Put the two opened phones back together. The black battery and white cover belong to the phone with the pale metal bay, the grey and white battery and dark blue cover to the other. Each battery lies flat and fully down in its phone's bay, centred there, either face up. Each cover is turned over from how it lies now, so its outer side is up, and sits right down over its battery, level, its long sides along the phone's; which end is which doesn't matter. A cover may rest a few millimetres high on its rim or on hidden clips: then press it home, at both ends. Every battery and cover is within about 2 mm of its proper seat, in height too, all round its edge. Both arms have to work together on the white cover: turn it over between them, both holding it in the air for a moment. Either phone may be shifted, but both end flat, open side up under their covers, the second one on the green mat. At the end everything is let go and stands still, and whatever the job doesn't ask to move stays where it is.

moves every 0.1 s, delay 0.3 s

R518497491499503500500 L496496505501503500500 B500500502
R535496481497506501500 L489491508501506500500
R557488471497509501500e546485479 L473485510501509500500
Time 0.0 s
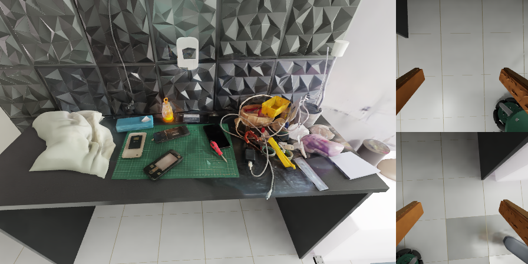C540 R605724303503590544600497499072e611641196 L396731281501591540600498502072e389638178 E500540

R571481465497511501500e559477473 L460480510502511500500
R577473462497510500500 L440471505503511501500
R574467463498510500500 L429464500504510501500
R571460465499509499500e555459471 L422457495503507503500
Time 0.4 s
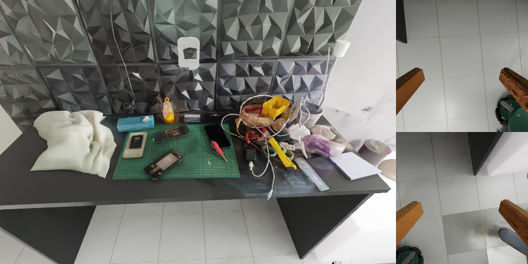C540 R622720296506591541599498490072e622637190 L390727284508591541600495493072e376636180 E500540

R568455466499508499500e558450472 L421452490502505503500
R564448467498505498500 L426446488501503503500
R559442470499505497500 L429442487500502503500
R553436474499504496500 L436436488500502503500
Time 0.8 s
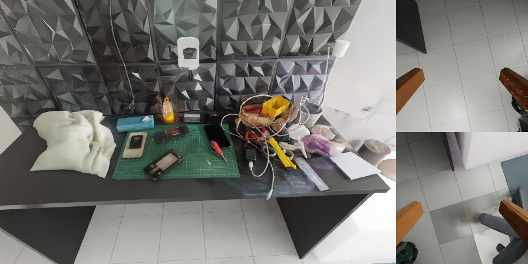C540 R652704281511592538597498476072e643623178 L360711284512588545598496483072e344618179 E500540

R547432475499503496500e537433479 L442433489499502504500
R540426479499501496500e535426482 L452428490498501504500
R534423481498499495500 L458424492498501504500
R523419487497497494500 L468419497498500504500
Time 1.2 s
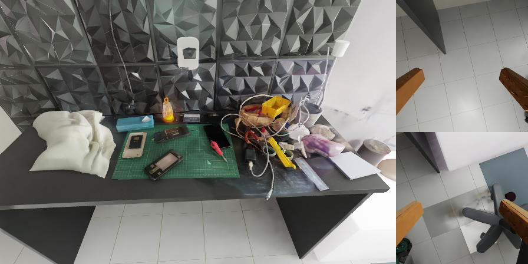C540 R675679270517592536595494470072e660601168 L330684280510588547599498483072e323588176 E500540

R514417490496496493500 L474414502498499504500
R502416495495494492500 L486410508499500505500
R492417499494492492500e516449512 L495408512499499505500
R477419505491490490500e522447528 L510410515497499506500
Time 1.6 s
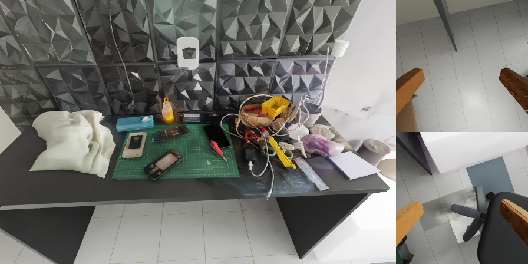C540 R686645264523591534595486472072e671573163 L314651277505590544599502484072e321572172 E500540

R467423507489488488500 L521411517496500507500
R454432512487486487500 L536418520496501508500
R445441516485485485500 L546424523497500509500
R439458523488485485500 L560436524497500509500
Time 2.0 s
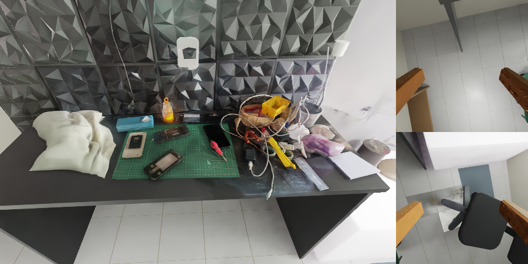C540 R680610263532591526595470487072e678552172 L314613281498592539599508487072e318571181 E500540

R438472530492486486500 L570446524498500508500
R438492533497491491500 L579462522499502506500
R438505537502496496500 L584476520499502505500
R436518536504502502500e452464585 L588491514499503501500
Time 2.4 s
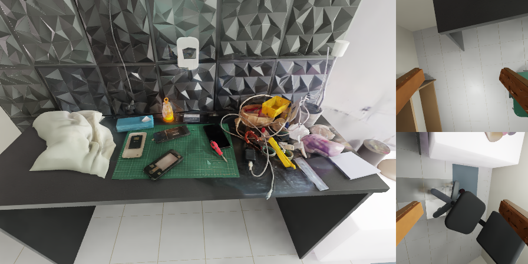C540 R656589270546587518587451512072e683528210 L335584290488593534598516490072e311561212 E500540

R435527535507506507500e447472573 L590501509499504497500
R433531530506511511500 L589512500496504493500
R428535525504515514500 L588519494495505490500
R423532519499514514500 L587522487493505486500
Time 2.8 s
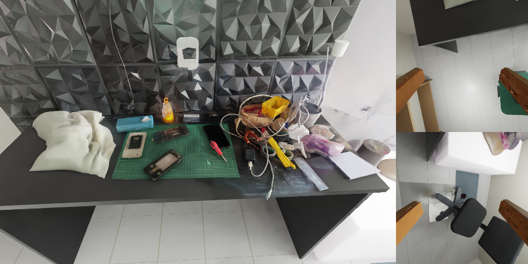C540 R629593285547585522586450511072e667512251 L371576297488594532598517489072e318541244 E500540

R420529512495511514500 L586523481491505484500
R428515506491505513500e457499531 L584521476489506481500
R437503498488498513500e467493516 L584519472487507479500
R452488499491496514500 L584512473487507475500
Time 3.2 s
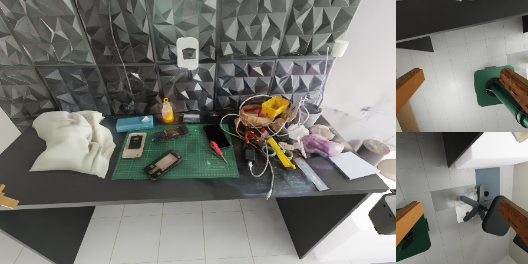C540 R598607293534593515594467491072e646510275 L410582294509597525599495484072e330530262 E500540

R461479498492495516500 L585506474487508472500
R473479500495496514500e506485486 L560502483491506478500
R483483502499498510500e503478483 L535500490495505486500
R493488503501500505500 L519500495498503492500
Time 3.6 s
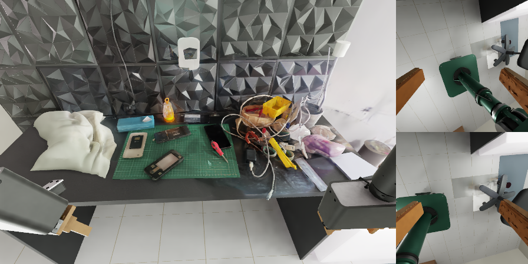C540 R574607292514599501599486498072e635509282 L447587283545589505588457479072e339532273 E500540

R496493502500500503500 L509501497499502496500
R498497502e498490493 L504502498
R499499501e497490494 L501502498
R500498502 L500502498
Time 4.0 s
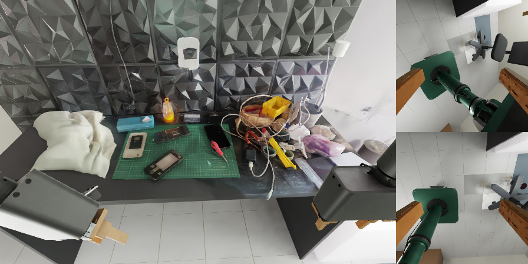C540 R567602292502600498600498502072e637504278 L462587281562579497576439479072e341538277 E500540

R499498501 L500502498
L500502498
L500502498
L500502499
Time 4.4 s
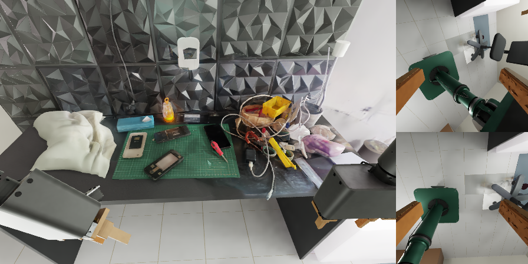C540 R567601292501600498600499501072e636502277 L463587280562578496576438479072e341539277 E499543

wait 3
E460649
E460649
E483607
E499537
hold
hold
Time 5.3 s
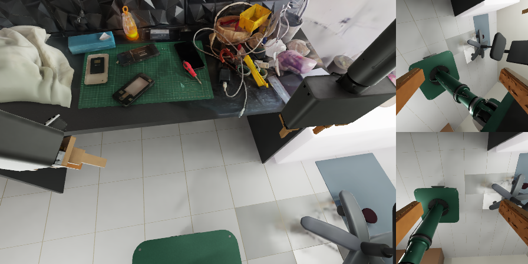C562 R562591299501600498599499513072e633493292 L460577274562578504578438488072e340529256 E492563

hold
B504503500
B508506500
B513508500
B516510500
B517511500
B517511500
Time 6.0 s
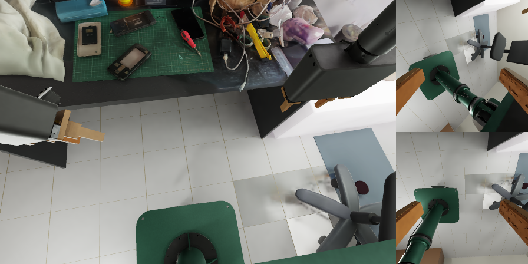C570 R560591300501600498599499514072e631492293 L459577274562578504578438488072e339529256 E492570

B517511500
B517511500
B517511500
B517511500
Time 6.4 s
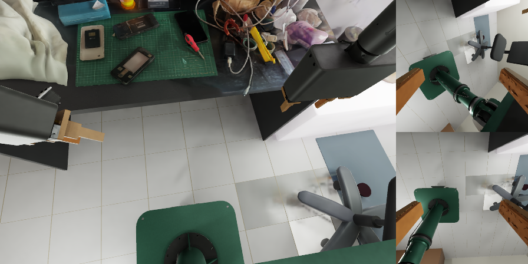C569 R563591300501600498599499513072e634492294 L462577276562578504578438488072e342529258 E492570

B517511500
B517511500
B517511500
B517511500
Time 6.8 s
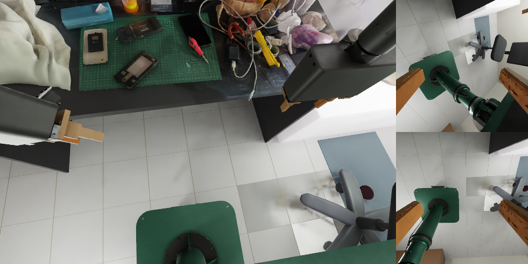C570 R560592296501600498599499514072e632493290 L459578271562578504578438488072e339530252 E492570

B517511500
B517511500
B517511500
B518511500
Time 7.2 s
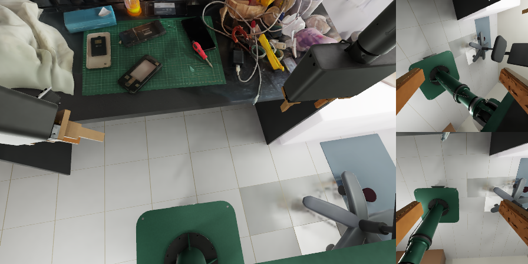C570 R561589297501600498599499514072e632490290 L459574272562578504578438488072e339527254 E492570

B518511500
B518511500
B517511500
B517511500
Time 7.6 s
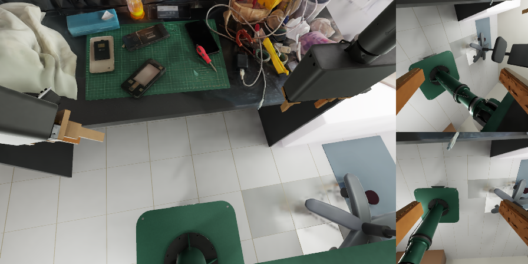C570 R560594301501600498599499514072e631495294 L458580275562578504578438488072e338532257 E492570

B517511500
B517511500
B517511500
B517511500
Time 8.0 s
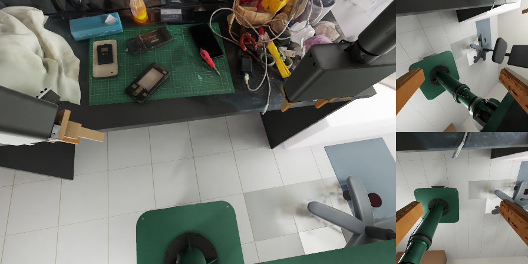C570 R563590299501600498599499514072e634492292 L462576274562578504578438488072e342528256 E492570

B517511500
B517511500
B517511500
B517511500
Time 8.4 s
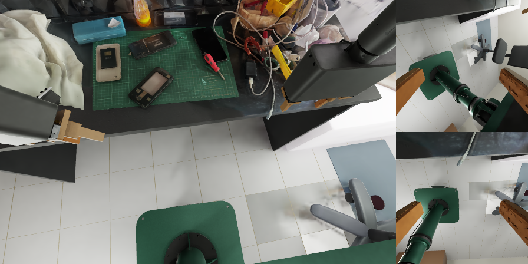C569 R559591300501600498599499514072e631492293 L458577275562578504578438488072e338529256 E492570

B517511500
B517511500
B517511500
B518511500
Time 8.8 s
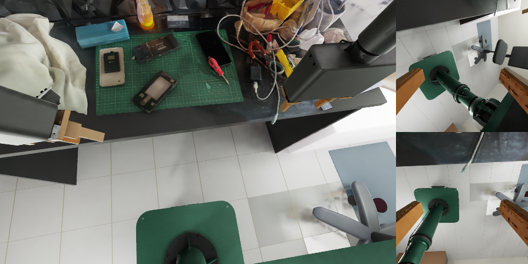C570 R562592299501600498599499514072e634493292 L461578273562578504578438488072e341530255 E492570

B518511500
B518511500
B517511500
B517511500
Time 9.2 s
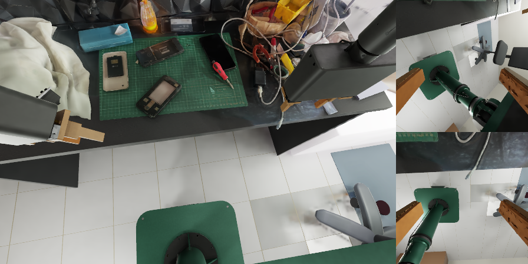C570 R560591300501600498599499513072e631492293 L458577275562578503578438488072e338529258 E492570

B517511500
B517511500
B517511500
B517511500
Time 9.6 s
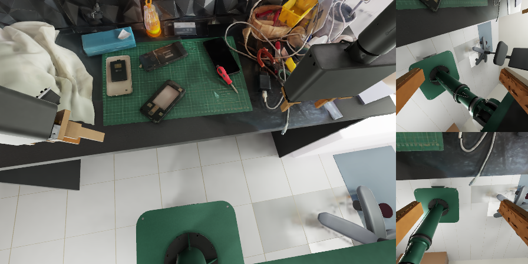C569 R564590301501600498599499512072e635491293 L462576277562578503578438487072e341528261 E492570

B517511500
B517511500
B517511500
B517511500
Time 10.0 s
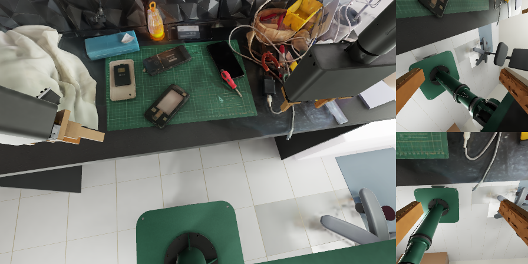C569 R563593300501600498599499515072e634494294 L462578274562578504578438489072e342531255 E492570

B517511500
B517511500
B517511500
B518511500
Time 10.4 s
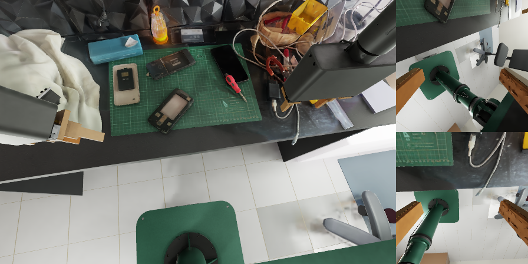C569 R565589302501600498599499513072e636490295 L463575277562578504578438488072e343527259 E492570

B518511500
B518511500
B517511500
B517511500
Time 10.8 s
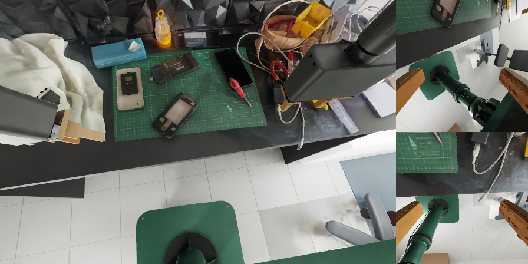C569 R558591304501600498599499513072e629492297 L456577279562578503578438487072e336529262 E492570

B517511500
B517511500
B517511500
B517511500
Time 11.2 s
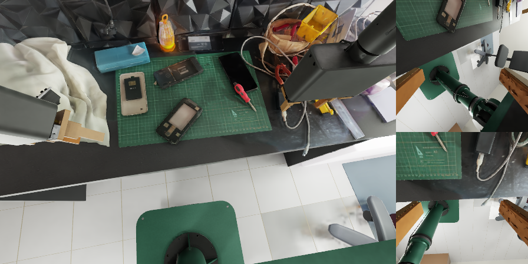C569 R562591299501600498599499513072e633492292 L460577274562578503578438488072e340529257 E492570

B517511500
B517511500
B517511500
B517511500
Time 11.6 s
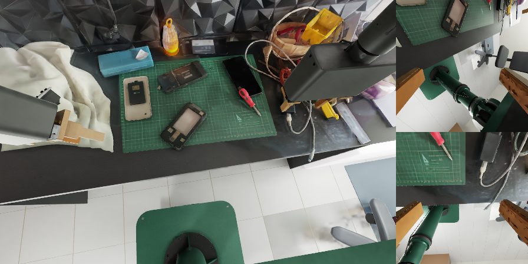C570 R561592300501600498599499514072e633493293 L460578275562578504578438488072e340530256 E492570

B517511500
B518511500
B518511500
B518511500
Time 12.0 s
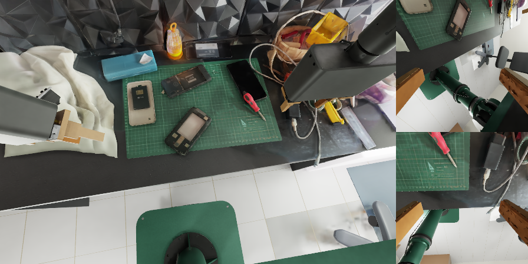C570 R564586299501600498599499513072e635487292 L463572274562578503578438488072e343524256 E492570

B517511500
B517511500
B517511500
B517511500
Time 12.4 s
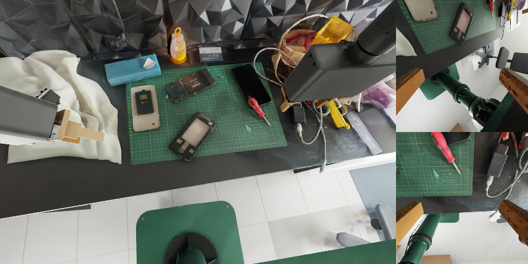C570 R562591298501600498599499514072e634493292 L461577273562578504578438488072e341529254 E492570

B517511500
B517511500
B517511500
B513508500
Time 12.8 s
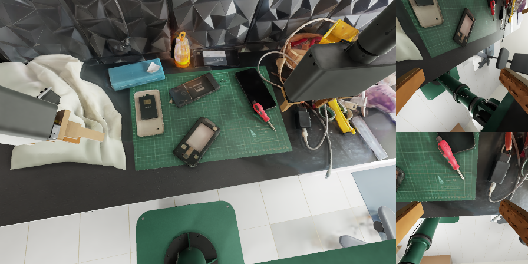C569 R561591299501600498599499514072e633493293 L460577274562578504578438488072e340529255 E492570

B509505500
B505503500
hold
hold
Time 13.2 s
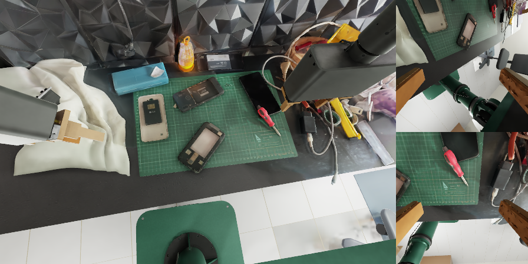C570 R560591297501600498599499516072e631492291 L459577270562578505578438490072e339529249 E492570

hold
hold
R489504499500495500478
R478509497501489501478
R461516492501481501486e456496512
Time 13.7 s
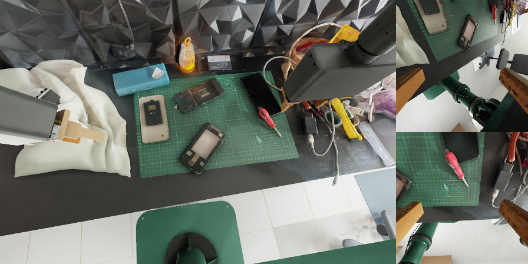C570 R560591296501600498599499516072e630492292 L459577269562578505578438490072e339529249 E492570

R449521488501476500500e439497515
R445524488501475499500
R444525487500474500500
R445527487500474500500e437515510
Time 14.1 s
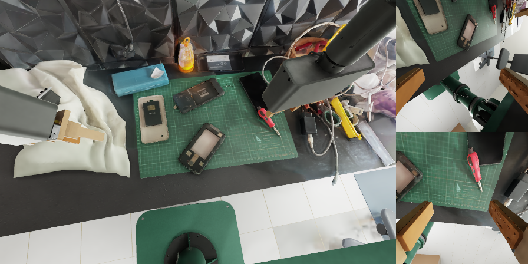C570 R547595294500600499593501536052e618493296 L459577269562578505578438490072e339529249 E492570

R446528487500475500500e436515505
R452530488500477499500
R457532489500480500500
R475524493500490500500
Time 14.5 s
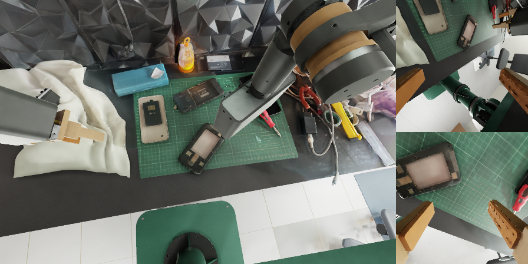C570 R524606289500600500573500568050e593499301 L459577269562578505578438490072e339529249 E492570

R493515496e485503497
R500509499e492497496
R500506501
R500503500
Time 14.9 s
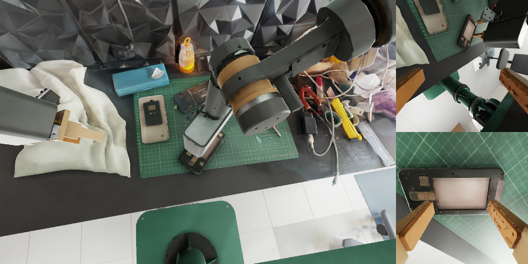C570 R510617285500600500556500583050e576507302 L459577269562578505578438490072e339529249 E492570

hold
hold
hold
R501504499
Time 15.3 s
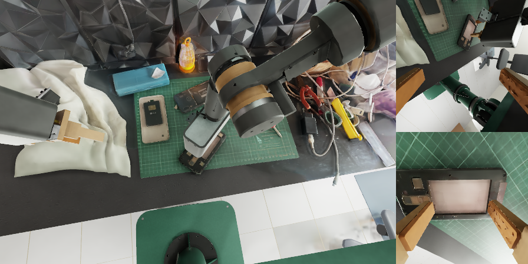C570 R511619285500600500557500582050e574506301 L459577269562578505578438490072e339529249 E492570

R501508499
R502513499
R502516499
R501512499
R500508499
R500505500
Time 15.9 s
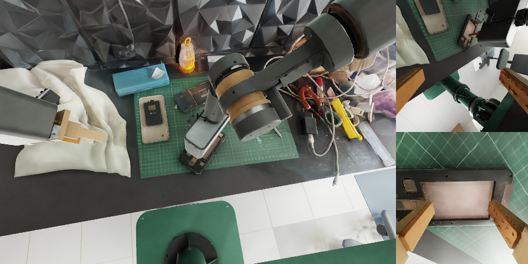C570 R511623285500600500557500582050e573508301 L459577269562578505578438490072e339529249 E492570

R500504500
R500502500
hold
hold
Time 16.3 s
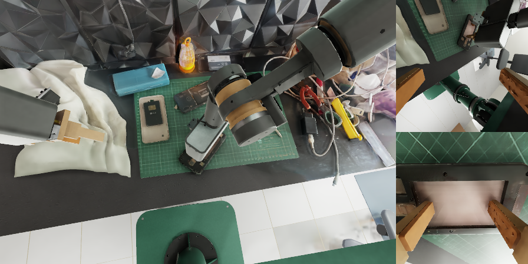C570 R511626284500600500556500583050e572510302 L459577269562578505578438490072e339529249 E492570

hold
R500498501500500500517
R501497501500500500517
R500498500500500500510
R500499500500500500507
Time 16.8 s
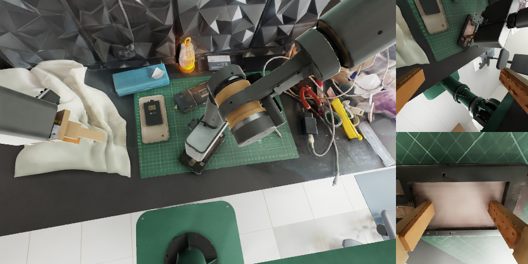C570 R511627284500600500556500583054e572510302 L459577269562578505578438490072e339529249 E492570

R500499500500500500507
R500500500500500500507
R502495500500502500507
R504490501500504500507
R516492504501514500507
R527496506501523500507
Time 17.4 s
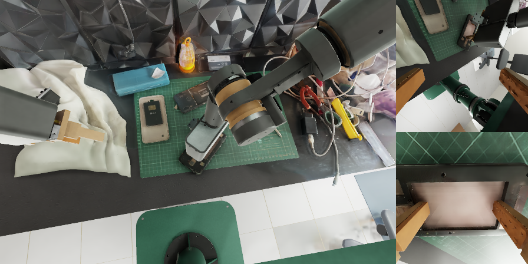C570 R512626285501600500557500582059e573510302 L459577269562578505578438490072e339529249 E492570

R533498506500526500507
R535499506500527500507
R528504505500521500507
R520507504500515500507
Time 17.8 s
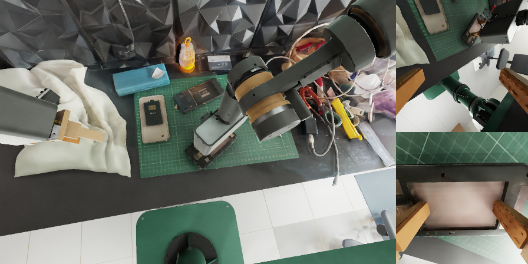C570 R519624286500600500576500565059e578504301 L459577269562578505578438490072e339529249 E492570

R510508501500507500507
R503507499500501500507
R500504499500500500507
R500501500500500500507
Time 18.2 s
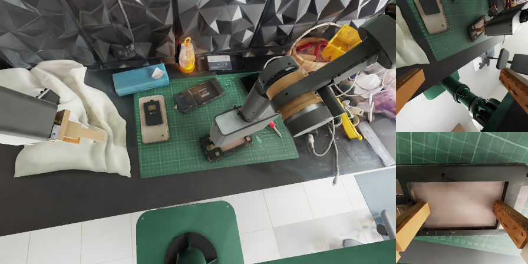C570 R529626288500600500591500542059e584500300 L459577269562578505578438489072e339529249 E492570

R500500500500500500507
R500500499500500500507
R500500499500500500490
R500500500500501500490
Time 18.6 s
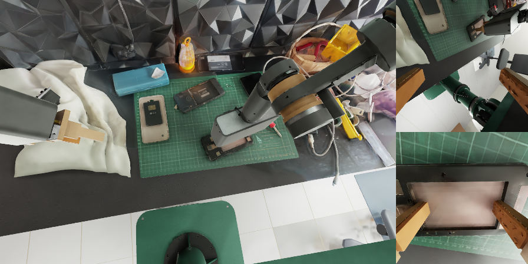C570 R530627288500600500591500541059e584501300 L459577269562578505578438490072e339529249 E492570

R500500500500501500494
hold
hold
hold
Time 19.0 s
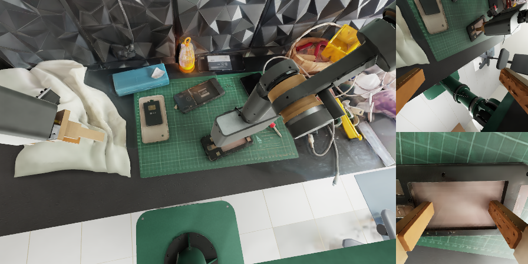C570 R530627288500600500591500541051e584500300 L459577269562578505578438490072e339529249 E492570

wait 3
R500490500
R499479501
R479477507500501500500
R461481512500503500500
R447488516500504501500
R442494519500504501500
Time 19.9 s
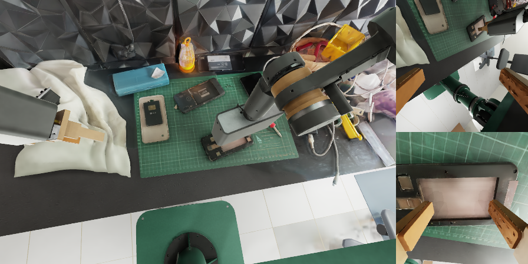C570 R529622288501600500592499540051e584499300 L459577269562578505578438489072e339529249 E492570

R440496518500504500500
R440496518500505500500
R440496518500505501500
R440496518500505501500
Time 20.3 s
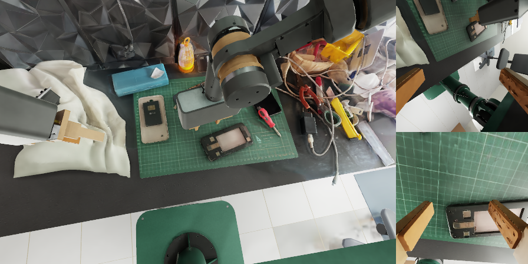C570 R507617295501600500594499535051e572505299 L459577269562578505578438490072e339529249 E492570

R445500516500504500500e448523478
R448504515500504500500e447524473
R470508510
R490512501
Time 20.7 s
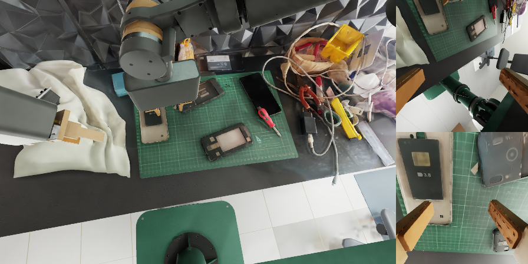C570 R482615303500600501596499528051e554515295 L459577269562578505578438490072e339529249 E492570

R499510500
R499507500e495498495
R500503499e496496495
hold
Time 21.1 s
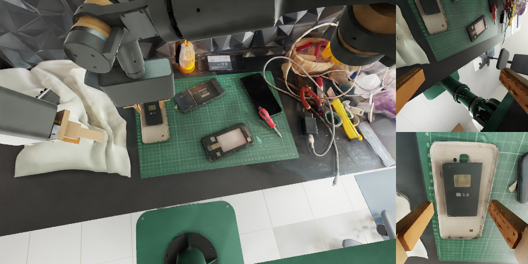C570 R472619305501600500597499525051e542522289 L459577269562578505578438490072e339529249 E492570

hold
hold
hold
R501504502500501500500
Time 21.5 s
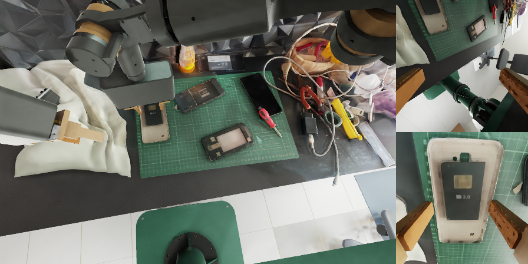C570 R472620305501600500597499525051e541522288 L459577269562578505578438490072e339529249 E492570

R503508503
R502512501
R500514500
R500511499
R500507499
R500505500
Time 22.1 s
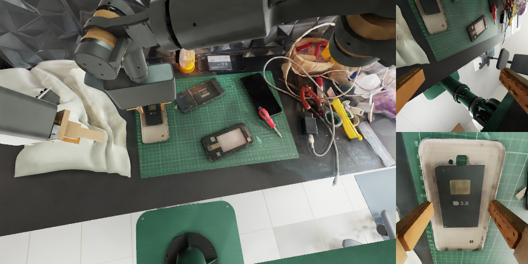C570 R472624306500600500597499524051e541523288 L459577269562578505578438490072e339529249 E492570

R500504500
hold
hold
hold
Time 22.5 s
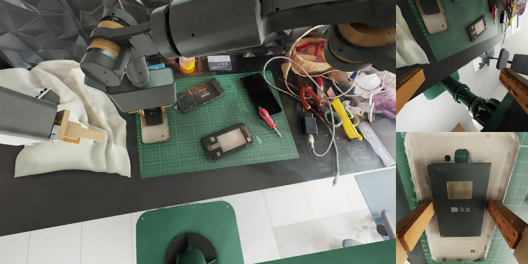C570 R472627306501600500597499524051e541525289 L459577269562578505578438490072e339529249 E492570

hold
R500498500500500500490
R500497500500500500490
R500498500500500500495
hold
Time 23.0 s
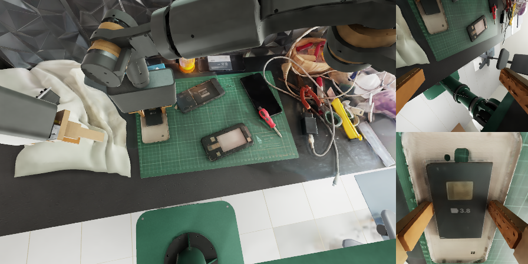C570 R472627306501600500597499524049e541526289 L459577269562578505578438490072e339529249 E492570

hold
R500499501500500500506
R500497500
R501495500
R507481499500504500500
R512468496501509500500
R531477491503522499500
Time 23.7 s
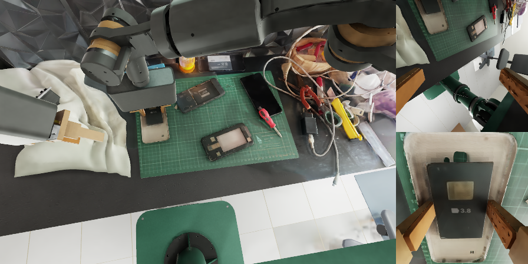C570 R472626306501600501597499524046e542524288 L459577269562578505578438490072e339529249 E492570

R550491486504533498500
R559496485504536497500
R558495484503536498500
R557495483503536498500
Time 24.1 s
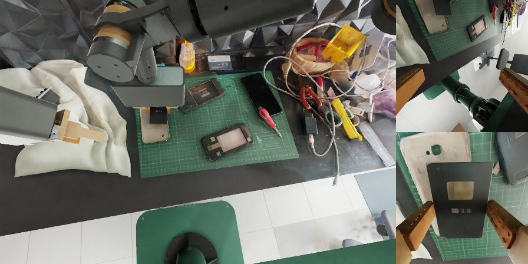C570 R481618302501600502600499499046e548511288 L459577269562578505578438490072e339529249 E492570

R557495484504537498500
R557495483504537498500
R558495483504536497500
R548504485503530497500
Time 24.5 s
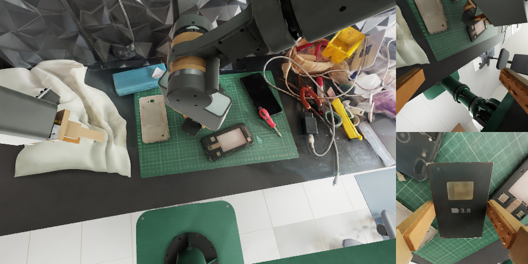C570 R505617296505600504584498445046e556492282 L459577269562578505578438490072e339529249 E492570

R538512488502524498500
R520514494501512499500
R506512499
R500509500
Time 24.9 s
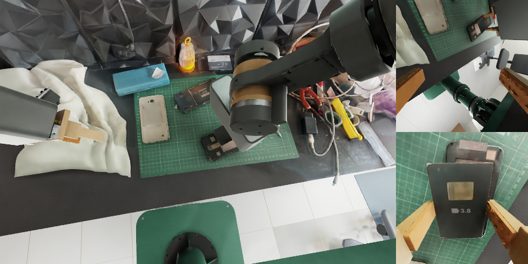C570 R527617289511599505547499412046e558481272 L459577269562578505578438489072e339529249 E492570

R500506500
R500503500
hold
hold
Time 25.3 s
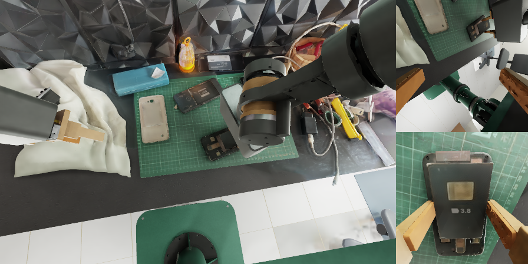C570 R531622288512599505541499409046e555482270 L459577269562578505578438489072e339529249 E492570

hold
R500502501
R499504502
R499504501
R500504500
R500504500
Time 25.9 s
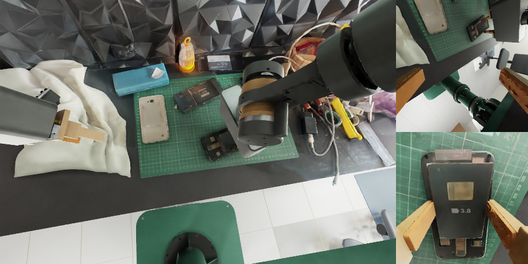C570 R531623288512599505541499409046e554483271 L459577269562578505578438489072e339529249 E492570

R500504500
R499502499
R498501497
R497500497
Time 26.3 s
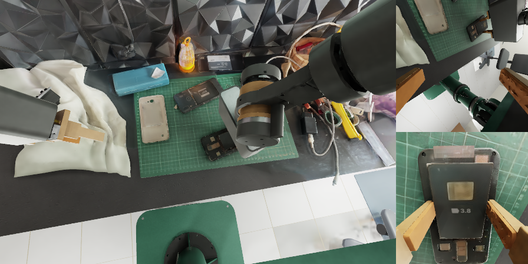C570 R530625289512599505541499409046e553484271 L459577269562578505578438489072e339529249 E492570

R497500498
R497500499
R497500499
hold
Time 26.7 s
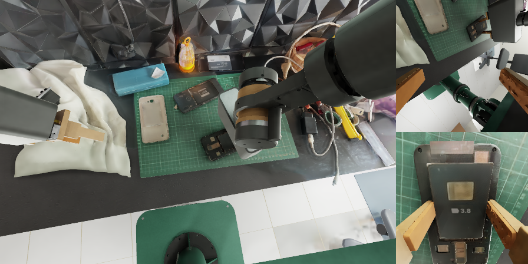C570 R530625288512599505542499409046e552485271 L459577269562578505578438489072e339529249 E492570

hold
hold
hold
R500500500500500500514
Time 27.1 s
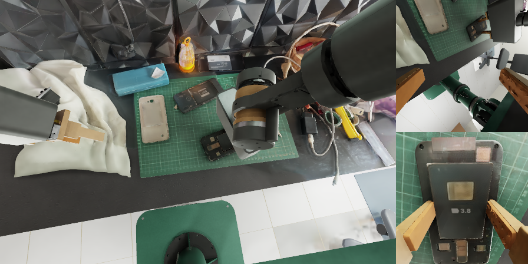C570 R529625288512599505542500409046e552485271 L459577269562578505578438489072e339529249 E492570

R500500500500500500510
hold
hold
hold
hold
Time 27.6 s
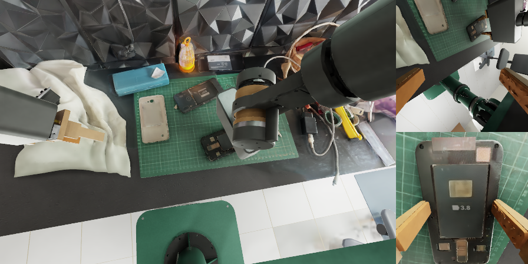C570 R529625288512599505542500409057e552485271 L459577269562578505578438489072e339529249 E492570

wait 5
R500490501500500500488
R501480502500500500488
R480480508499486501494
R461483512497472502500
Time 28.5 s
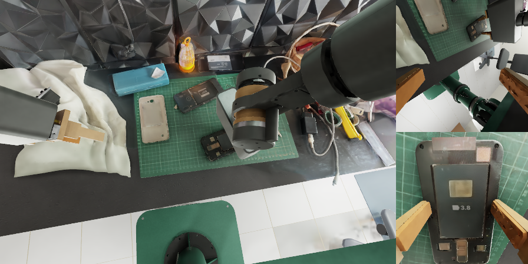C570 R529625288512599505541500409053e553485271 L459577269562578505578438490072e339529249 E492570

R449491513497467503500
R447497514497466502500
R446499513496465502500e497535530
R445500514496464502500e495540530
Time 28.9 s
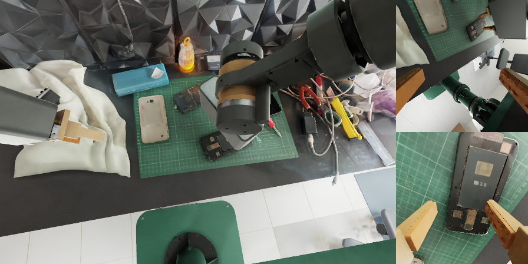C570 R519617291510599506565498424045e556485275 L459577269562578505578438489072e339529249 E492570

R445501513496465503500
R446503513496465503500
R447505514496465502500
R448507512496467502500
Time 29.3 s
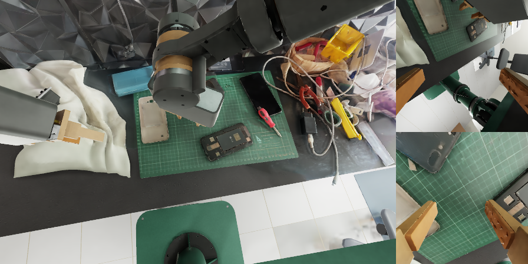C570 R496616297505600505595497469045e554499286 L459577269562578505578438489072e339529249 E492570

R469510505498482502500
R489513500499496501500
R498510500
R499507500e495500496
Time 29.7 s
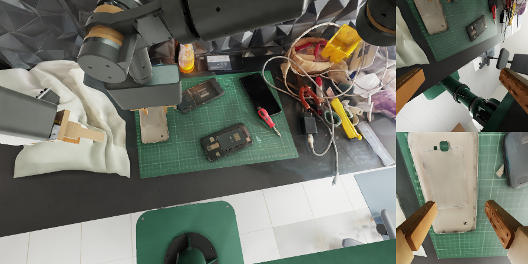C570 R475618302501600501598499518045e545517289 L459577269562578505578438490072e339529249 E492570

R500503500e496497496
hold
hold
hold
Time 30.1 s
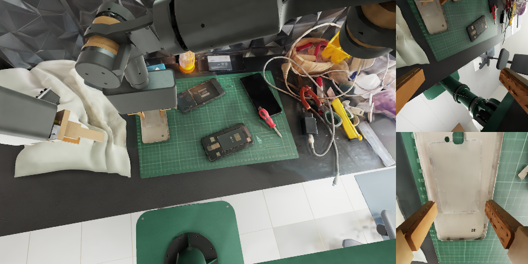C570 R473622302500600500598500519045e543520288 L459577269562578505578438490072e339529249 E492570

R499504501
R498508502
R499510501
R500511500
R501508499
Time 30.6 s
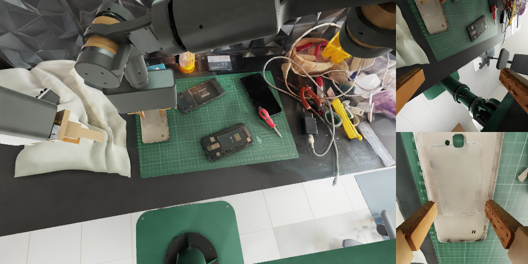C570 R473622302500600500598500519045e542520288 L459577269562578505578438489072e339529249 E492570

R500505499
R500503500
R500503500
hold
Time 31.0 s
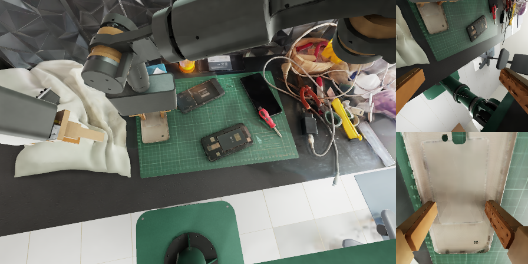C570 R473626302500600500598500520045e542523288 L459577269562578505578438489072e339529249 E492570

hold
hold
hold
R500498500500500500521
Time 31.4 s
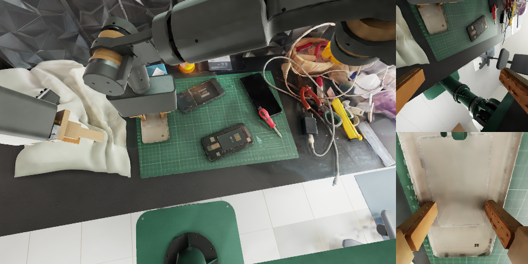C570 R473627302500600500598500520045e541523288 L459577269562578505578438489072e339529249 E492570

R500497500500500500521
R500498500500500500513
R500499500500500500506
R500500500500500500506
R500500500500500500506
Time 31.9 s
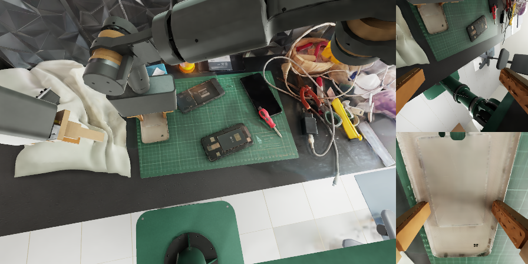C570 R473627302500600500598500520058e541523288 L459577269562578505578438489072e339529249 E492570

R501497501500500500506
R501495500500500500506
R500484500500500500506
R500473500500500500506
R500477501500500500506
R500486501500500500506
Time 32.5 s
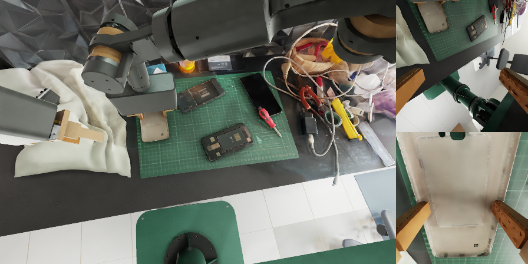C570 R473625303501600501598499520058e542522288 L459577269562578505578438489072e339529249 E492570

R499493500500500500506
R500498500500500500506e498495496
R500500500500500500506
R500500502501500500506
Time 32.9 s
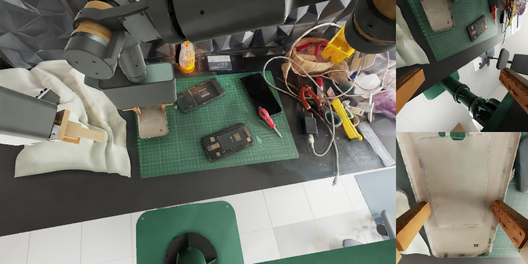C570 R473617303501600500598499520058e543517287 L459577269562578505578438489072e339529249 E492570

R500500500500500500506
R500500500500500500506
R500500500500500500506
R500500500500500500506
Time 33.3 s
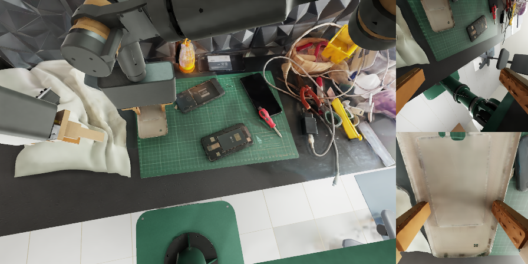C570 R473617303501600500598499520058e542516287 L459577269562578505578438489072e339529249 E492570

R503490501499507501506 L499497505499500499460
R506479501497515502506 L498495511498499497460
R510472504495525505506 L499491520497499493467
R513470504494531506506 L500488526497500491479
R516472506493533505506 L500487529496500491490
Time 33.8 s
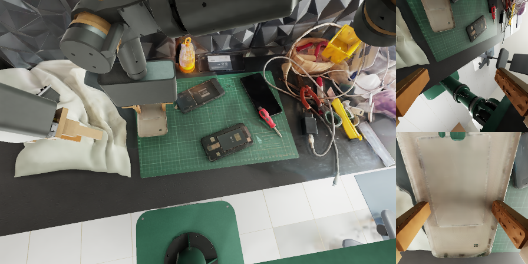C570 R474614303500600499599500512058e544514287 L459576271563577504577437490057e339530249 E492570

R516474506493533505506 L501488528496500491500
R516475506494533506506e528468497 L501488528497500491500
R516475506494533506506e527467493 L500488528497500491500
R516474507494533505506 L503488528496499491500
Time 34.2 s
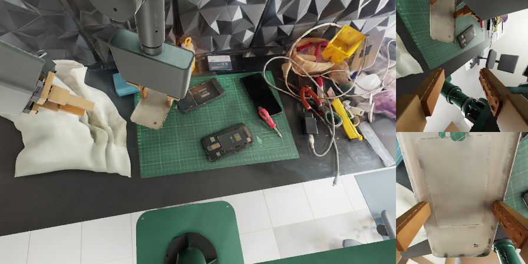C570 R479603304490599491594507466058e555503289 L458571282573569501569428492032e338535248 E492570

R516473506493533505506 L506490528496499491500
R516472505493533505506 L513493528497500491500
R516470506493533506506 L519495527496500490500
R516470506494533506506 L522496526496500490500
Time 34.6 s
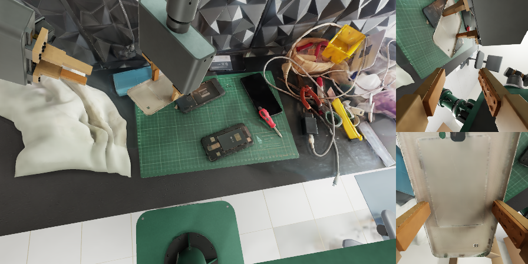C570 R485592306476596489565508424058e567490287 L459565294581558499558419496031e340540251 E492570

R516470505494534505506 L522497526497500491500
R513476504495526504506e527484491 L522500520497500493500
R510482504496519503506e526493499 L523503514497500495500
R505492500497509502506 L524509506
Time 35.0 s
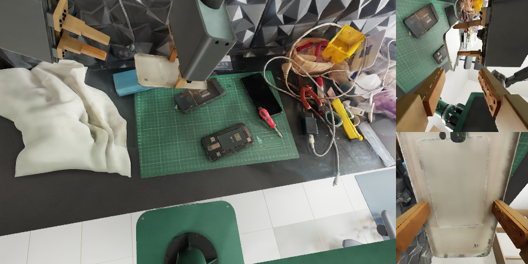C570 R491580308464593494519501402058e578479282 L465563306589546497546411499031e346546257 E492570

R501497500500502501506 L524513500
R500500500500500500506 L518510497
R500500500500500500506e505504506 L511506498
R500500500500500500506e506504506 L507503499
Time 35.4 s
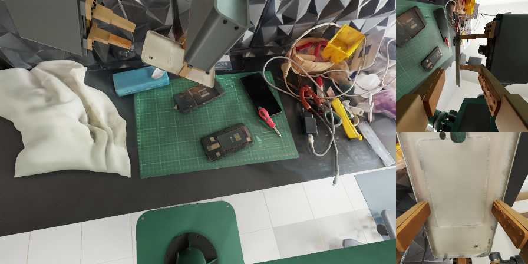C570 R494574309460592499495496400058e585475279 L475564311592540496540408502031e353549263 E492570

R500500500500500500506 L505502499
R500500501500500500506 L502501499
R500500500500500500506
R500500500500500500506
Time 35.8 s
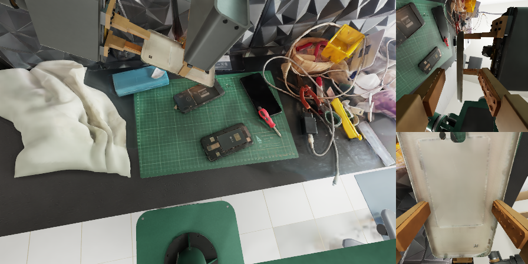C570 R494574309460592499495497400058e586475280 L479566311592540496540408502031e356550265 E492570

R500500500500500500506
R500500500500500500506
R500500500500500500506
R500500500500500500506
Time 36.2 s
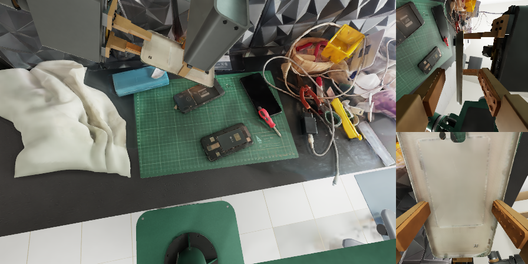C570 R494574309460592499495497400058e586475280 L480566310592540496540408502031e356550265 E492570

R500500500500500500506 L500500500500500501475
R500500500500500500506 L500500500500500501475
R500500500500500500506 L500500500500500500484
R500500500500500500506 L500500500500500500495
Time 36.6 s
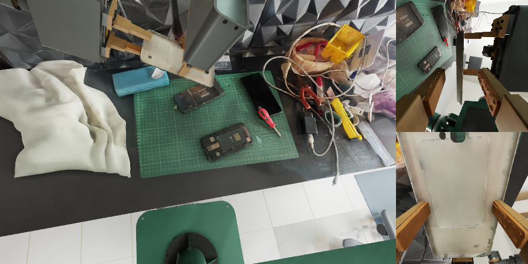C570 R494574309460592499495497400058e586475281 L480567310592540496540408502027e356550265 E492570

R500500500500500500506
R500500500500500500506
R500500500500500500506
R500501500500500500506 L500500500500500500506
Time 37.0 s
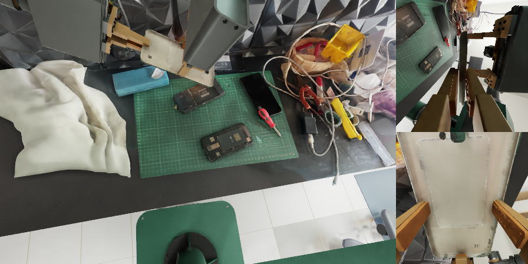C570 R494574309460592499495497400058e586475281 L480567311591541496541409502006e356550265 E492570

R500500500500500500506
R500500500500500500506
R500500500500500500506
R500500500500500500506
R500500500500500500506
R500500500500500500491
R500500500500500500491
R500500500500500500495
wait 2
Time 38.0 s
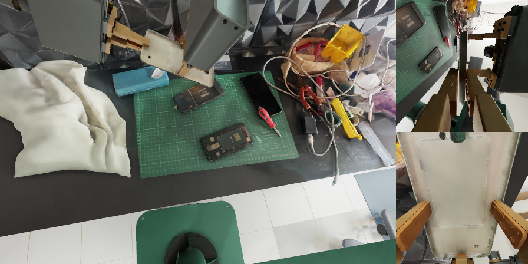C570 R494574309460592499495497400053e586475281 L480567310591541496541409502006e356550265 E492570

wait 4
R504491500
R507482500
R513472500500501500500 L501501498507502500500
R519467499499503499500 L502503496513503499500
R519478498499507498500 L506509491523506499500
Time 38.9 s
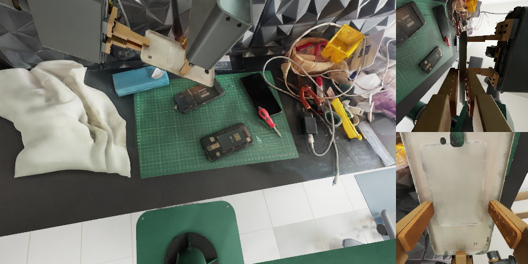C570 R495572309460592499495497400051e588474280 L480567310591541496541409502006e356550265 E492570

R517492498499509498500 L509514486532509500500
R516497497498508497500e508494492 L510514484534510500500
R515496497498508497500e508495493 L509514484534511500500
R514499496498509497500 L509514484534511500500
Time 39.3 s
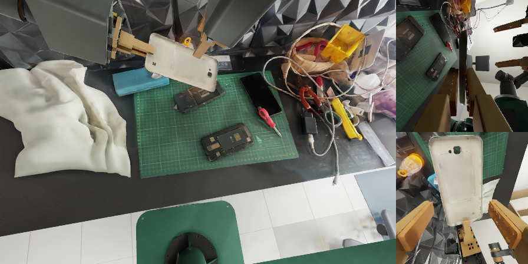C570 R502561309461592500489496401051e594469275 L482569308591541501540412474006e354552264 E492570

R514502495498510496500 L509513484534511500500
R513512495498512496500 L510513483533513502500
R512521495498513495500e494497495 L510513483532514504500
R513526494497514494500e492500498 L510512484532514505500
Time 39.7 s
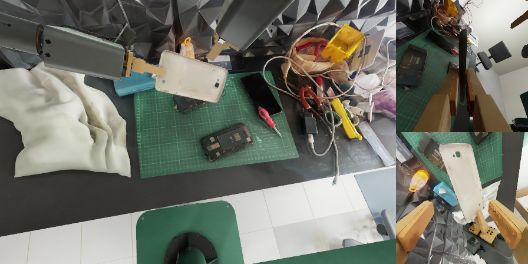C570 R508561307466594502475493403051e596467271 L486574302591540509533440427006e353555262 E492570

R513527493497514495500 L510512484533514505500
R514527493497514495500 L510512484533514505500
R514526493497514495500 L509512484532514505500
R514528493497514494500 L509514484532514505500
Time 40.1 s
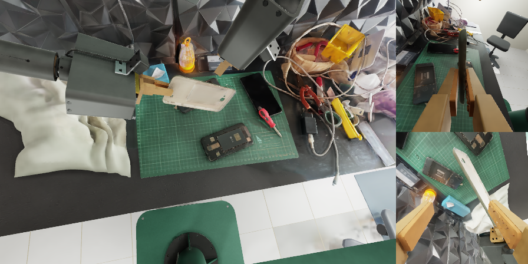C570 R514569305474596505455492411051e593465268 L491580296590543511519485403006e353557262 E492570

R514529493497515494500 L509516485533513506500
R516534493497515494500e486507507 L509522484533510507500
R518538492496515494500e487511513 L510526484534508507500
R518539491495514495500 L511528482533508506500
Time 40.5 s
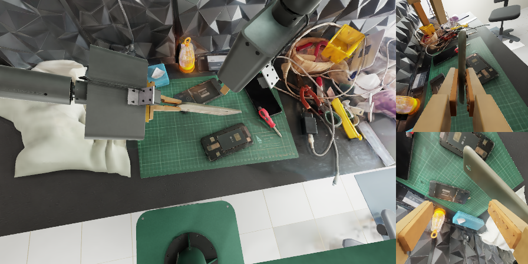C570 R520581302483598505436493423051e585465266 L495585290588545515498536407006e356559263 E492570

R518538492496514495500 L511527482533509506500
R518538493497515494500 L511528482533508507500
R518538492497515494500 L511528482533508507500
R514528494498511495500e489514513 L508522486524506505500
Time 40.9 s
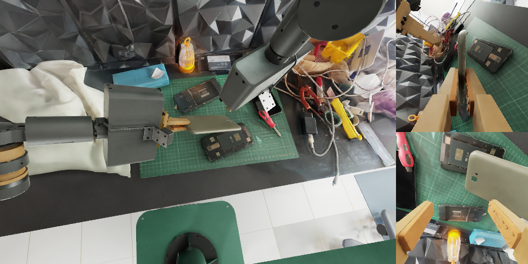C570 R527596300491600504420495440051e578469269 L499596284585545528480576438006e360574262 E492570

R510519496498507497500e497511513 L505516491516504503500
R504511497498504499500 L503509495509502502500
R503505499 L501505497504501501500
R501502500 L501501499
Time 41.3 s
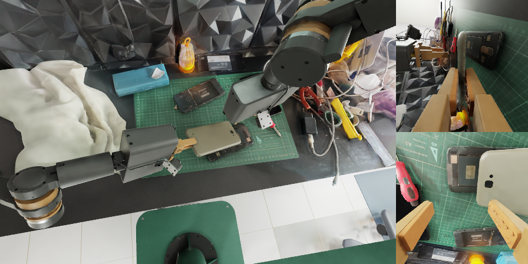C570 R534610297499600501410500457051e570474272 L503606278584540538467591477006e365587258 E492570

hold
hold
hold
L507503500
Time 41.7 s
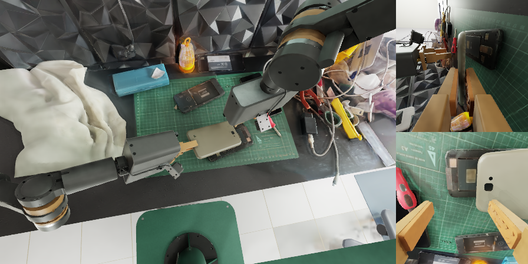C570 R535612297500600500409500458051e570475273 L503607278584538539465592484006e366590257 E492570

L514505501498501500500
L521506501
L525506504
L519506503501501500500
L511505502
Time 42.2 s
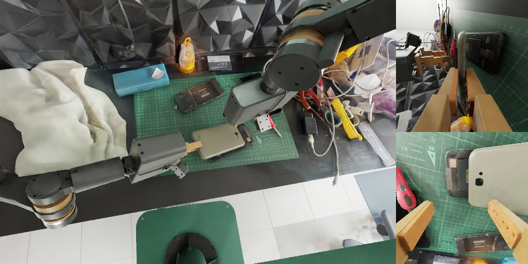C570 R535612297500600500409500458051e570476273 L507609278584539538465592483006e369590258 E492570

L507503502
L505503502
L503502501
L501501500
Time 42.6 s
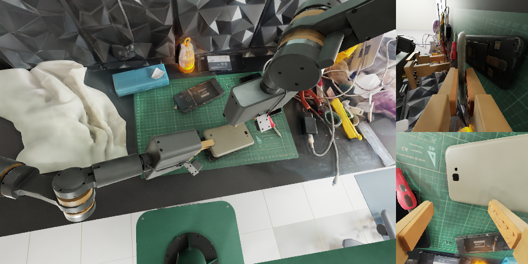C570 R535612297500600500409500458051e570476273 L514611280584539538465592484006e376591261 E492570

hold
hold
hold
R507505498500500500460
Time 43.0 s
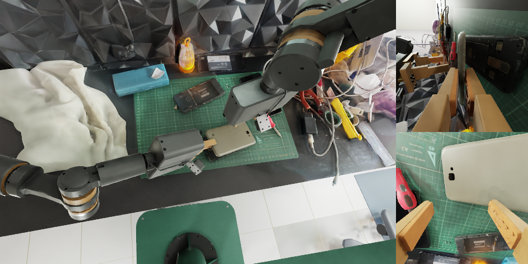C570 R535612297500600500409500458051e570476273 L515611280584539538465592484006e377591261 E492570

R513511497500499500460
R517516494500499499463
R519519493500500499475
R513519495500500500486
R506518498
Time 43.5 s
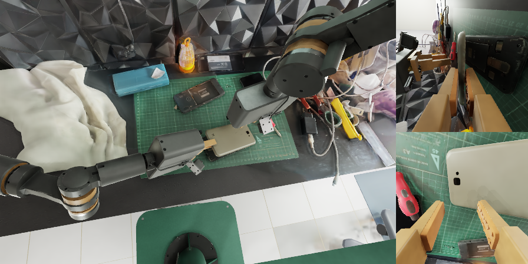C570 R538615296500600500409500458024e570476274 L515612280584539538465592484006e377591261 E492570

R502513499
R500509500
R500504500
hold
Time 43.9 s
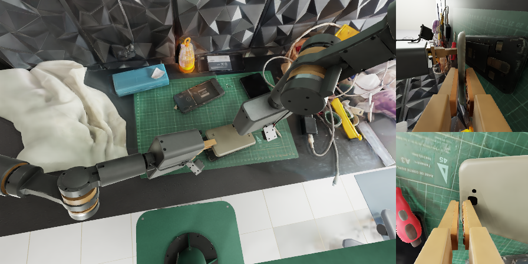C570 R542622295500600500409500458002e567479276 L515612280584539538465592484006e377591261 E492570

hold
hold
hold
R500501500
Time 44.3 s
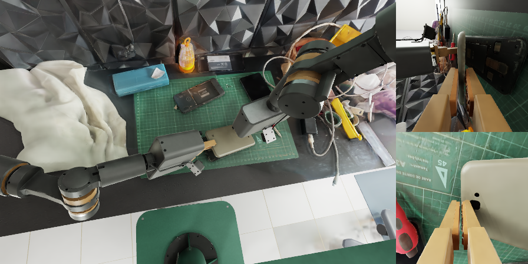C570 R543624294500600500409500458001e566481277 L515612280584539538464592484006e377591261 E492570

R500502500
R500502500
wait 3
R500501500
hold
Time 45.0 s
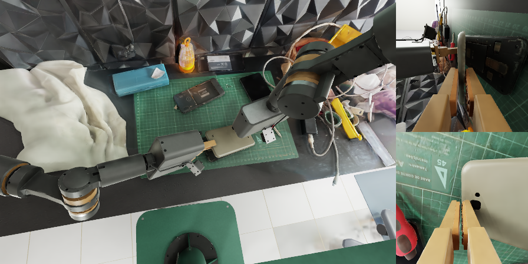C570 R543624294500600500409500458001e566481277 L515612280584539537464592484006e377591261 E492570

R500501500
R500502500
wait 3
L499499500500500500540
L499499501500500500540
L500500501500500501540
L500501500500500501540
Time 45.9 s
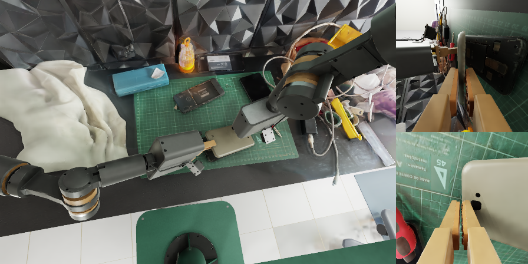C570 R543625294500600500409500458001e565481277 L515613280584540537464592484010e377591261 E492570

R500501500 L500502500499500502535
L500503500499500503524
L501502501500500503512
R500501500 L501502500499500503500
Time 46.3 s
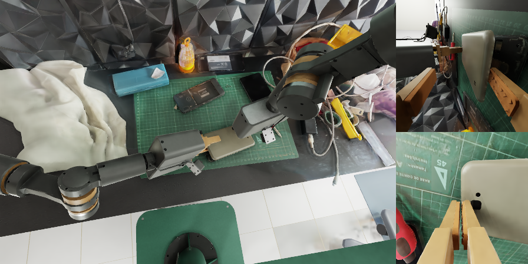C570 R543625294500600500409500458001e565481277 L515612280584540537464592483054e377590262 E492570

L500502500
L500502500500501502500
L497503499
R500501500 L495502499
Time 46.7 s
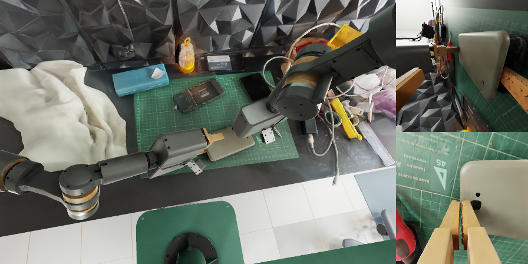C570 R543625294500600500409500458001e565482277 L515613281582544537460590482072e378587264 E492570

L493502498
L492502497
L490501496
L489500496
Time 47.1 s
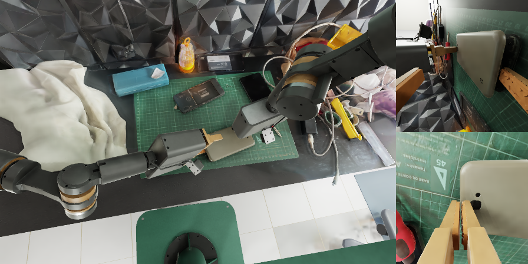C570 R543625294500600500409500458001e565482277 L514614280582545536459589481072e378586265 E492570

L494500498
R500501500
hold
hold
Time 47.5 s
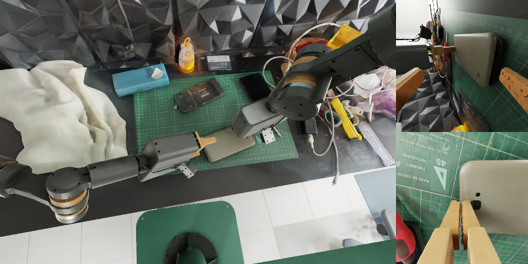C570 R543625294500600500409500458001e565482277 L510614278582545536459589482072e374586263 E492570

R498500499 L498498501
R497500498500501500500 L496495501
R498500499 L496494500
R498500500 L495495499
R498500499 L495496498
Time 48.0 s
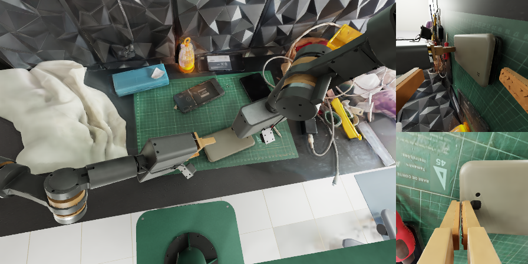C570 R543625294500600500409500458001e565482277 L510613278582545536459589482072e374586263 E492570

L496497499
R499497500 L497497499
R499493501 L497496499
R500490501 L494489497500499500500
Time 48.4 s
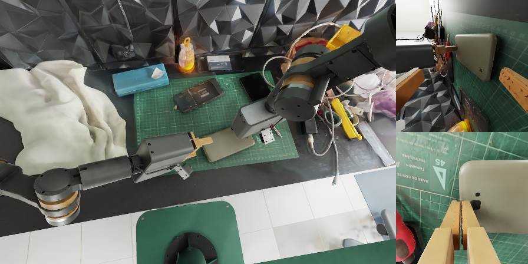C570 R542625294501600500409501459001e564482277 L508611277582545536459589482072e372584263 E492570

R500488501 L490482496
R496485500 L486474494
R492484500 L483469494
R474489494 L483469494
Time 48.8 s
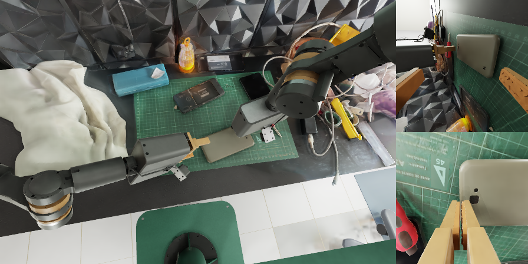C570 R542623295500600500409501459001e565480276 L506608276581545536459589481072e370581264 E492570

R457493489 L483471494
R464497490e485505497 L488480496
R478498494e494505502 L493488498
R487499496 L495493499
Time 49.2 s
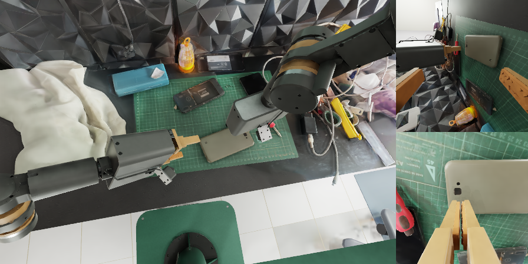C570 R535617292501600500409501459001e565478273 L499596273581545536459589481072e365572266 E492570

R491499499 L497495499
R495500499 L498498500
hold
hold
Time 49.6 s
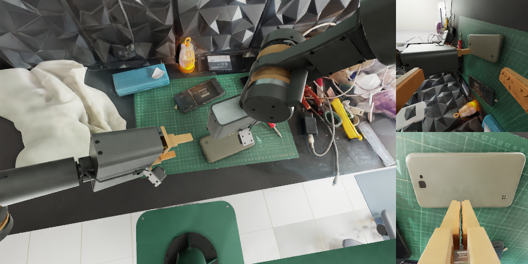C570 R526616290500600500409500459001e562479272 L496591272581545536459589482072e362566266 E492570

hold
hold
R501505498500501499540
R503510496500501499540
R503514493500501500540
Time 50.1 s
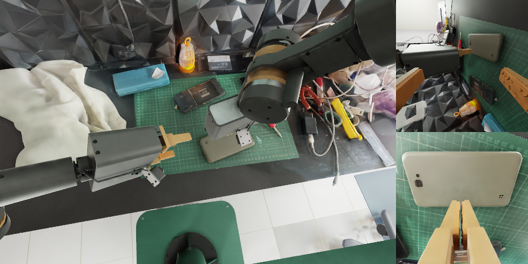C570 R525616290500600501409500459001e561479271 L496591272581545537459589481072e362566266 E492570

R503517492500501500540
R502515495499500500539
R501511498500500500528
R500508500500500500516
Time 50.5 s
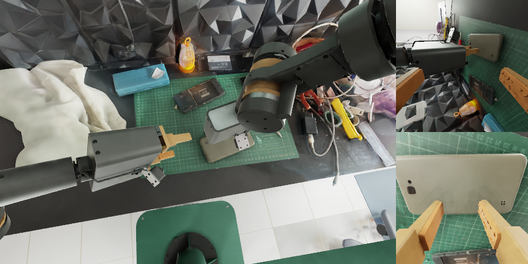C570 R525620288500600501408500460038e558481271 L496591272581545537459589481072e362566266 E492570

R500505500500500500505
R500503500
R500502500
hold
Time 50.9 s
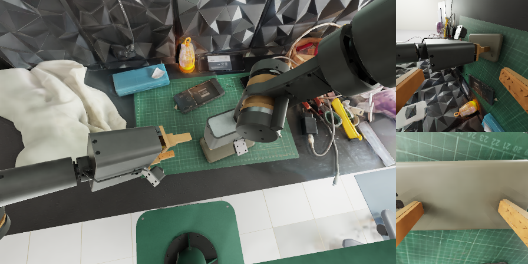C570 R525625287500600500408500460071e555483272 L496591272581545537459589481072e362566266 E492570

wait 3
R500491501
R499481503500499500500
R498480507
R497482509500498500500
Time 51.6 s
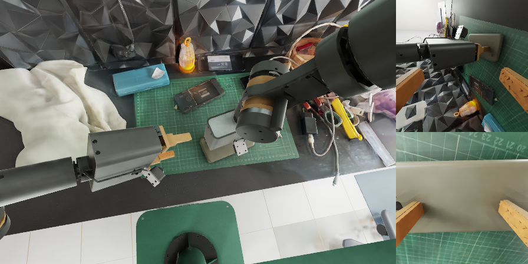C570 R526625287500600500408500460071e555483272 L496591272581545537459589481072e362566266 E492570

R498486507
R498490505
R499496502
hold
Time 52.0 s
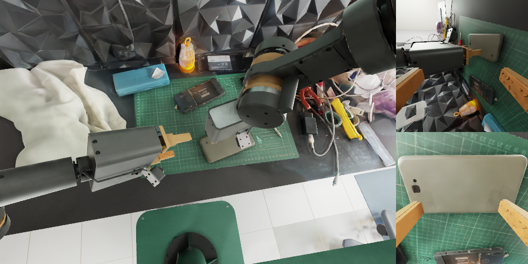C570 R526618289501600500409501459071e560480272 L496591272581545537459589481072e362566266 E492570

hold
hold
R500491500500500500460 L495501502494496499460
R500482499500500500460 L490503504489491498460
R505479515502502501460 L481503508483485497467
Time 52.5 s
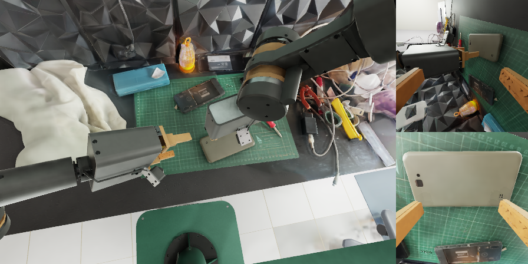C570 R525616290501600500409501459071e562479272 L496591272581545537459589481072e362566266 E492570

R511479531504504501469 L475504511477481496478
R516492544506507501480 L476502512479482496490
R517506552506509502491 L479501511482484497500
R520511555506509502500 L479501511483484497500
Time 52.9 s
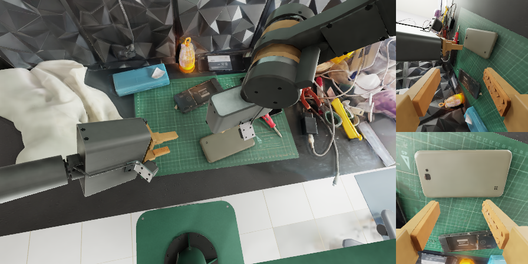C570 R526609293500600501408500460034e566476271 L490592274577550540468584457038e359566264 E492570

R520510555507509502500 L479502511483484497500
R520509555507509501500 L480502510482484497500
R521509555506509501500 L480501510482484497500
R520510555506508502500 L479501510483484497500e489494493
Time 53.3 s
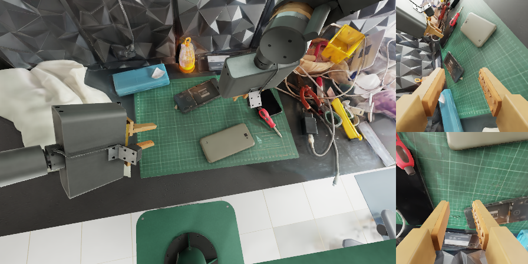C570 R533610316498599511404501471020e570478277 L480593279569558543487569429032e355565261 E492570

R520510555507508502500 L479502511483484497500e488495492
R516512545505506501500 L478502511481483496500
R511513536503504500500 L476502512479482496500
R503515525 L474502513478480496500
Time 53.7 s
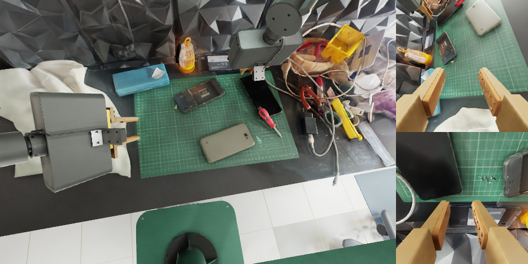C570 R540614340497598521401501484020e573485285 L471594282562566542510547412031e350561259 E492570

R498515517 L473502514477479496500
R498512510 L480501510483485497500
R499508507 L487500507490490498500e492488495
R500505504 L493500504494494499500e495491497
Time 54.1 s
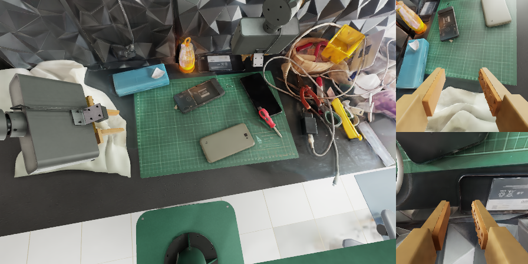C570 R543619354497597526401500489020e573493291 L461596286556575536538515409031e345558255 E492570

R500503502 L495500503497497500500
L499500501
hold
hold
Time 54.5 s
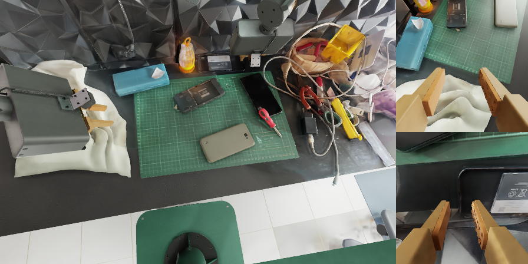C570 R542622357498597526401500489020e573496294 L455596289553578532550501414031e342554253 E492570

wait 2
R500504503
R501508505
R501511503
R500511500
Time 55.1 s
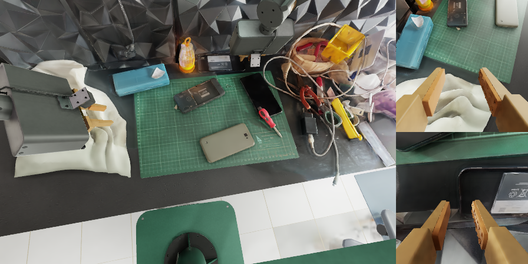C570 R542622357498597526401500489020e573497294 L455596289553579532551500414031e342554253 E492570

R499508499
R500505500
R500503500
R500502500
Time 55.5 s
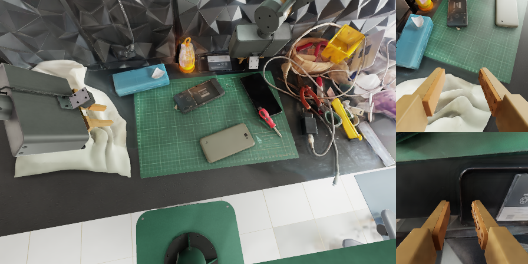C570 R543626358497597526401500489020e572500296 L455596289553579532551500414031e342554253 E492570

hold
hold
hold
hold
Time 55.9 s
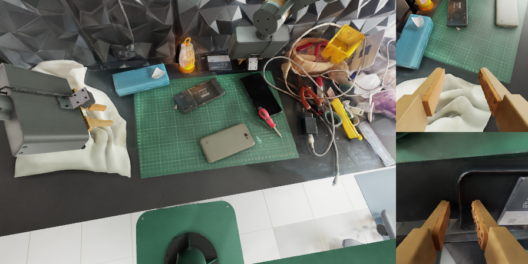C570 R542627358497597526401500489020e572501296 L455596289553579532551500414031e342554253 E492570

R500499500500501500480
R500498500500501500480
R500499500500500500488
hold
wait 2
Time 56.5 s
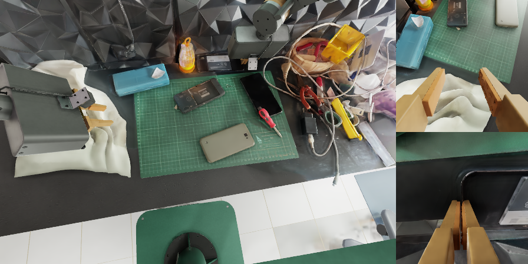C570 R542627358497597526401500489000e572501296 L455596289553579532551500414031e342554253 E492570

R500497500
R499495500
R500496496
R501498492
R501495488
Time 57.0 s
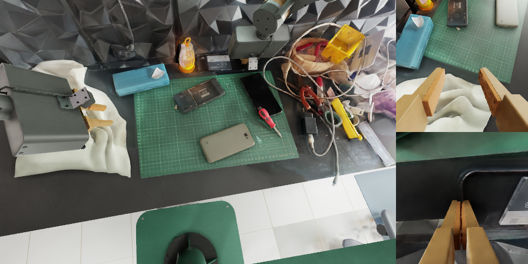C570 R543627358498597526401501489000e572500296 L455596289553579532551500414031e342554253 E492570

R501492484
R502486476
R503482467
R503484473
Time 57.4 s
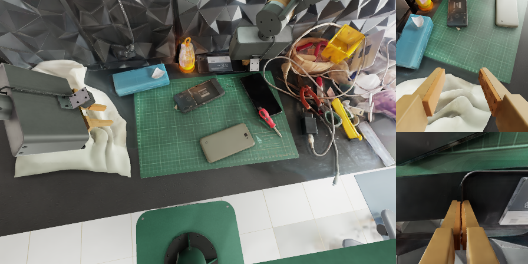C570 R543624354498597526401501489000e571496293 L455596289553579532551500414031e342554253 E492570

R503489481
R502493487
R501495491
R500497496
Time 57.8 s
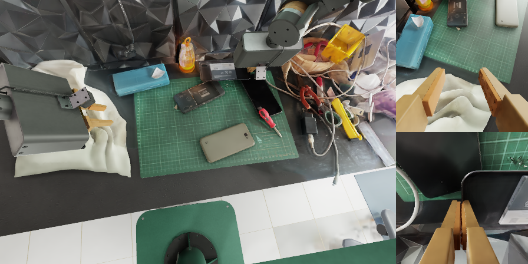C570 R544619343498597526401501489000e570488286 L455596289553579532551500414031e342554253 E492570

hold
hold
hold
R486500493500493501500
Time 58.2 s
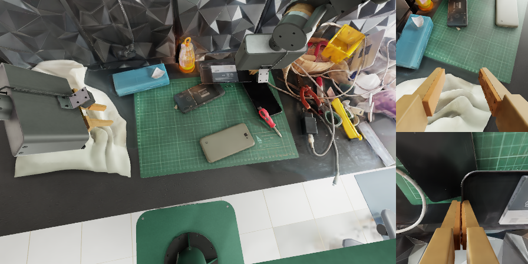C570 R545617340498597526401501489000e569485283 L455596289553579532551500414031e342554253 E492570

R472500486500485501500
R458501478500478500500
R450502473500474500500
R447502471500473500500
R448501472500473500500
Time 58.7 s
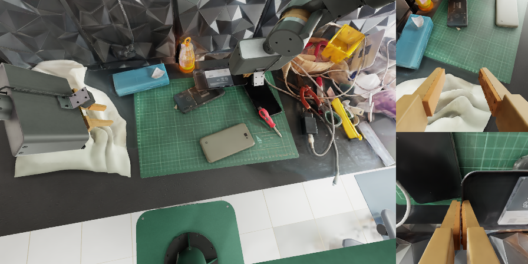C570 R537617336494597525403500475000e568485282 L455596289553579532551500414031e342554253 E492570

R447500472499473500500
R447500472499473500500
R446500472500473500500
R447501472500473500500
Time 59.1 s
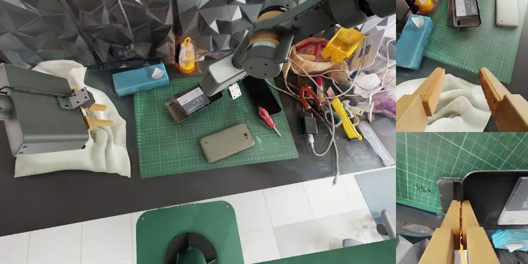C570 R515617323485597521421501438000e563486281 L455596289553579532551500414031e342554253 E492570

R453506475500476501500
R459510478499480501500
R478517488499490500500
R493522497
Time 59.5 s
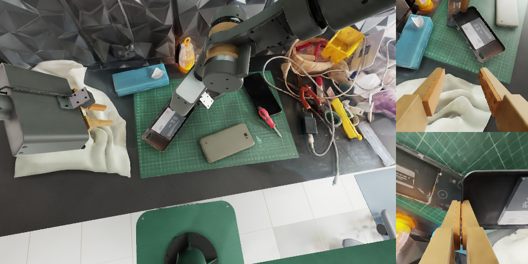C570 R494618311478597513452501412000e559492284 L455596289553579532551500414031e342554252 E492570

R500517500
R500510499
R500504499
hold
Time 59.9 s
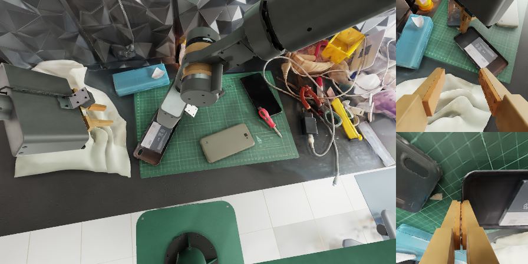C570 R485624306476597509464500407000e555499286 L455596289553579532551500414031e342554253 E492570

hold
hold
R500501500500500500514
R500501500500500500511
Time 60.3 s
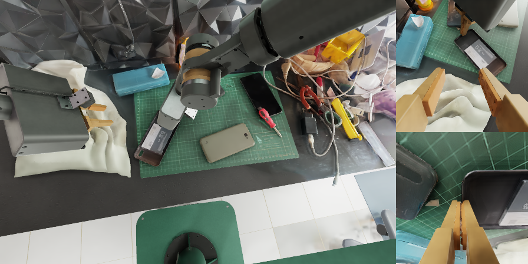C570 R485626306476597509464500407000e554500286 L455596289553579532551500414031e342554253 E492570

R500500500500500500506
hold
hold
hold
R501492501500500500518 L505505496496495503500
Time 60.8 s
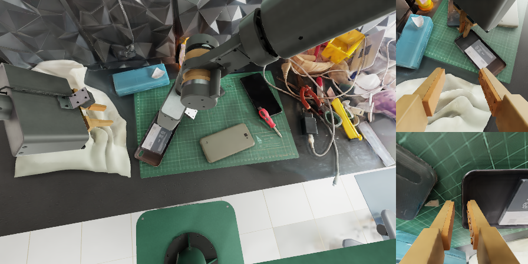C570 R485626306476597509464500407011e554500286 L455596289553579532551500414031e342554253 E492570

R501484501500500500518 L510509492493489507500
R498484499501486498511 L516515485489484511500
R497489497502472496500 L520520479485480514500
R497493495502466496500 L521521477484479515500
R497495495502463495500 L521520477485480514500
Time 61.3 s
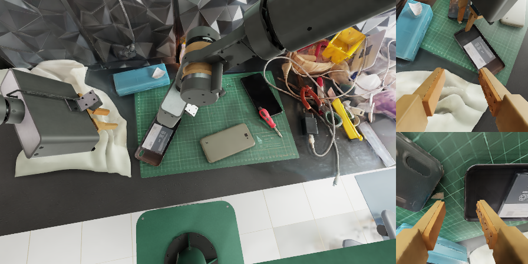C570 R486623307477597508469501405029e555500287 L457599287544585531562496422031e350551260 E492570

R496496494501463495500 L520520477486480514500e565480521
R495495493501462495500 L520520477486479514500e563483515
R495499494502462495500 L515519486490485510500
R495502495502463495500 L512518493493492506500
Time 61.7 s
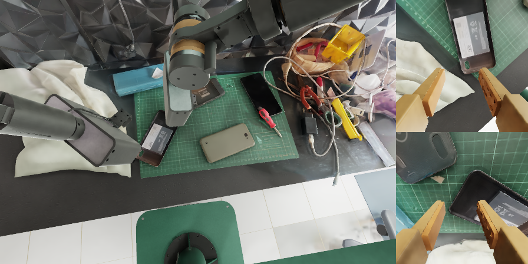C570 R485619304483598501521505402029e560505294 L465608277517597518585495447031e376543275 E492570

R496505494502463494500 L508517501496496503500
R496507494502462494500 L506516506
R496507495501472496500 L503512505
R497505496501482498500e487501493 L501508503
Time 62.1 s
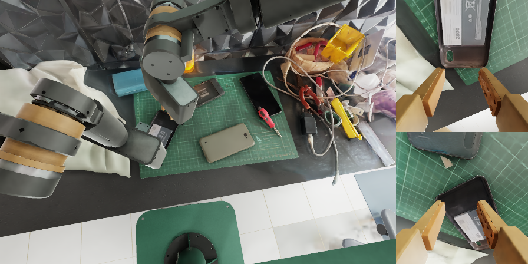C570 R484619302492600497572504431029e559514297 L471616273502600505594500465031e393541279 E492570

R499502498501489499500e490495492 L501504502
R500500500501495499500 L501502501
hold
hold
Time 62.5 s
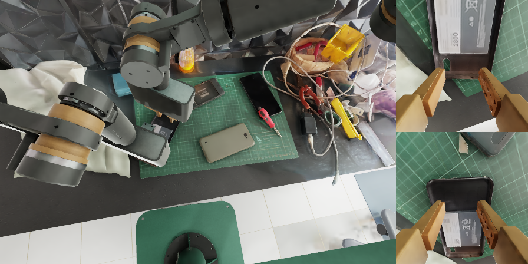C570 R482621300498600497593500462029e554518296 L472620275502600504594500466031e395543280 E492570

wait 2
R499504498 L499504499500502500500
R498508496500502500500 L498508498
R498511497 L498511499
R499513499 L499513500
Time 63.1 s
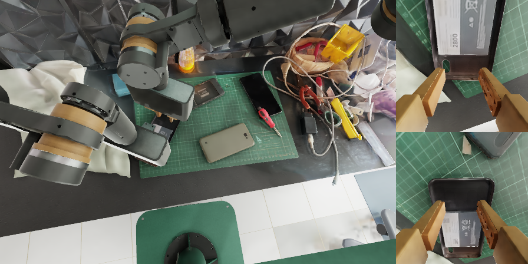C570 R482621300499600498594500465029e553518295 L472621275502600505594500466031e395544280 E492570

R500510500e495502497 L500510499
R500506500e495499496 L500507499
R500503501 L500504500
R500502500 L500502500
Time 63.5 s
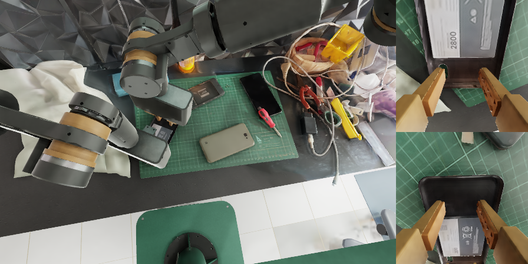C570 R482626299499600497593500463029e552520295 L472625275502600505593500464031e395546280 E492570

hold
hold
hold
hold
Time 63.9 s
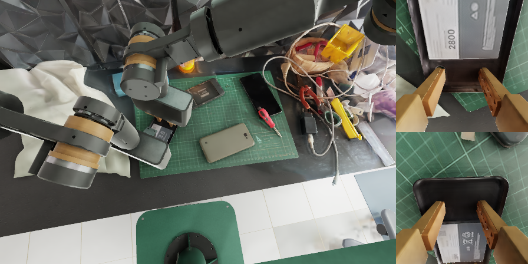C570 R482627299499600497593500463029e550520294 L472627274502600504593500464031e395548280 E492570

R499499499 L501500501
R497497496500499500500 L502499502
R497498496 L502499503
R498500496 L502499504
R499500496 L502500504
R499500496 L502500503
R499500498 L501500502
hold
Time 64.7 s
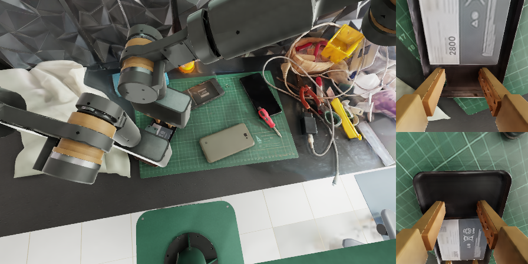C570 R481627298499600498593500464029e550519294 L473627276501600504594500465031e395548280 E492570

hold
hold
R500500499
R500500498 L501500502
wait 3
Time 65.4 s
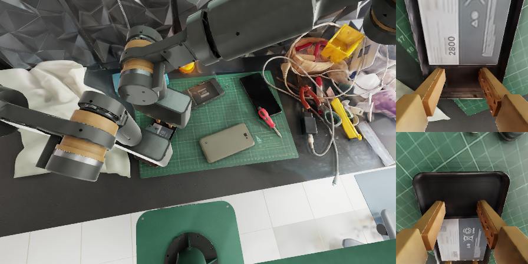C570 R481627298500600499593500465029e549519293 L473627276501600504593500464031e396548280 E492570

hold
R499498500 L500498500501500499500
R499496499 L500496500
R501488500498501501500 L501488502502501499500
R502481502496502501500 L502480504503501499500
R513485512498507501500 L510485516502506499500
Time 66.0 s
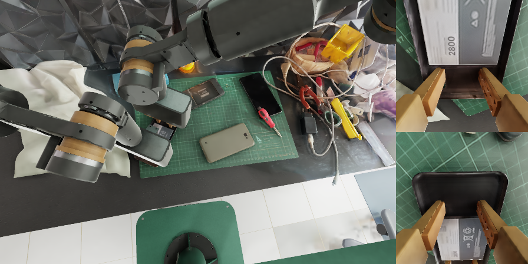C570 R481627298500600499593500465029e550518293 L473627276501600504593500464031e396547280 E492570

R522493520499511501500e519485506 L517493526501511499500
R527497524500513500500 L519497530501512500500
R527498524500513500500 L520498530501512500500
R527498523500513500500 L520498530500512499500
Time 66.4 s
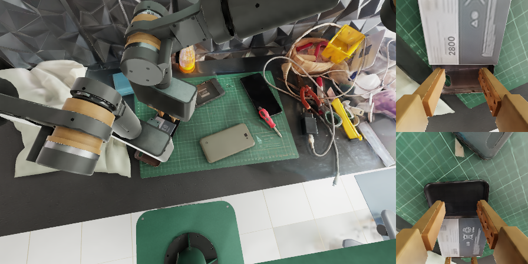C570 R485621302499600496591500458029e555515295 L475622280503600506590500457031e397544280 E492570

R527498523500513500500 L520498530500512499500
R527498523500513500500 L520498530500511500500
R527499523499513500500 L520499529500511500500
R526499523499513500500 L520499529500512500500
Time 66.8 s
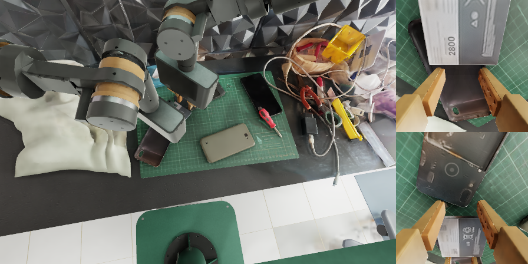C570 R497620312498600497581500442029e563511298 L483621293505600506580500441031e403544280 E492570

R526499523500513500500 L521498530500512500500
R527498523500513500500 L521498530500511499500
R527498522500513500500 L521499529500512499500
R523503519500511500500 L518503525500510500500
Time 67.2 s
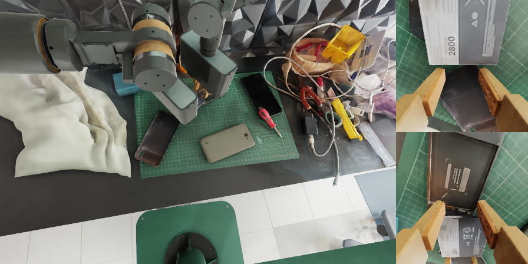C570 R508620322497600497569499427029e572509301 L490620306506600505568500426031e413544280 E492570

R519506517500509500500 L516506520500508500500
R510509509500505500500 L509509510500504499500
R503510502 L503510502
R500508499 L500508500
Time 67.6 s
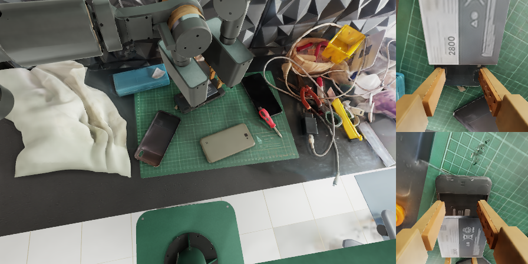C570 R518620331497600497555500417029e578508303 L498621318507600504554499416031e425546278 E492570

R500505500 L501505500
R500502500
hold
hold
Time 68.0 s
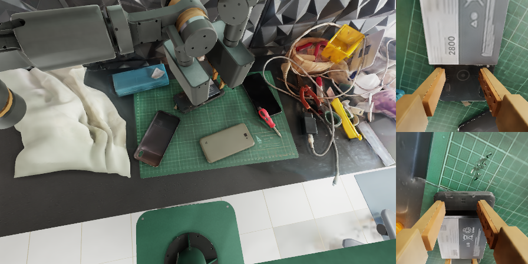C570 R519624333497600497553500415029e579510304 L499624320508600504552499415031e428548277 E492570

hold
R499500498501500500500 L500501498502500500500
R499501497503500500500 L500502496503500500500
R499502497 L499503497502500500500
R500501498 L499503499502500499500
R500501499
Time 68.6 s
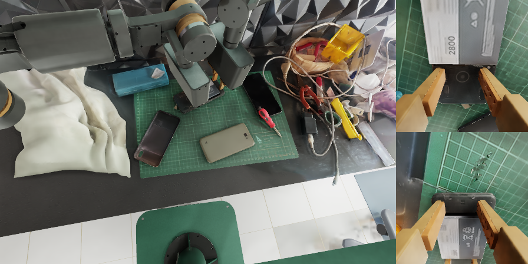C570 R519624332497600498553500415029e579510304 L499625320508600505553500415031e427549277 E492570

R499501500 L500501500
hold
hold
hold
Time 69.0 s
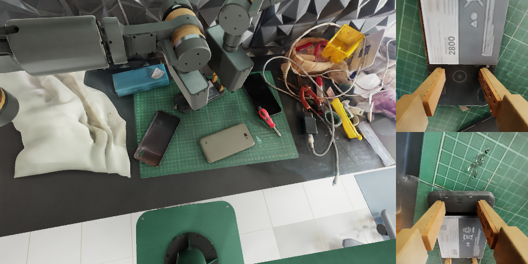C570 R519625332497600500553502415029e578509303 L499625319509599508552502415031e424549278 E492570

hold
R501500500 L498500500
R503500501 L496499500500499500500
R504500503501500500500 L495499499
R505500504 L496500498
R505498502 L496499498
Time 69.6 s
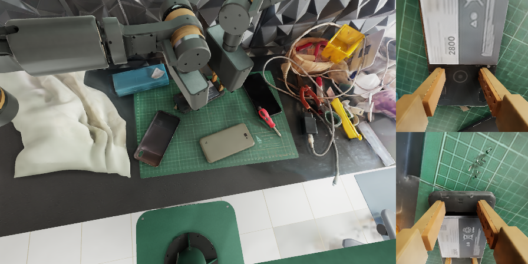C570 R519625332496600500553502415029e579509303 L499626319509599508553502415031e424549278 E492570

R505496501 L495497498
R503497501 L497498499
hold
hold
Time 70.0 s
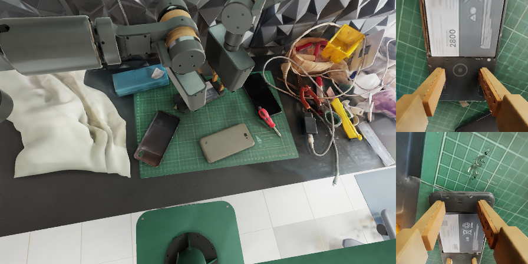C570 R519624332495600500553502415029e579509303 L497625318509599508553502415031e422548279 E492570

hold
R500493500499500500515 L501491499
R500486500499500500515 L502482497499500501500
R493483494500497500507 L492470491494494496500
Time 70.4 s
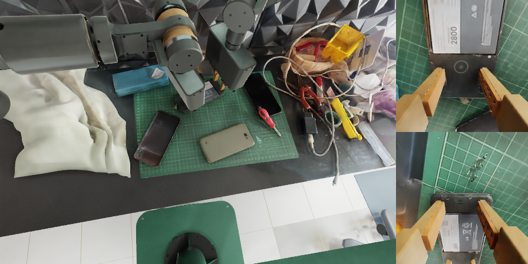C570 R520624332495600500553502415029e580508303 L497625318509599508553502415031e421548279 E492570

R487482488501494499500 L482461485490487491500
R480487483501492499500 L471461479485480487500
R477493480501491500500 L467465470481477484500
R476495478500490500500 L464465471480476483500
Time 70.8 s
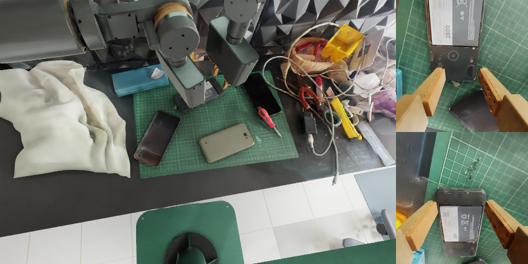C570 R519619331496600500555502416044e580506302 L495615315513599503558495419031e416545279 E492570

R476495478500490499500 L465464472480476483500
R474496477501490499500 L465464471480476483500
R473497475501489499500 L464465471481476483500
R466500467500486499500 L465470473482477485500e430515468
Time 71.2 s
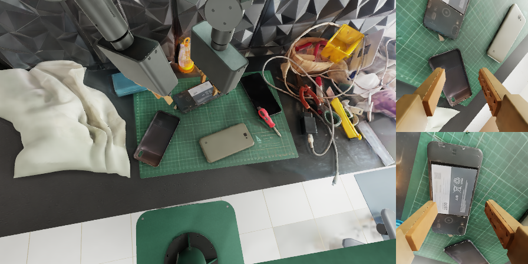C570 R510615322497600499565501424044e574503299 L482599302538591485576460449031e388546278 E492570

R459504460500484499500 L467475475482478486500e437515463
R456505457500483499500 L468477476484479486500
R456504458500482499500 L469478476484480486500
R458506461500483499500 L472480478485482488500
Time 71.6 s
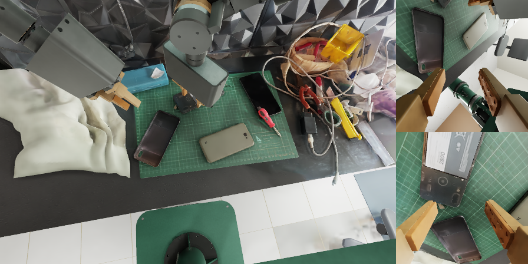C570 R498615309499600500578501438044e563504295 L469585289565573480573432491031e359554266 E492570

R461510463500485499500 L474482480486483489500
R478512478500492500500 L485491489492490494500
R493513493 L494499497498497498500
R500509500
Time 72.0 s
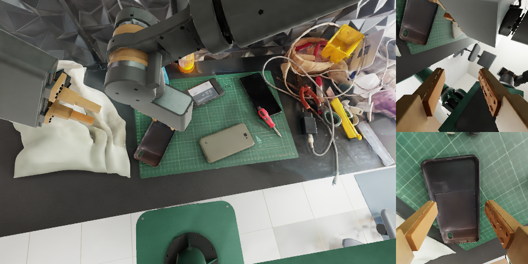C570 R481617292500600500591500459044e549508288 L458575279583554487555421527031e339561248 E492570

R501507500
R500503500
hold
hold
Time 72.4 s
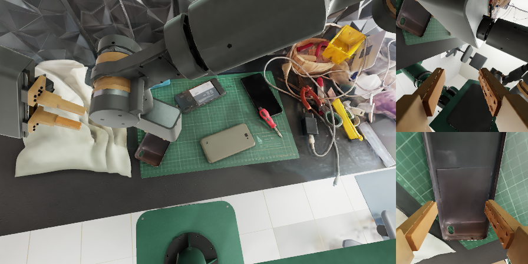C570 R477621288500600500593500464044e545512286 L456574277586550490550420533031e335563242 E492570

hold
R502504499
R504508499
R503511499
R501511499
R500508499
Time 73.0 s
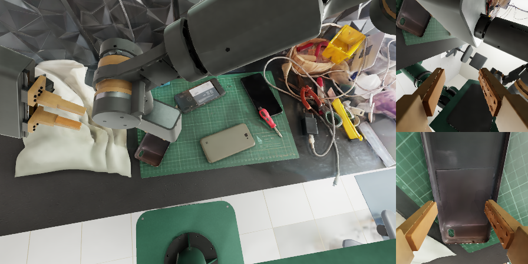C570 R477622288500600500593500463044e544513286 L456574277586550490550420533031e335563242 E492570

R500506500
R501504500
R501503500
hold
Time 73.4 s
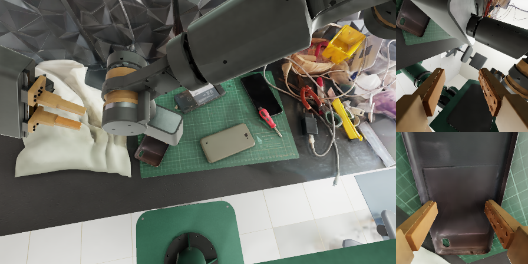C570 R477626287500600500593500464044e544515287 L456574277586550490550420533031e335563242 E492570

hold
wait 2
R501498500500500500521
R501496501500500499521
R501497501500500500513
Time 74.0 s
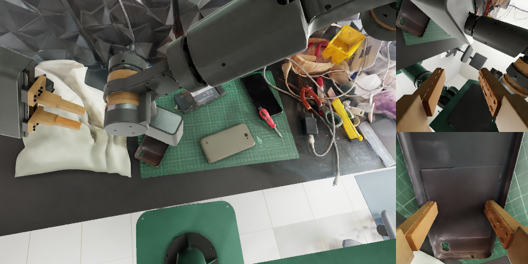C570 R477627287500600500593500463044e543515287 L456574277586550490550420533031e335563242 E492570

R500500500500500500508
R500500500500500500508
R500500500500500500508
R501500500500500500508
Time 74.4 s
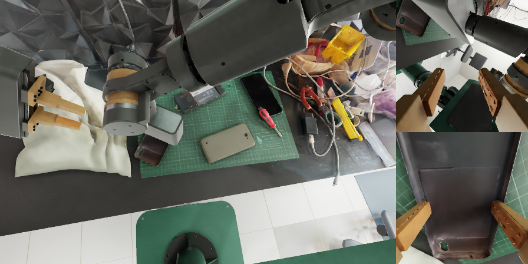C570 R478627288501600500593500464057e543515287 L456574277586550490550420533031e335563242 E492570

R500500500500500500508
R500497501500500500508
R500495500500500500508
R501484500500500500508
R501473500500500500508
R500477500500500500508
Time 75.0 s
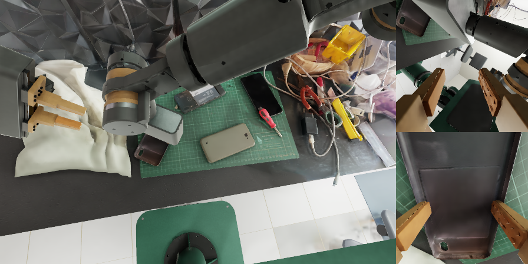C570 R478626288501600500593500464057e544514287 L456574277586550490550420533031e335563242 E492570

R500486500500500500508
R500494500500500500508
R500498501500500500508
R500500500500500500508
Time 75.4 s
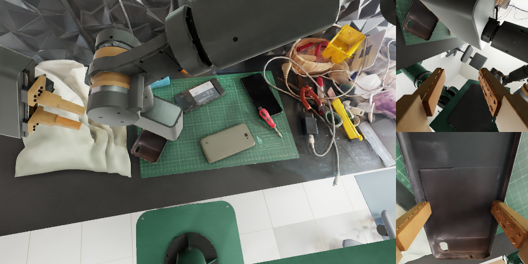C570 R478618288501600501593500463057e545510286 L456574277586550490550420533031e335563242 E492570

R500500500500500500508
R500500500500500500508
R507491502498506502508 L505499506502500500500
R513481504496512504508 L509497512503501500500
R524475511493522507508 L516495519504502500500
R533473515491530510508 L522493525506501499500
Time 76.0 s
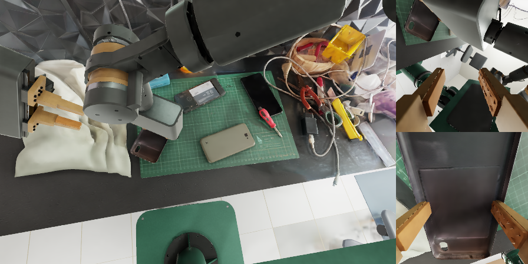C570 R478616288500600500593500462057e548508287 L456574277586550490550420533031e335563242 E492570

R540475519490532510508 L525493527506501499500
R541477518489532510508 L525493527506502499500
R540476517489532510508e564475502 L531496527506502499500
R539475518490532510508e563476496 L537499526506501499500
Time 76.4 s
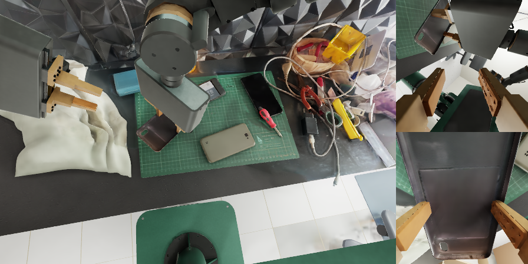C570 R488606292487599490574503432057e565499292 L463571286586550493550417526031e341561250 E492570

R538473517490531510508 L545504524506501499500e534491526
R538473516490531510508 L549508523505501499500e538491526
R530478513492525508508 L545511517504502500500
R523483510494518506508 L541513512503501499500
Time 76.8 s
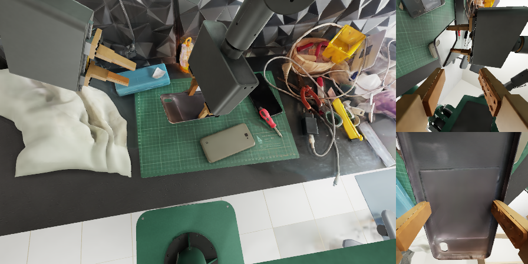C570 R504596299466593485534497406057e591489294 L476570298587549496549415518031e352559261 E492570

R512492505497509503508 L533513504
R504498502499502500508 L526514498499500500500
R500500500500500500508 L517510498
R499500501500500500508 L511506499
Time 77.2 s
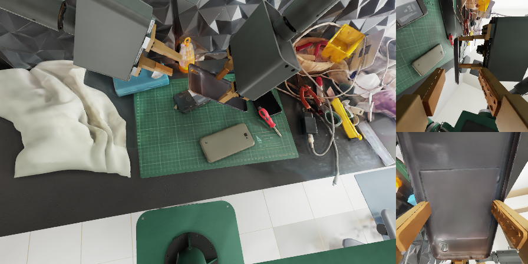C570 R514588304452587488503488401057e610485291 L494574306588548498548413512031e365558270 E492570

R500500500500500500508 L506504499
R500500499500500500508 L504503499
R500500501500500500508 L502501500
R500500501500500500508
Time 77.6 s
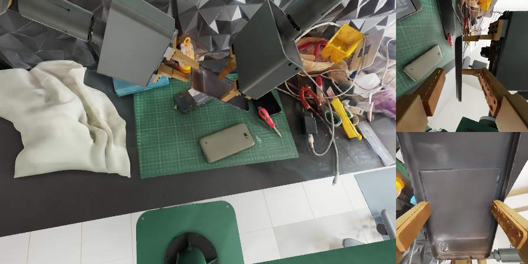C570 R515588304452587488502488401057e611485291 L500578306588548498548413513031e371559272 E492570

R500500500500500500508
R500500500500500500508
R500500500500500500508 L500500500500500500474
R500500500500500500508 L500500500500500500474
R500500500500500500508 L500501500500500500483
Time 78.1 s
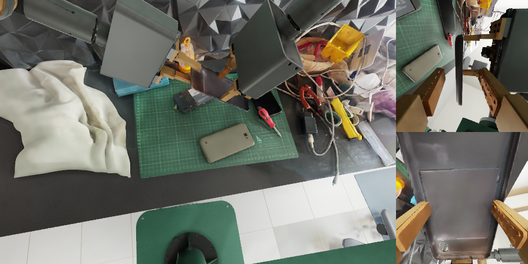C570 R515588304452587488502488401057e611485291 L501578306588548498548413513031e371559272 E492570

R499500500500500500508 L500501500500500500495
R499500500500500500508
R500500500500500500508
R500500500500500500508
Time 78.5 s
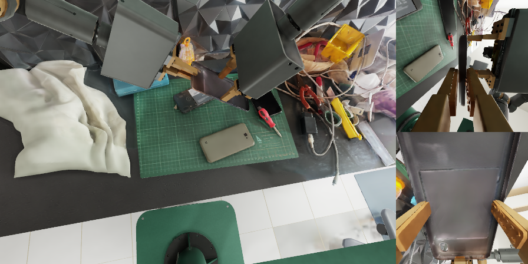C570 R515588304452587488502487401057e611485291 L501579306587549498548413513006e371559272 E492570

R500500500500500500508 L500500500500500500505
R500500500500500500493
R500500500500500500493
R500500500500500500495
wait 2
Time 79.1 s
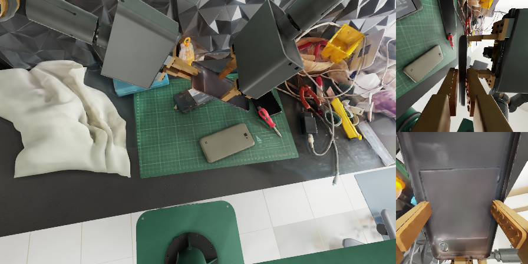C570 R515588304452587488502487401053e611485291 L501579306587548498548413513006e371559272 E492570

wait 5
R505491501
R509482502
R514472506500502500500 L498501501507503500500
R518467508500503499500 L496502501514505500500
R512477510499506497500 L494505501524508500500
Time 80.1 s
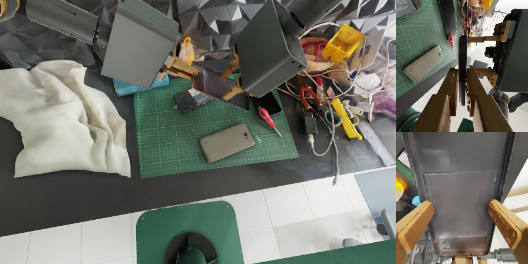C570 R517586305452587488501487401051e613484290 L501579306587548498548413513006e371559272 E492570

R506489510499508496500 L493507502532511500500
R503494509499507496500 L493508501534512500500
R503493509499507496500 L493508501534512499500
R502495510499509495500 L493508501534512500500
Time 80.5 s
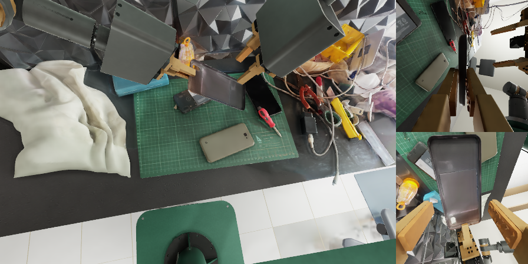C570 R522575308454588490495486401051e618479285 L500580307587549503549414483006e369561271 E492570

R502497511499509495500 L492508501534512501500
R497506512499510495500 L492507501533514503500
R493514513498512494500 L493508501532515505500
R492519511498513493500 L493507501532515505500e493494498
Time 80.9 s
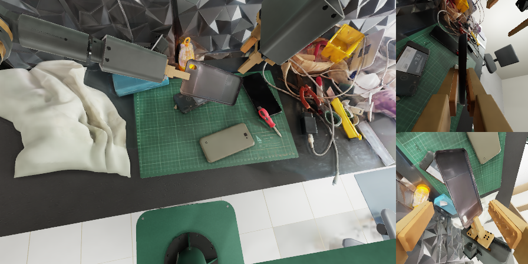C570 R523573312459591494482485403051e613476282 L497583307588546512542438434006e365565268 E492570

R491521511498513493500 L493506501532515506500e492492498
R492521511497512492500 L492505502533515506500
R493520512497512492500 L493506501533515506500
R493521512498513493500 L493508502532514506500
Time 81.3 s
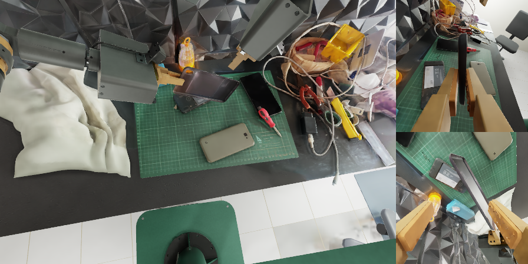C570 R521579317467594499462486408051e602475282 L494587307587547515527482405006e362566265 E492570

R493522512498513493500 L493509502532514507500
R494525513498513492500 L493515501533511508500e491499495
R495529514498513492500 L493520501534508509500
R496531513498513492500e472524513 L492523500534508510500
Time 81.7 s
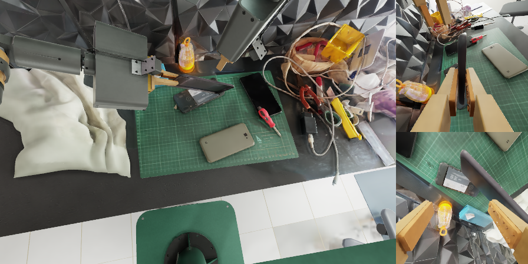C570 R518587322477597501444488418051e588478284 L491589308585548520504533406006e359566264 E492570

R496532513498514492500e473527514 L493523500534508509500
R495532513497514493500 L492523500534507509500
R496532513497514493500 L492524500534507509500
R497524510498510494500 L495519500525505507500e495524483
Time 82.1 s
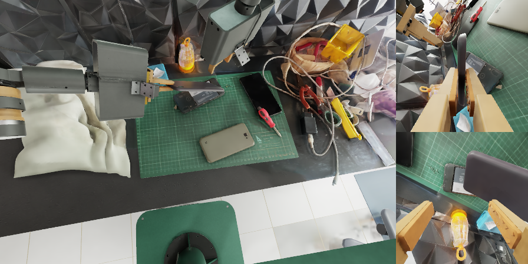C570 R516599329489599502427493432051e574486287 L488596310581547535484575436006e356571260 E492570

R497516506499506496500 L496515499515503504500e496514489
R498509504500504498500 L497507500509502502500
R499505502 L498505500504501502500
hold
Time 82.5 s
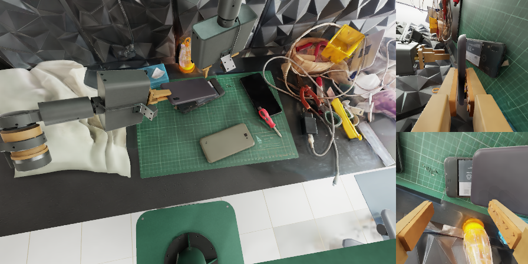C570 R514610333499600500416499446051e565497291 L486605310579540546469591474006e355583253 E492570

hold
hold
hold
L507502503
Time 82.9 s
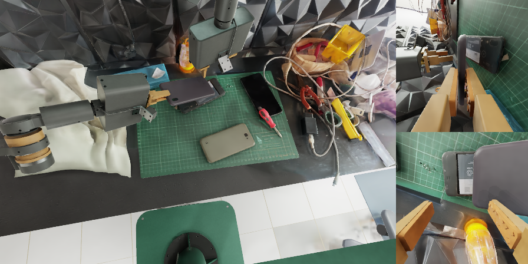C570 R514612334500600500414500448051e563499291 L485606310579539547467592480006e354585251 E492570

L514503506500501499500
L520505507
L522508509500502500500
L517508506
L510506505
L507505503
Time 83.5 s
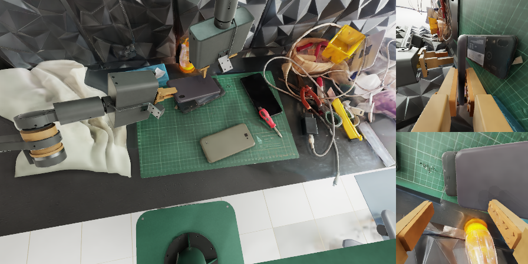C570 R514612334500600500414500448051e563499291 L490608313580538547467592480006e359586254 E492570

L505504502
L502502500
hold
hold
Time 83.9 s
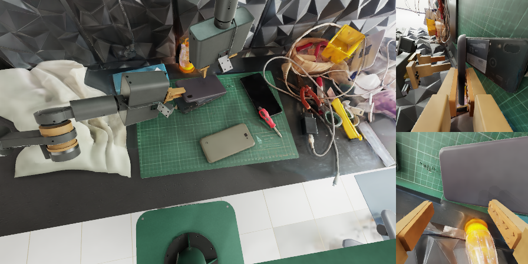C570 R514612334500600500414500448051e563499291 L495611315580538546467592480006e363587256 E492570

hold
L501499500
L501498500
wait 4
R506503500500500500460
R512505501501499500460
R517509500500500500463
R518512498500500500474
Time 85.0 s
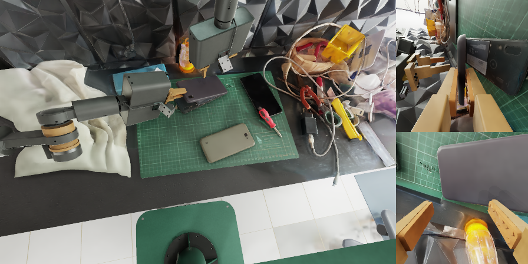C570 R514612334500600500414500448046e563499291 L495611315580538546467592481006e364587257 E492570

R516516497500500500486
R513518496
R506515497
R501512499
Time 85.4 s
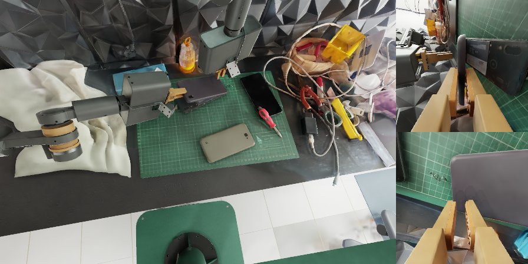C570 R520617334500600501414500449006e566499293 L495611315580538546467592481006e364587257 E492570

R499509500
R499507499
R500503500
hold
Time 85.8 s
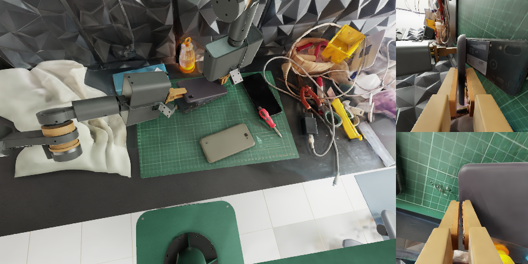C570 R523622333500600500414500448002e566500294 L495611315580538546467592481006e364587257 E492570

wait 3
R500501500
R500502500
hold
hold
R500501500
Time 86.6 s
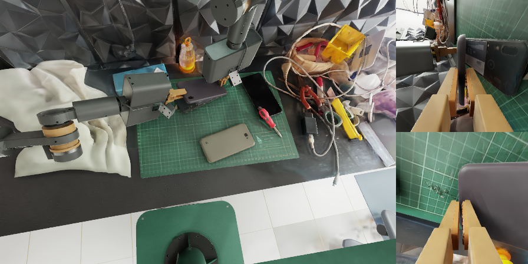C570 R523624333500600500414500448002e566501294 L495612315580539546466592480006e364587257 E492570

R500502500
hold
hold
R500501500
hold
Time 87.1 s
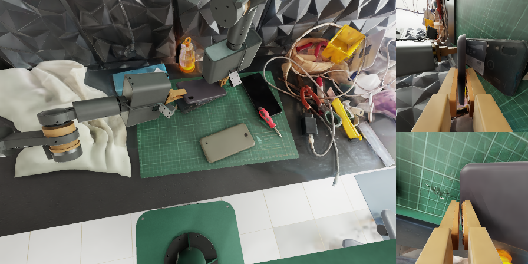C570 R523624333500600500414500448002e566502294 L495612315580539546466592480006e364587257 E492570

hold
L500500500500500500540
L499500500500500500540
R500501500 L499501500499500501540
L500502500499499501540
R500501500 L500502500499500502535
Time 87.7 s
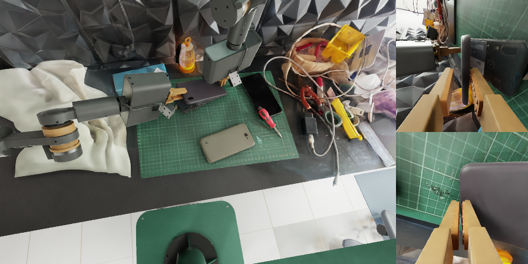C570 R523625333500600500414500448002e566502294 L495612315580539546466592480020e364587257 E492570

L500505499498500502523
R500501500 L499504500499500502512
L499505500498500503500
R500501500 L499504500498500503500
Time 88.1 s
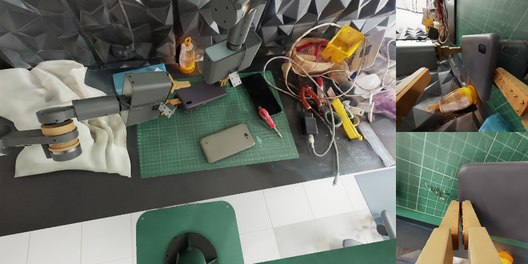C570 R523625333500600500414500448002e566502295 L495611315579540545465591479066e364586258 E492570

L500502500
L497502499
R500501500 L494502498
L493502497
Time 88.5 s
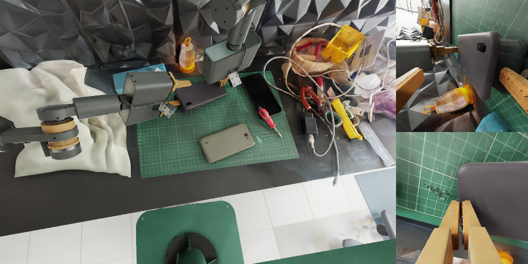C570 R523625333500600500414500448002e566502295 L495613315578544545463590478072e364583259 E492570

L492502496
R500501500 L490501495
L489501495
L493501497
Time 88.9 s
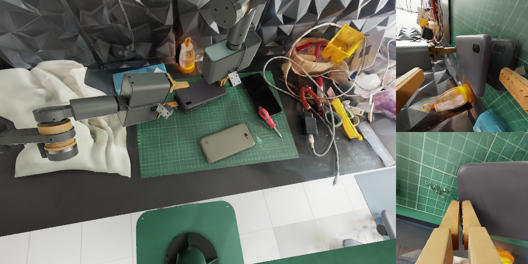C570 R523625334500600501414500449002e566502295 L493613314578544544462590477072e362583258 E492570

L497501499
hold
hold
R500501500
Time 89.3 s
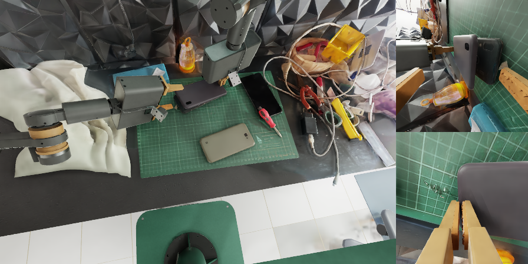C570 R523625334499600501414500449002e566502295 L490613313578544545462590477072e359583256 E492570

R499501499 L498498500
R498501499 L497496500
R497501498 L496495499
R496500497 L495495498
R497500497 L496496498
R498501498499500500500 L496497499
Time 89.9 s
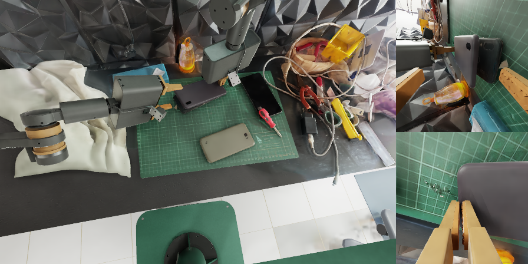C570 R522625334500600501414500448001e565502294 L489612312578544544462590477072e359582256 E492570

R499497499 L497497499
R500493501 L497497498
R501489502 L493489497
R500487501 L490482495
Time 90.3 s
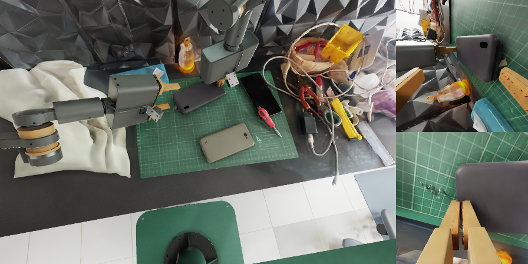C570 R521625333500600501414500449001e565502294 L488611311578544544462590477072e357581256 E492570

R495485499 L486473493
R490484497 L483468492
R473489491 L483469493
R458494485 L483472493
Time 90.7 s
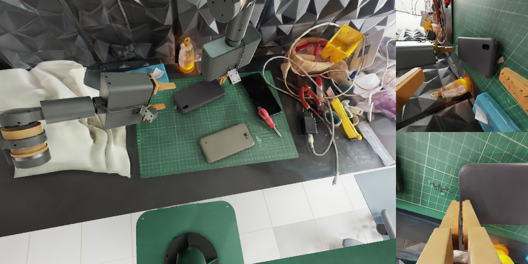C570 R522621333500600500414500449001e565501293 L485606309578545544462589477072e353576255 E492570

R465497486 L488481495
R478498492 L492488497
R487499496 L496493498e495488500
R491499497 L497495499e497490501
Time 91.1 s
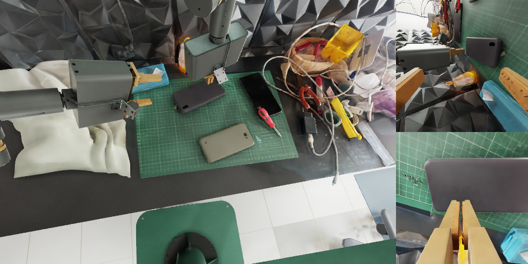C570 R510617328500600500414500448001e559500290 L478594305578544544462590477072e347567254 E492570

R496500498 L498498500
hold
hold
hold
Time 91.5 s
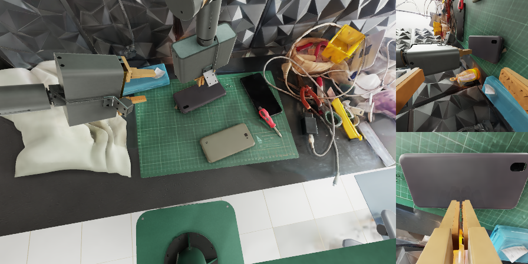C570 R505616327500600501414501448001e556501288 L477590305578544544462590477072e345563253 E492570

R501505497499501499540
R502510495500501499540
R502513493500501500540
R503515492500501500540
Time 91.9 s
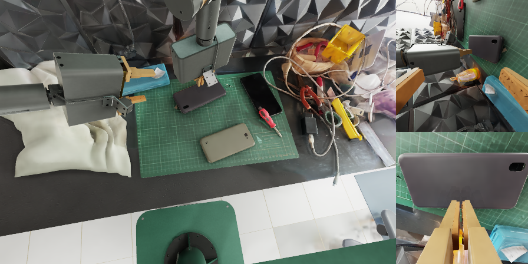C570 R505617326500600500414501449006e555501288 L476590305578544545462590477072e345563253 E492570

R502512497500500500538
R501509500500499500527
R500507500500500500515
R500505500
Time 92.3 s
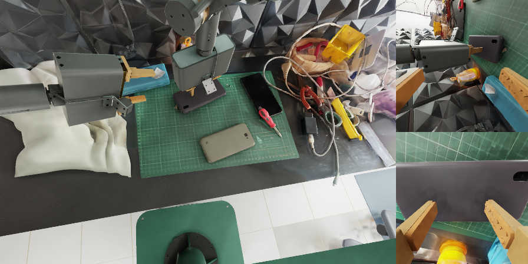C570 R506621323500600500413500450050e554502288 L476590305578544545462590477072e345563253 E492570

R500503500
R500503500
R500504500
R500504500
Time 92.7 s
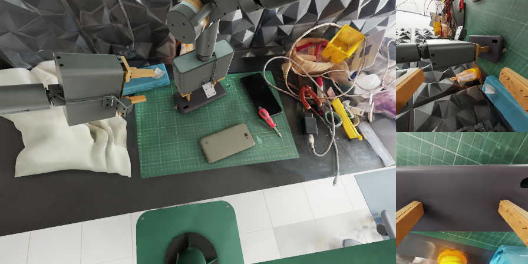C570 R506624323500600500413500450071e554504289 L476590305578544545462590477072e345563253 E492570

R500503500
R500502500
hold
hold
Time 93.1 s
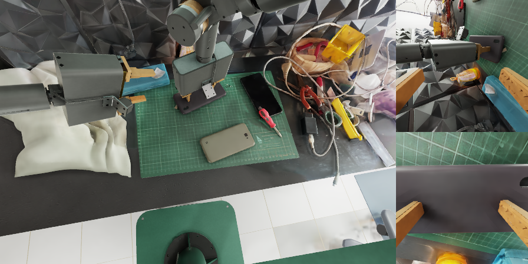C570 R506625323500600500413500450071e554504289 L476590305578544545462590477072e345563253 E492570

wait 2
R500491501
R500480503
R499478507500499500500
R498481510
R498487507501499500500
R498491505
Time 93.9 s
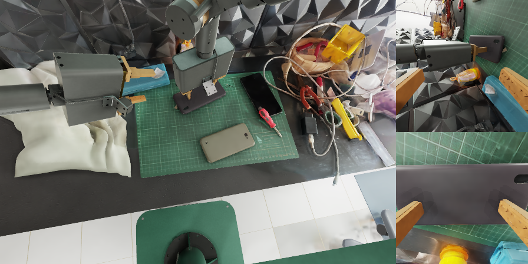C570 R506621324501600500414501450071e554503288 L476590305578544545462590477072e345563253 E492570

R499495502
Re504501503
Re504501503
hold
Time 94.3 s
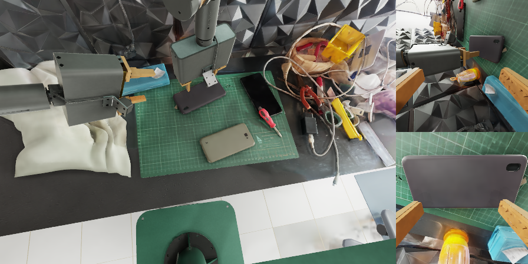C570 R505616327501600500414501449071e555501288 L476590305578544545462590477072e345563253 E492570

hold
hold
R503489500 L494495496
R505478499 L489490493
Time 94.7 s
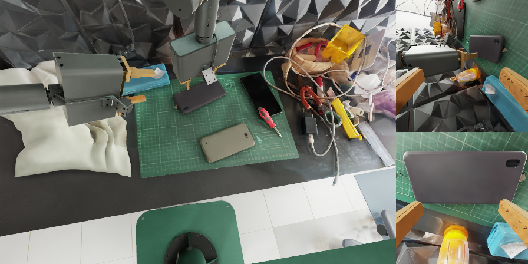C570 R505615327501600501414501448071e556500288 L476590305578544545462590477072e344562253 E492570

R528478504 L488488494
R550483508 L489488495
R561486509 L490489495
R561487509 L490490496
R544491507 L493493497
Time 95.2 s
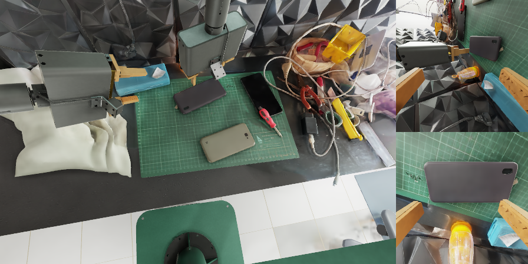C570 R512608327500600500414500448071e563494288 L473586302578544544462590477072e341559251 E492570

R527495504 L496495499
R516497502 L498497499
R511497501 L498498499
R505499500
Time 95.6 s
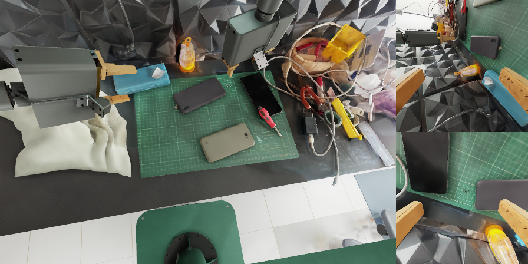C570 R534604331501600501414501449071e578487289 L470583300578544544462590477072e338555248 E492570

hold
hold
hold
hold
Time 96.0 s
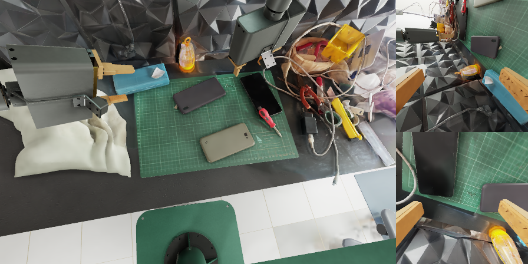C570 R537603331501600500414501449071e581485289 L469582300578544545462590477072e337554247 E492570

hold
hold
hold
hold
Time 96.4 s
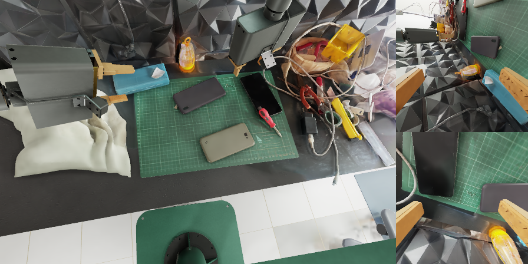C570 R537603331501600500414501449071e581485289 L469582300578544545462590477072e337554247 E492570

hold
hold
hold
hold
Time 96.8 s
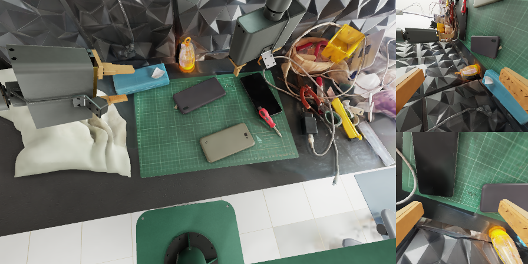C570 R537603331501600500414501449071e581485289 L469582300578544545462590477072e337554247 E492570

hold
hold
hold
hold
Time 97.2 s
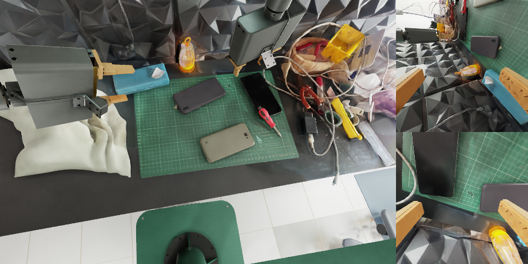C570 R537603331501600500414501449071e581485289 L469582300578544545462590477072e337554247 E492570

done
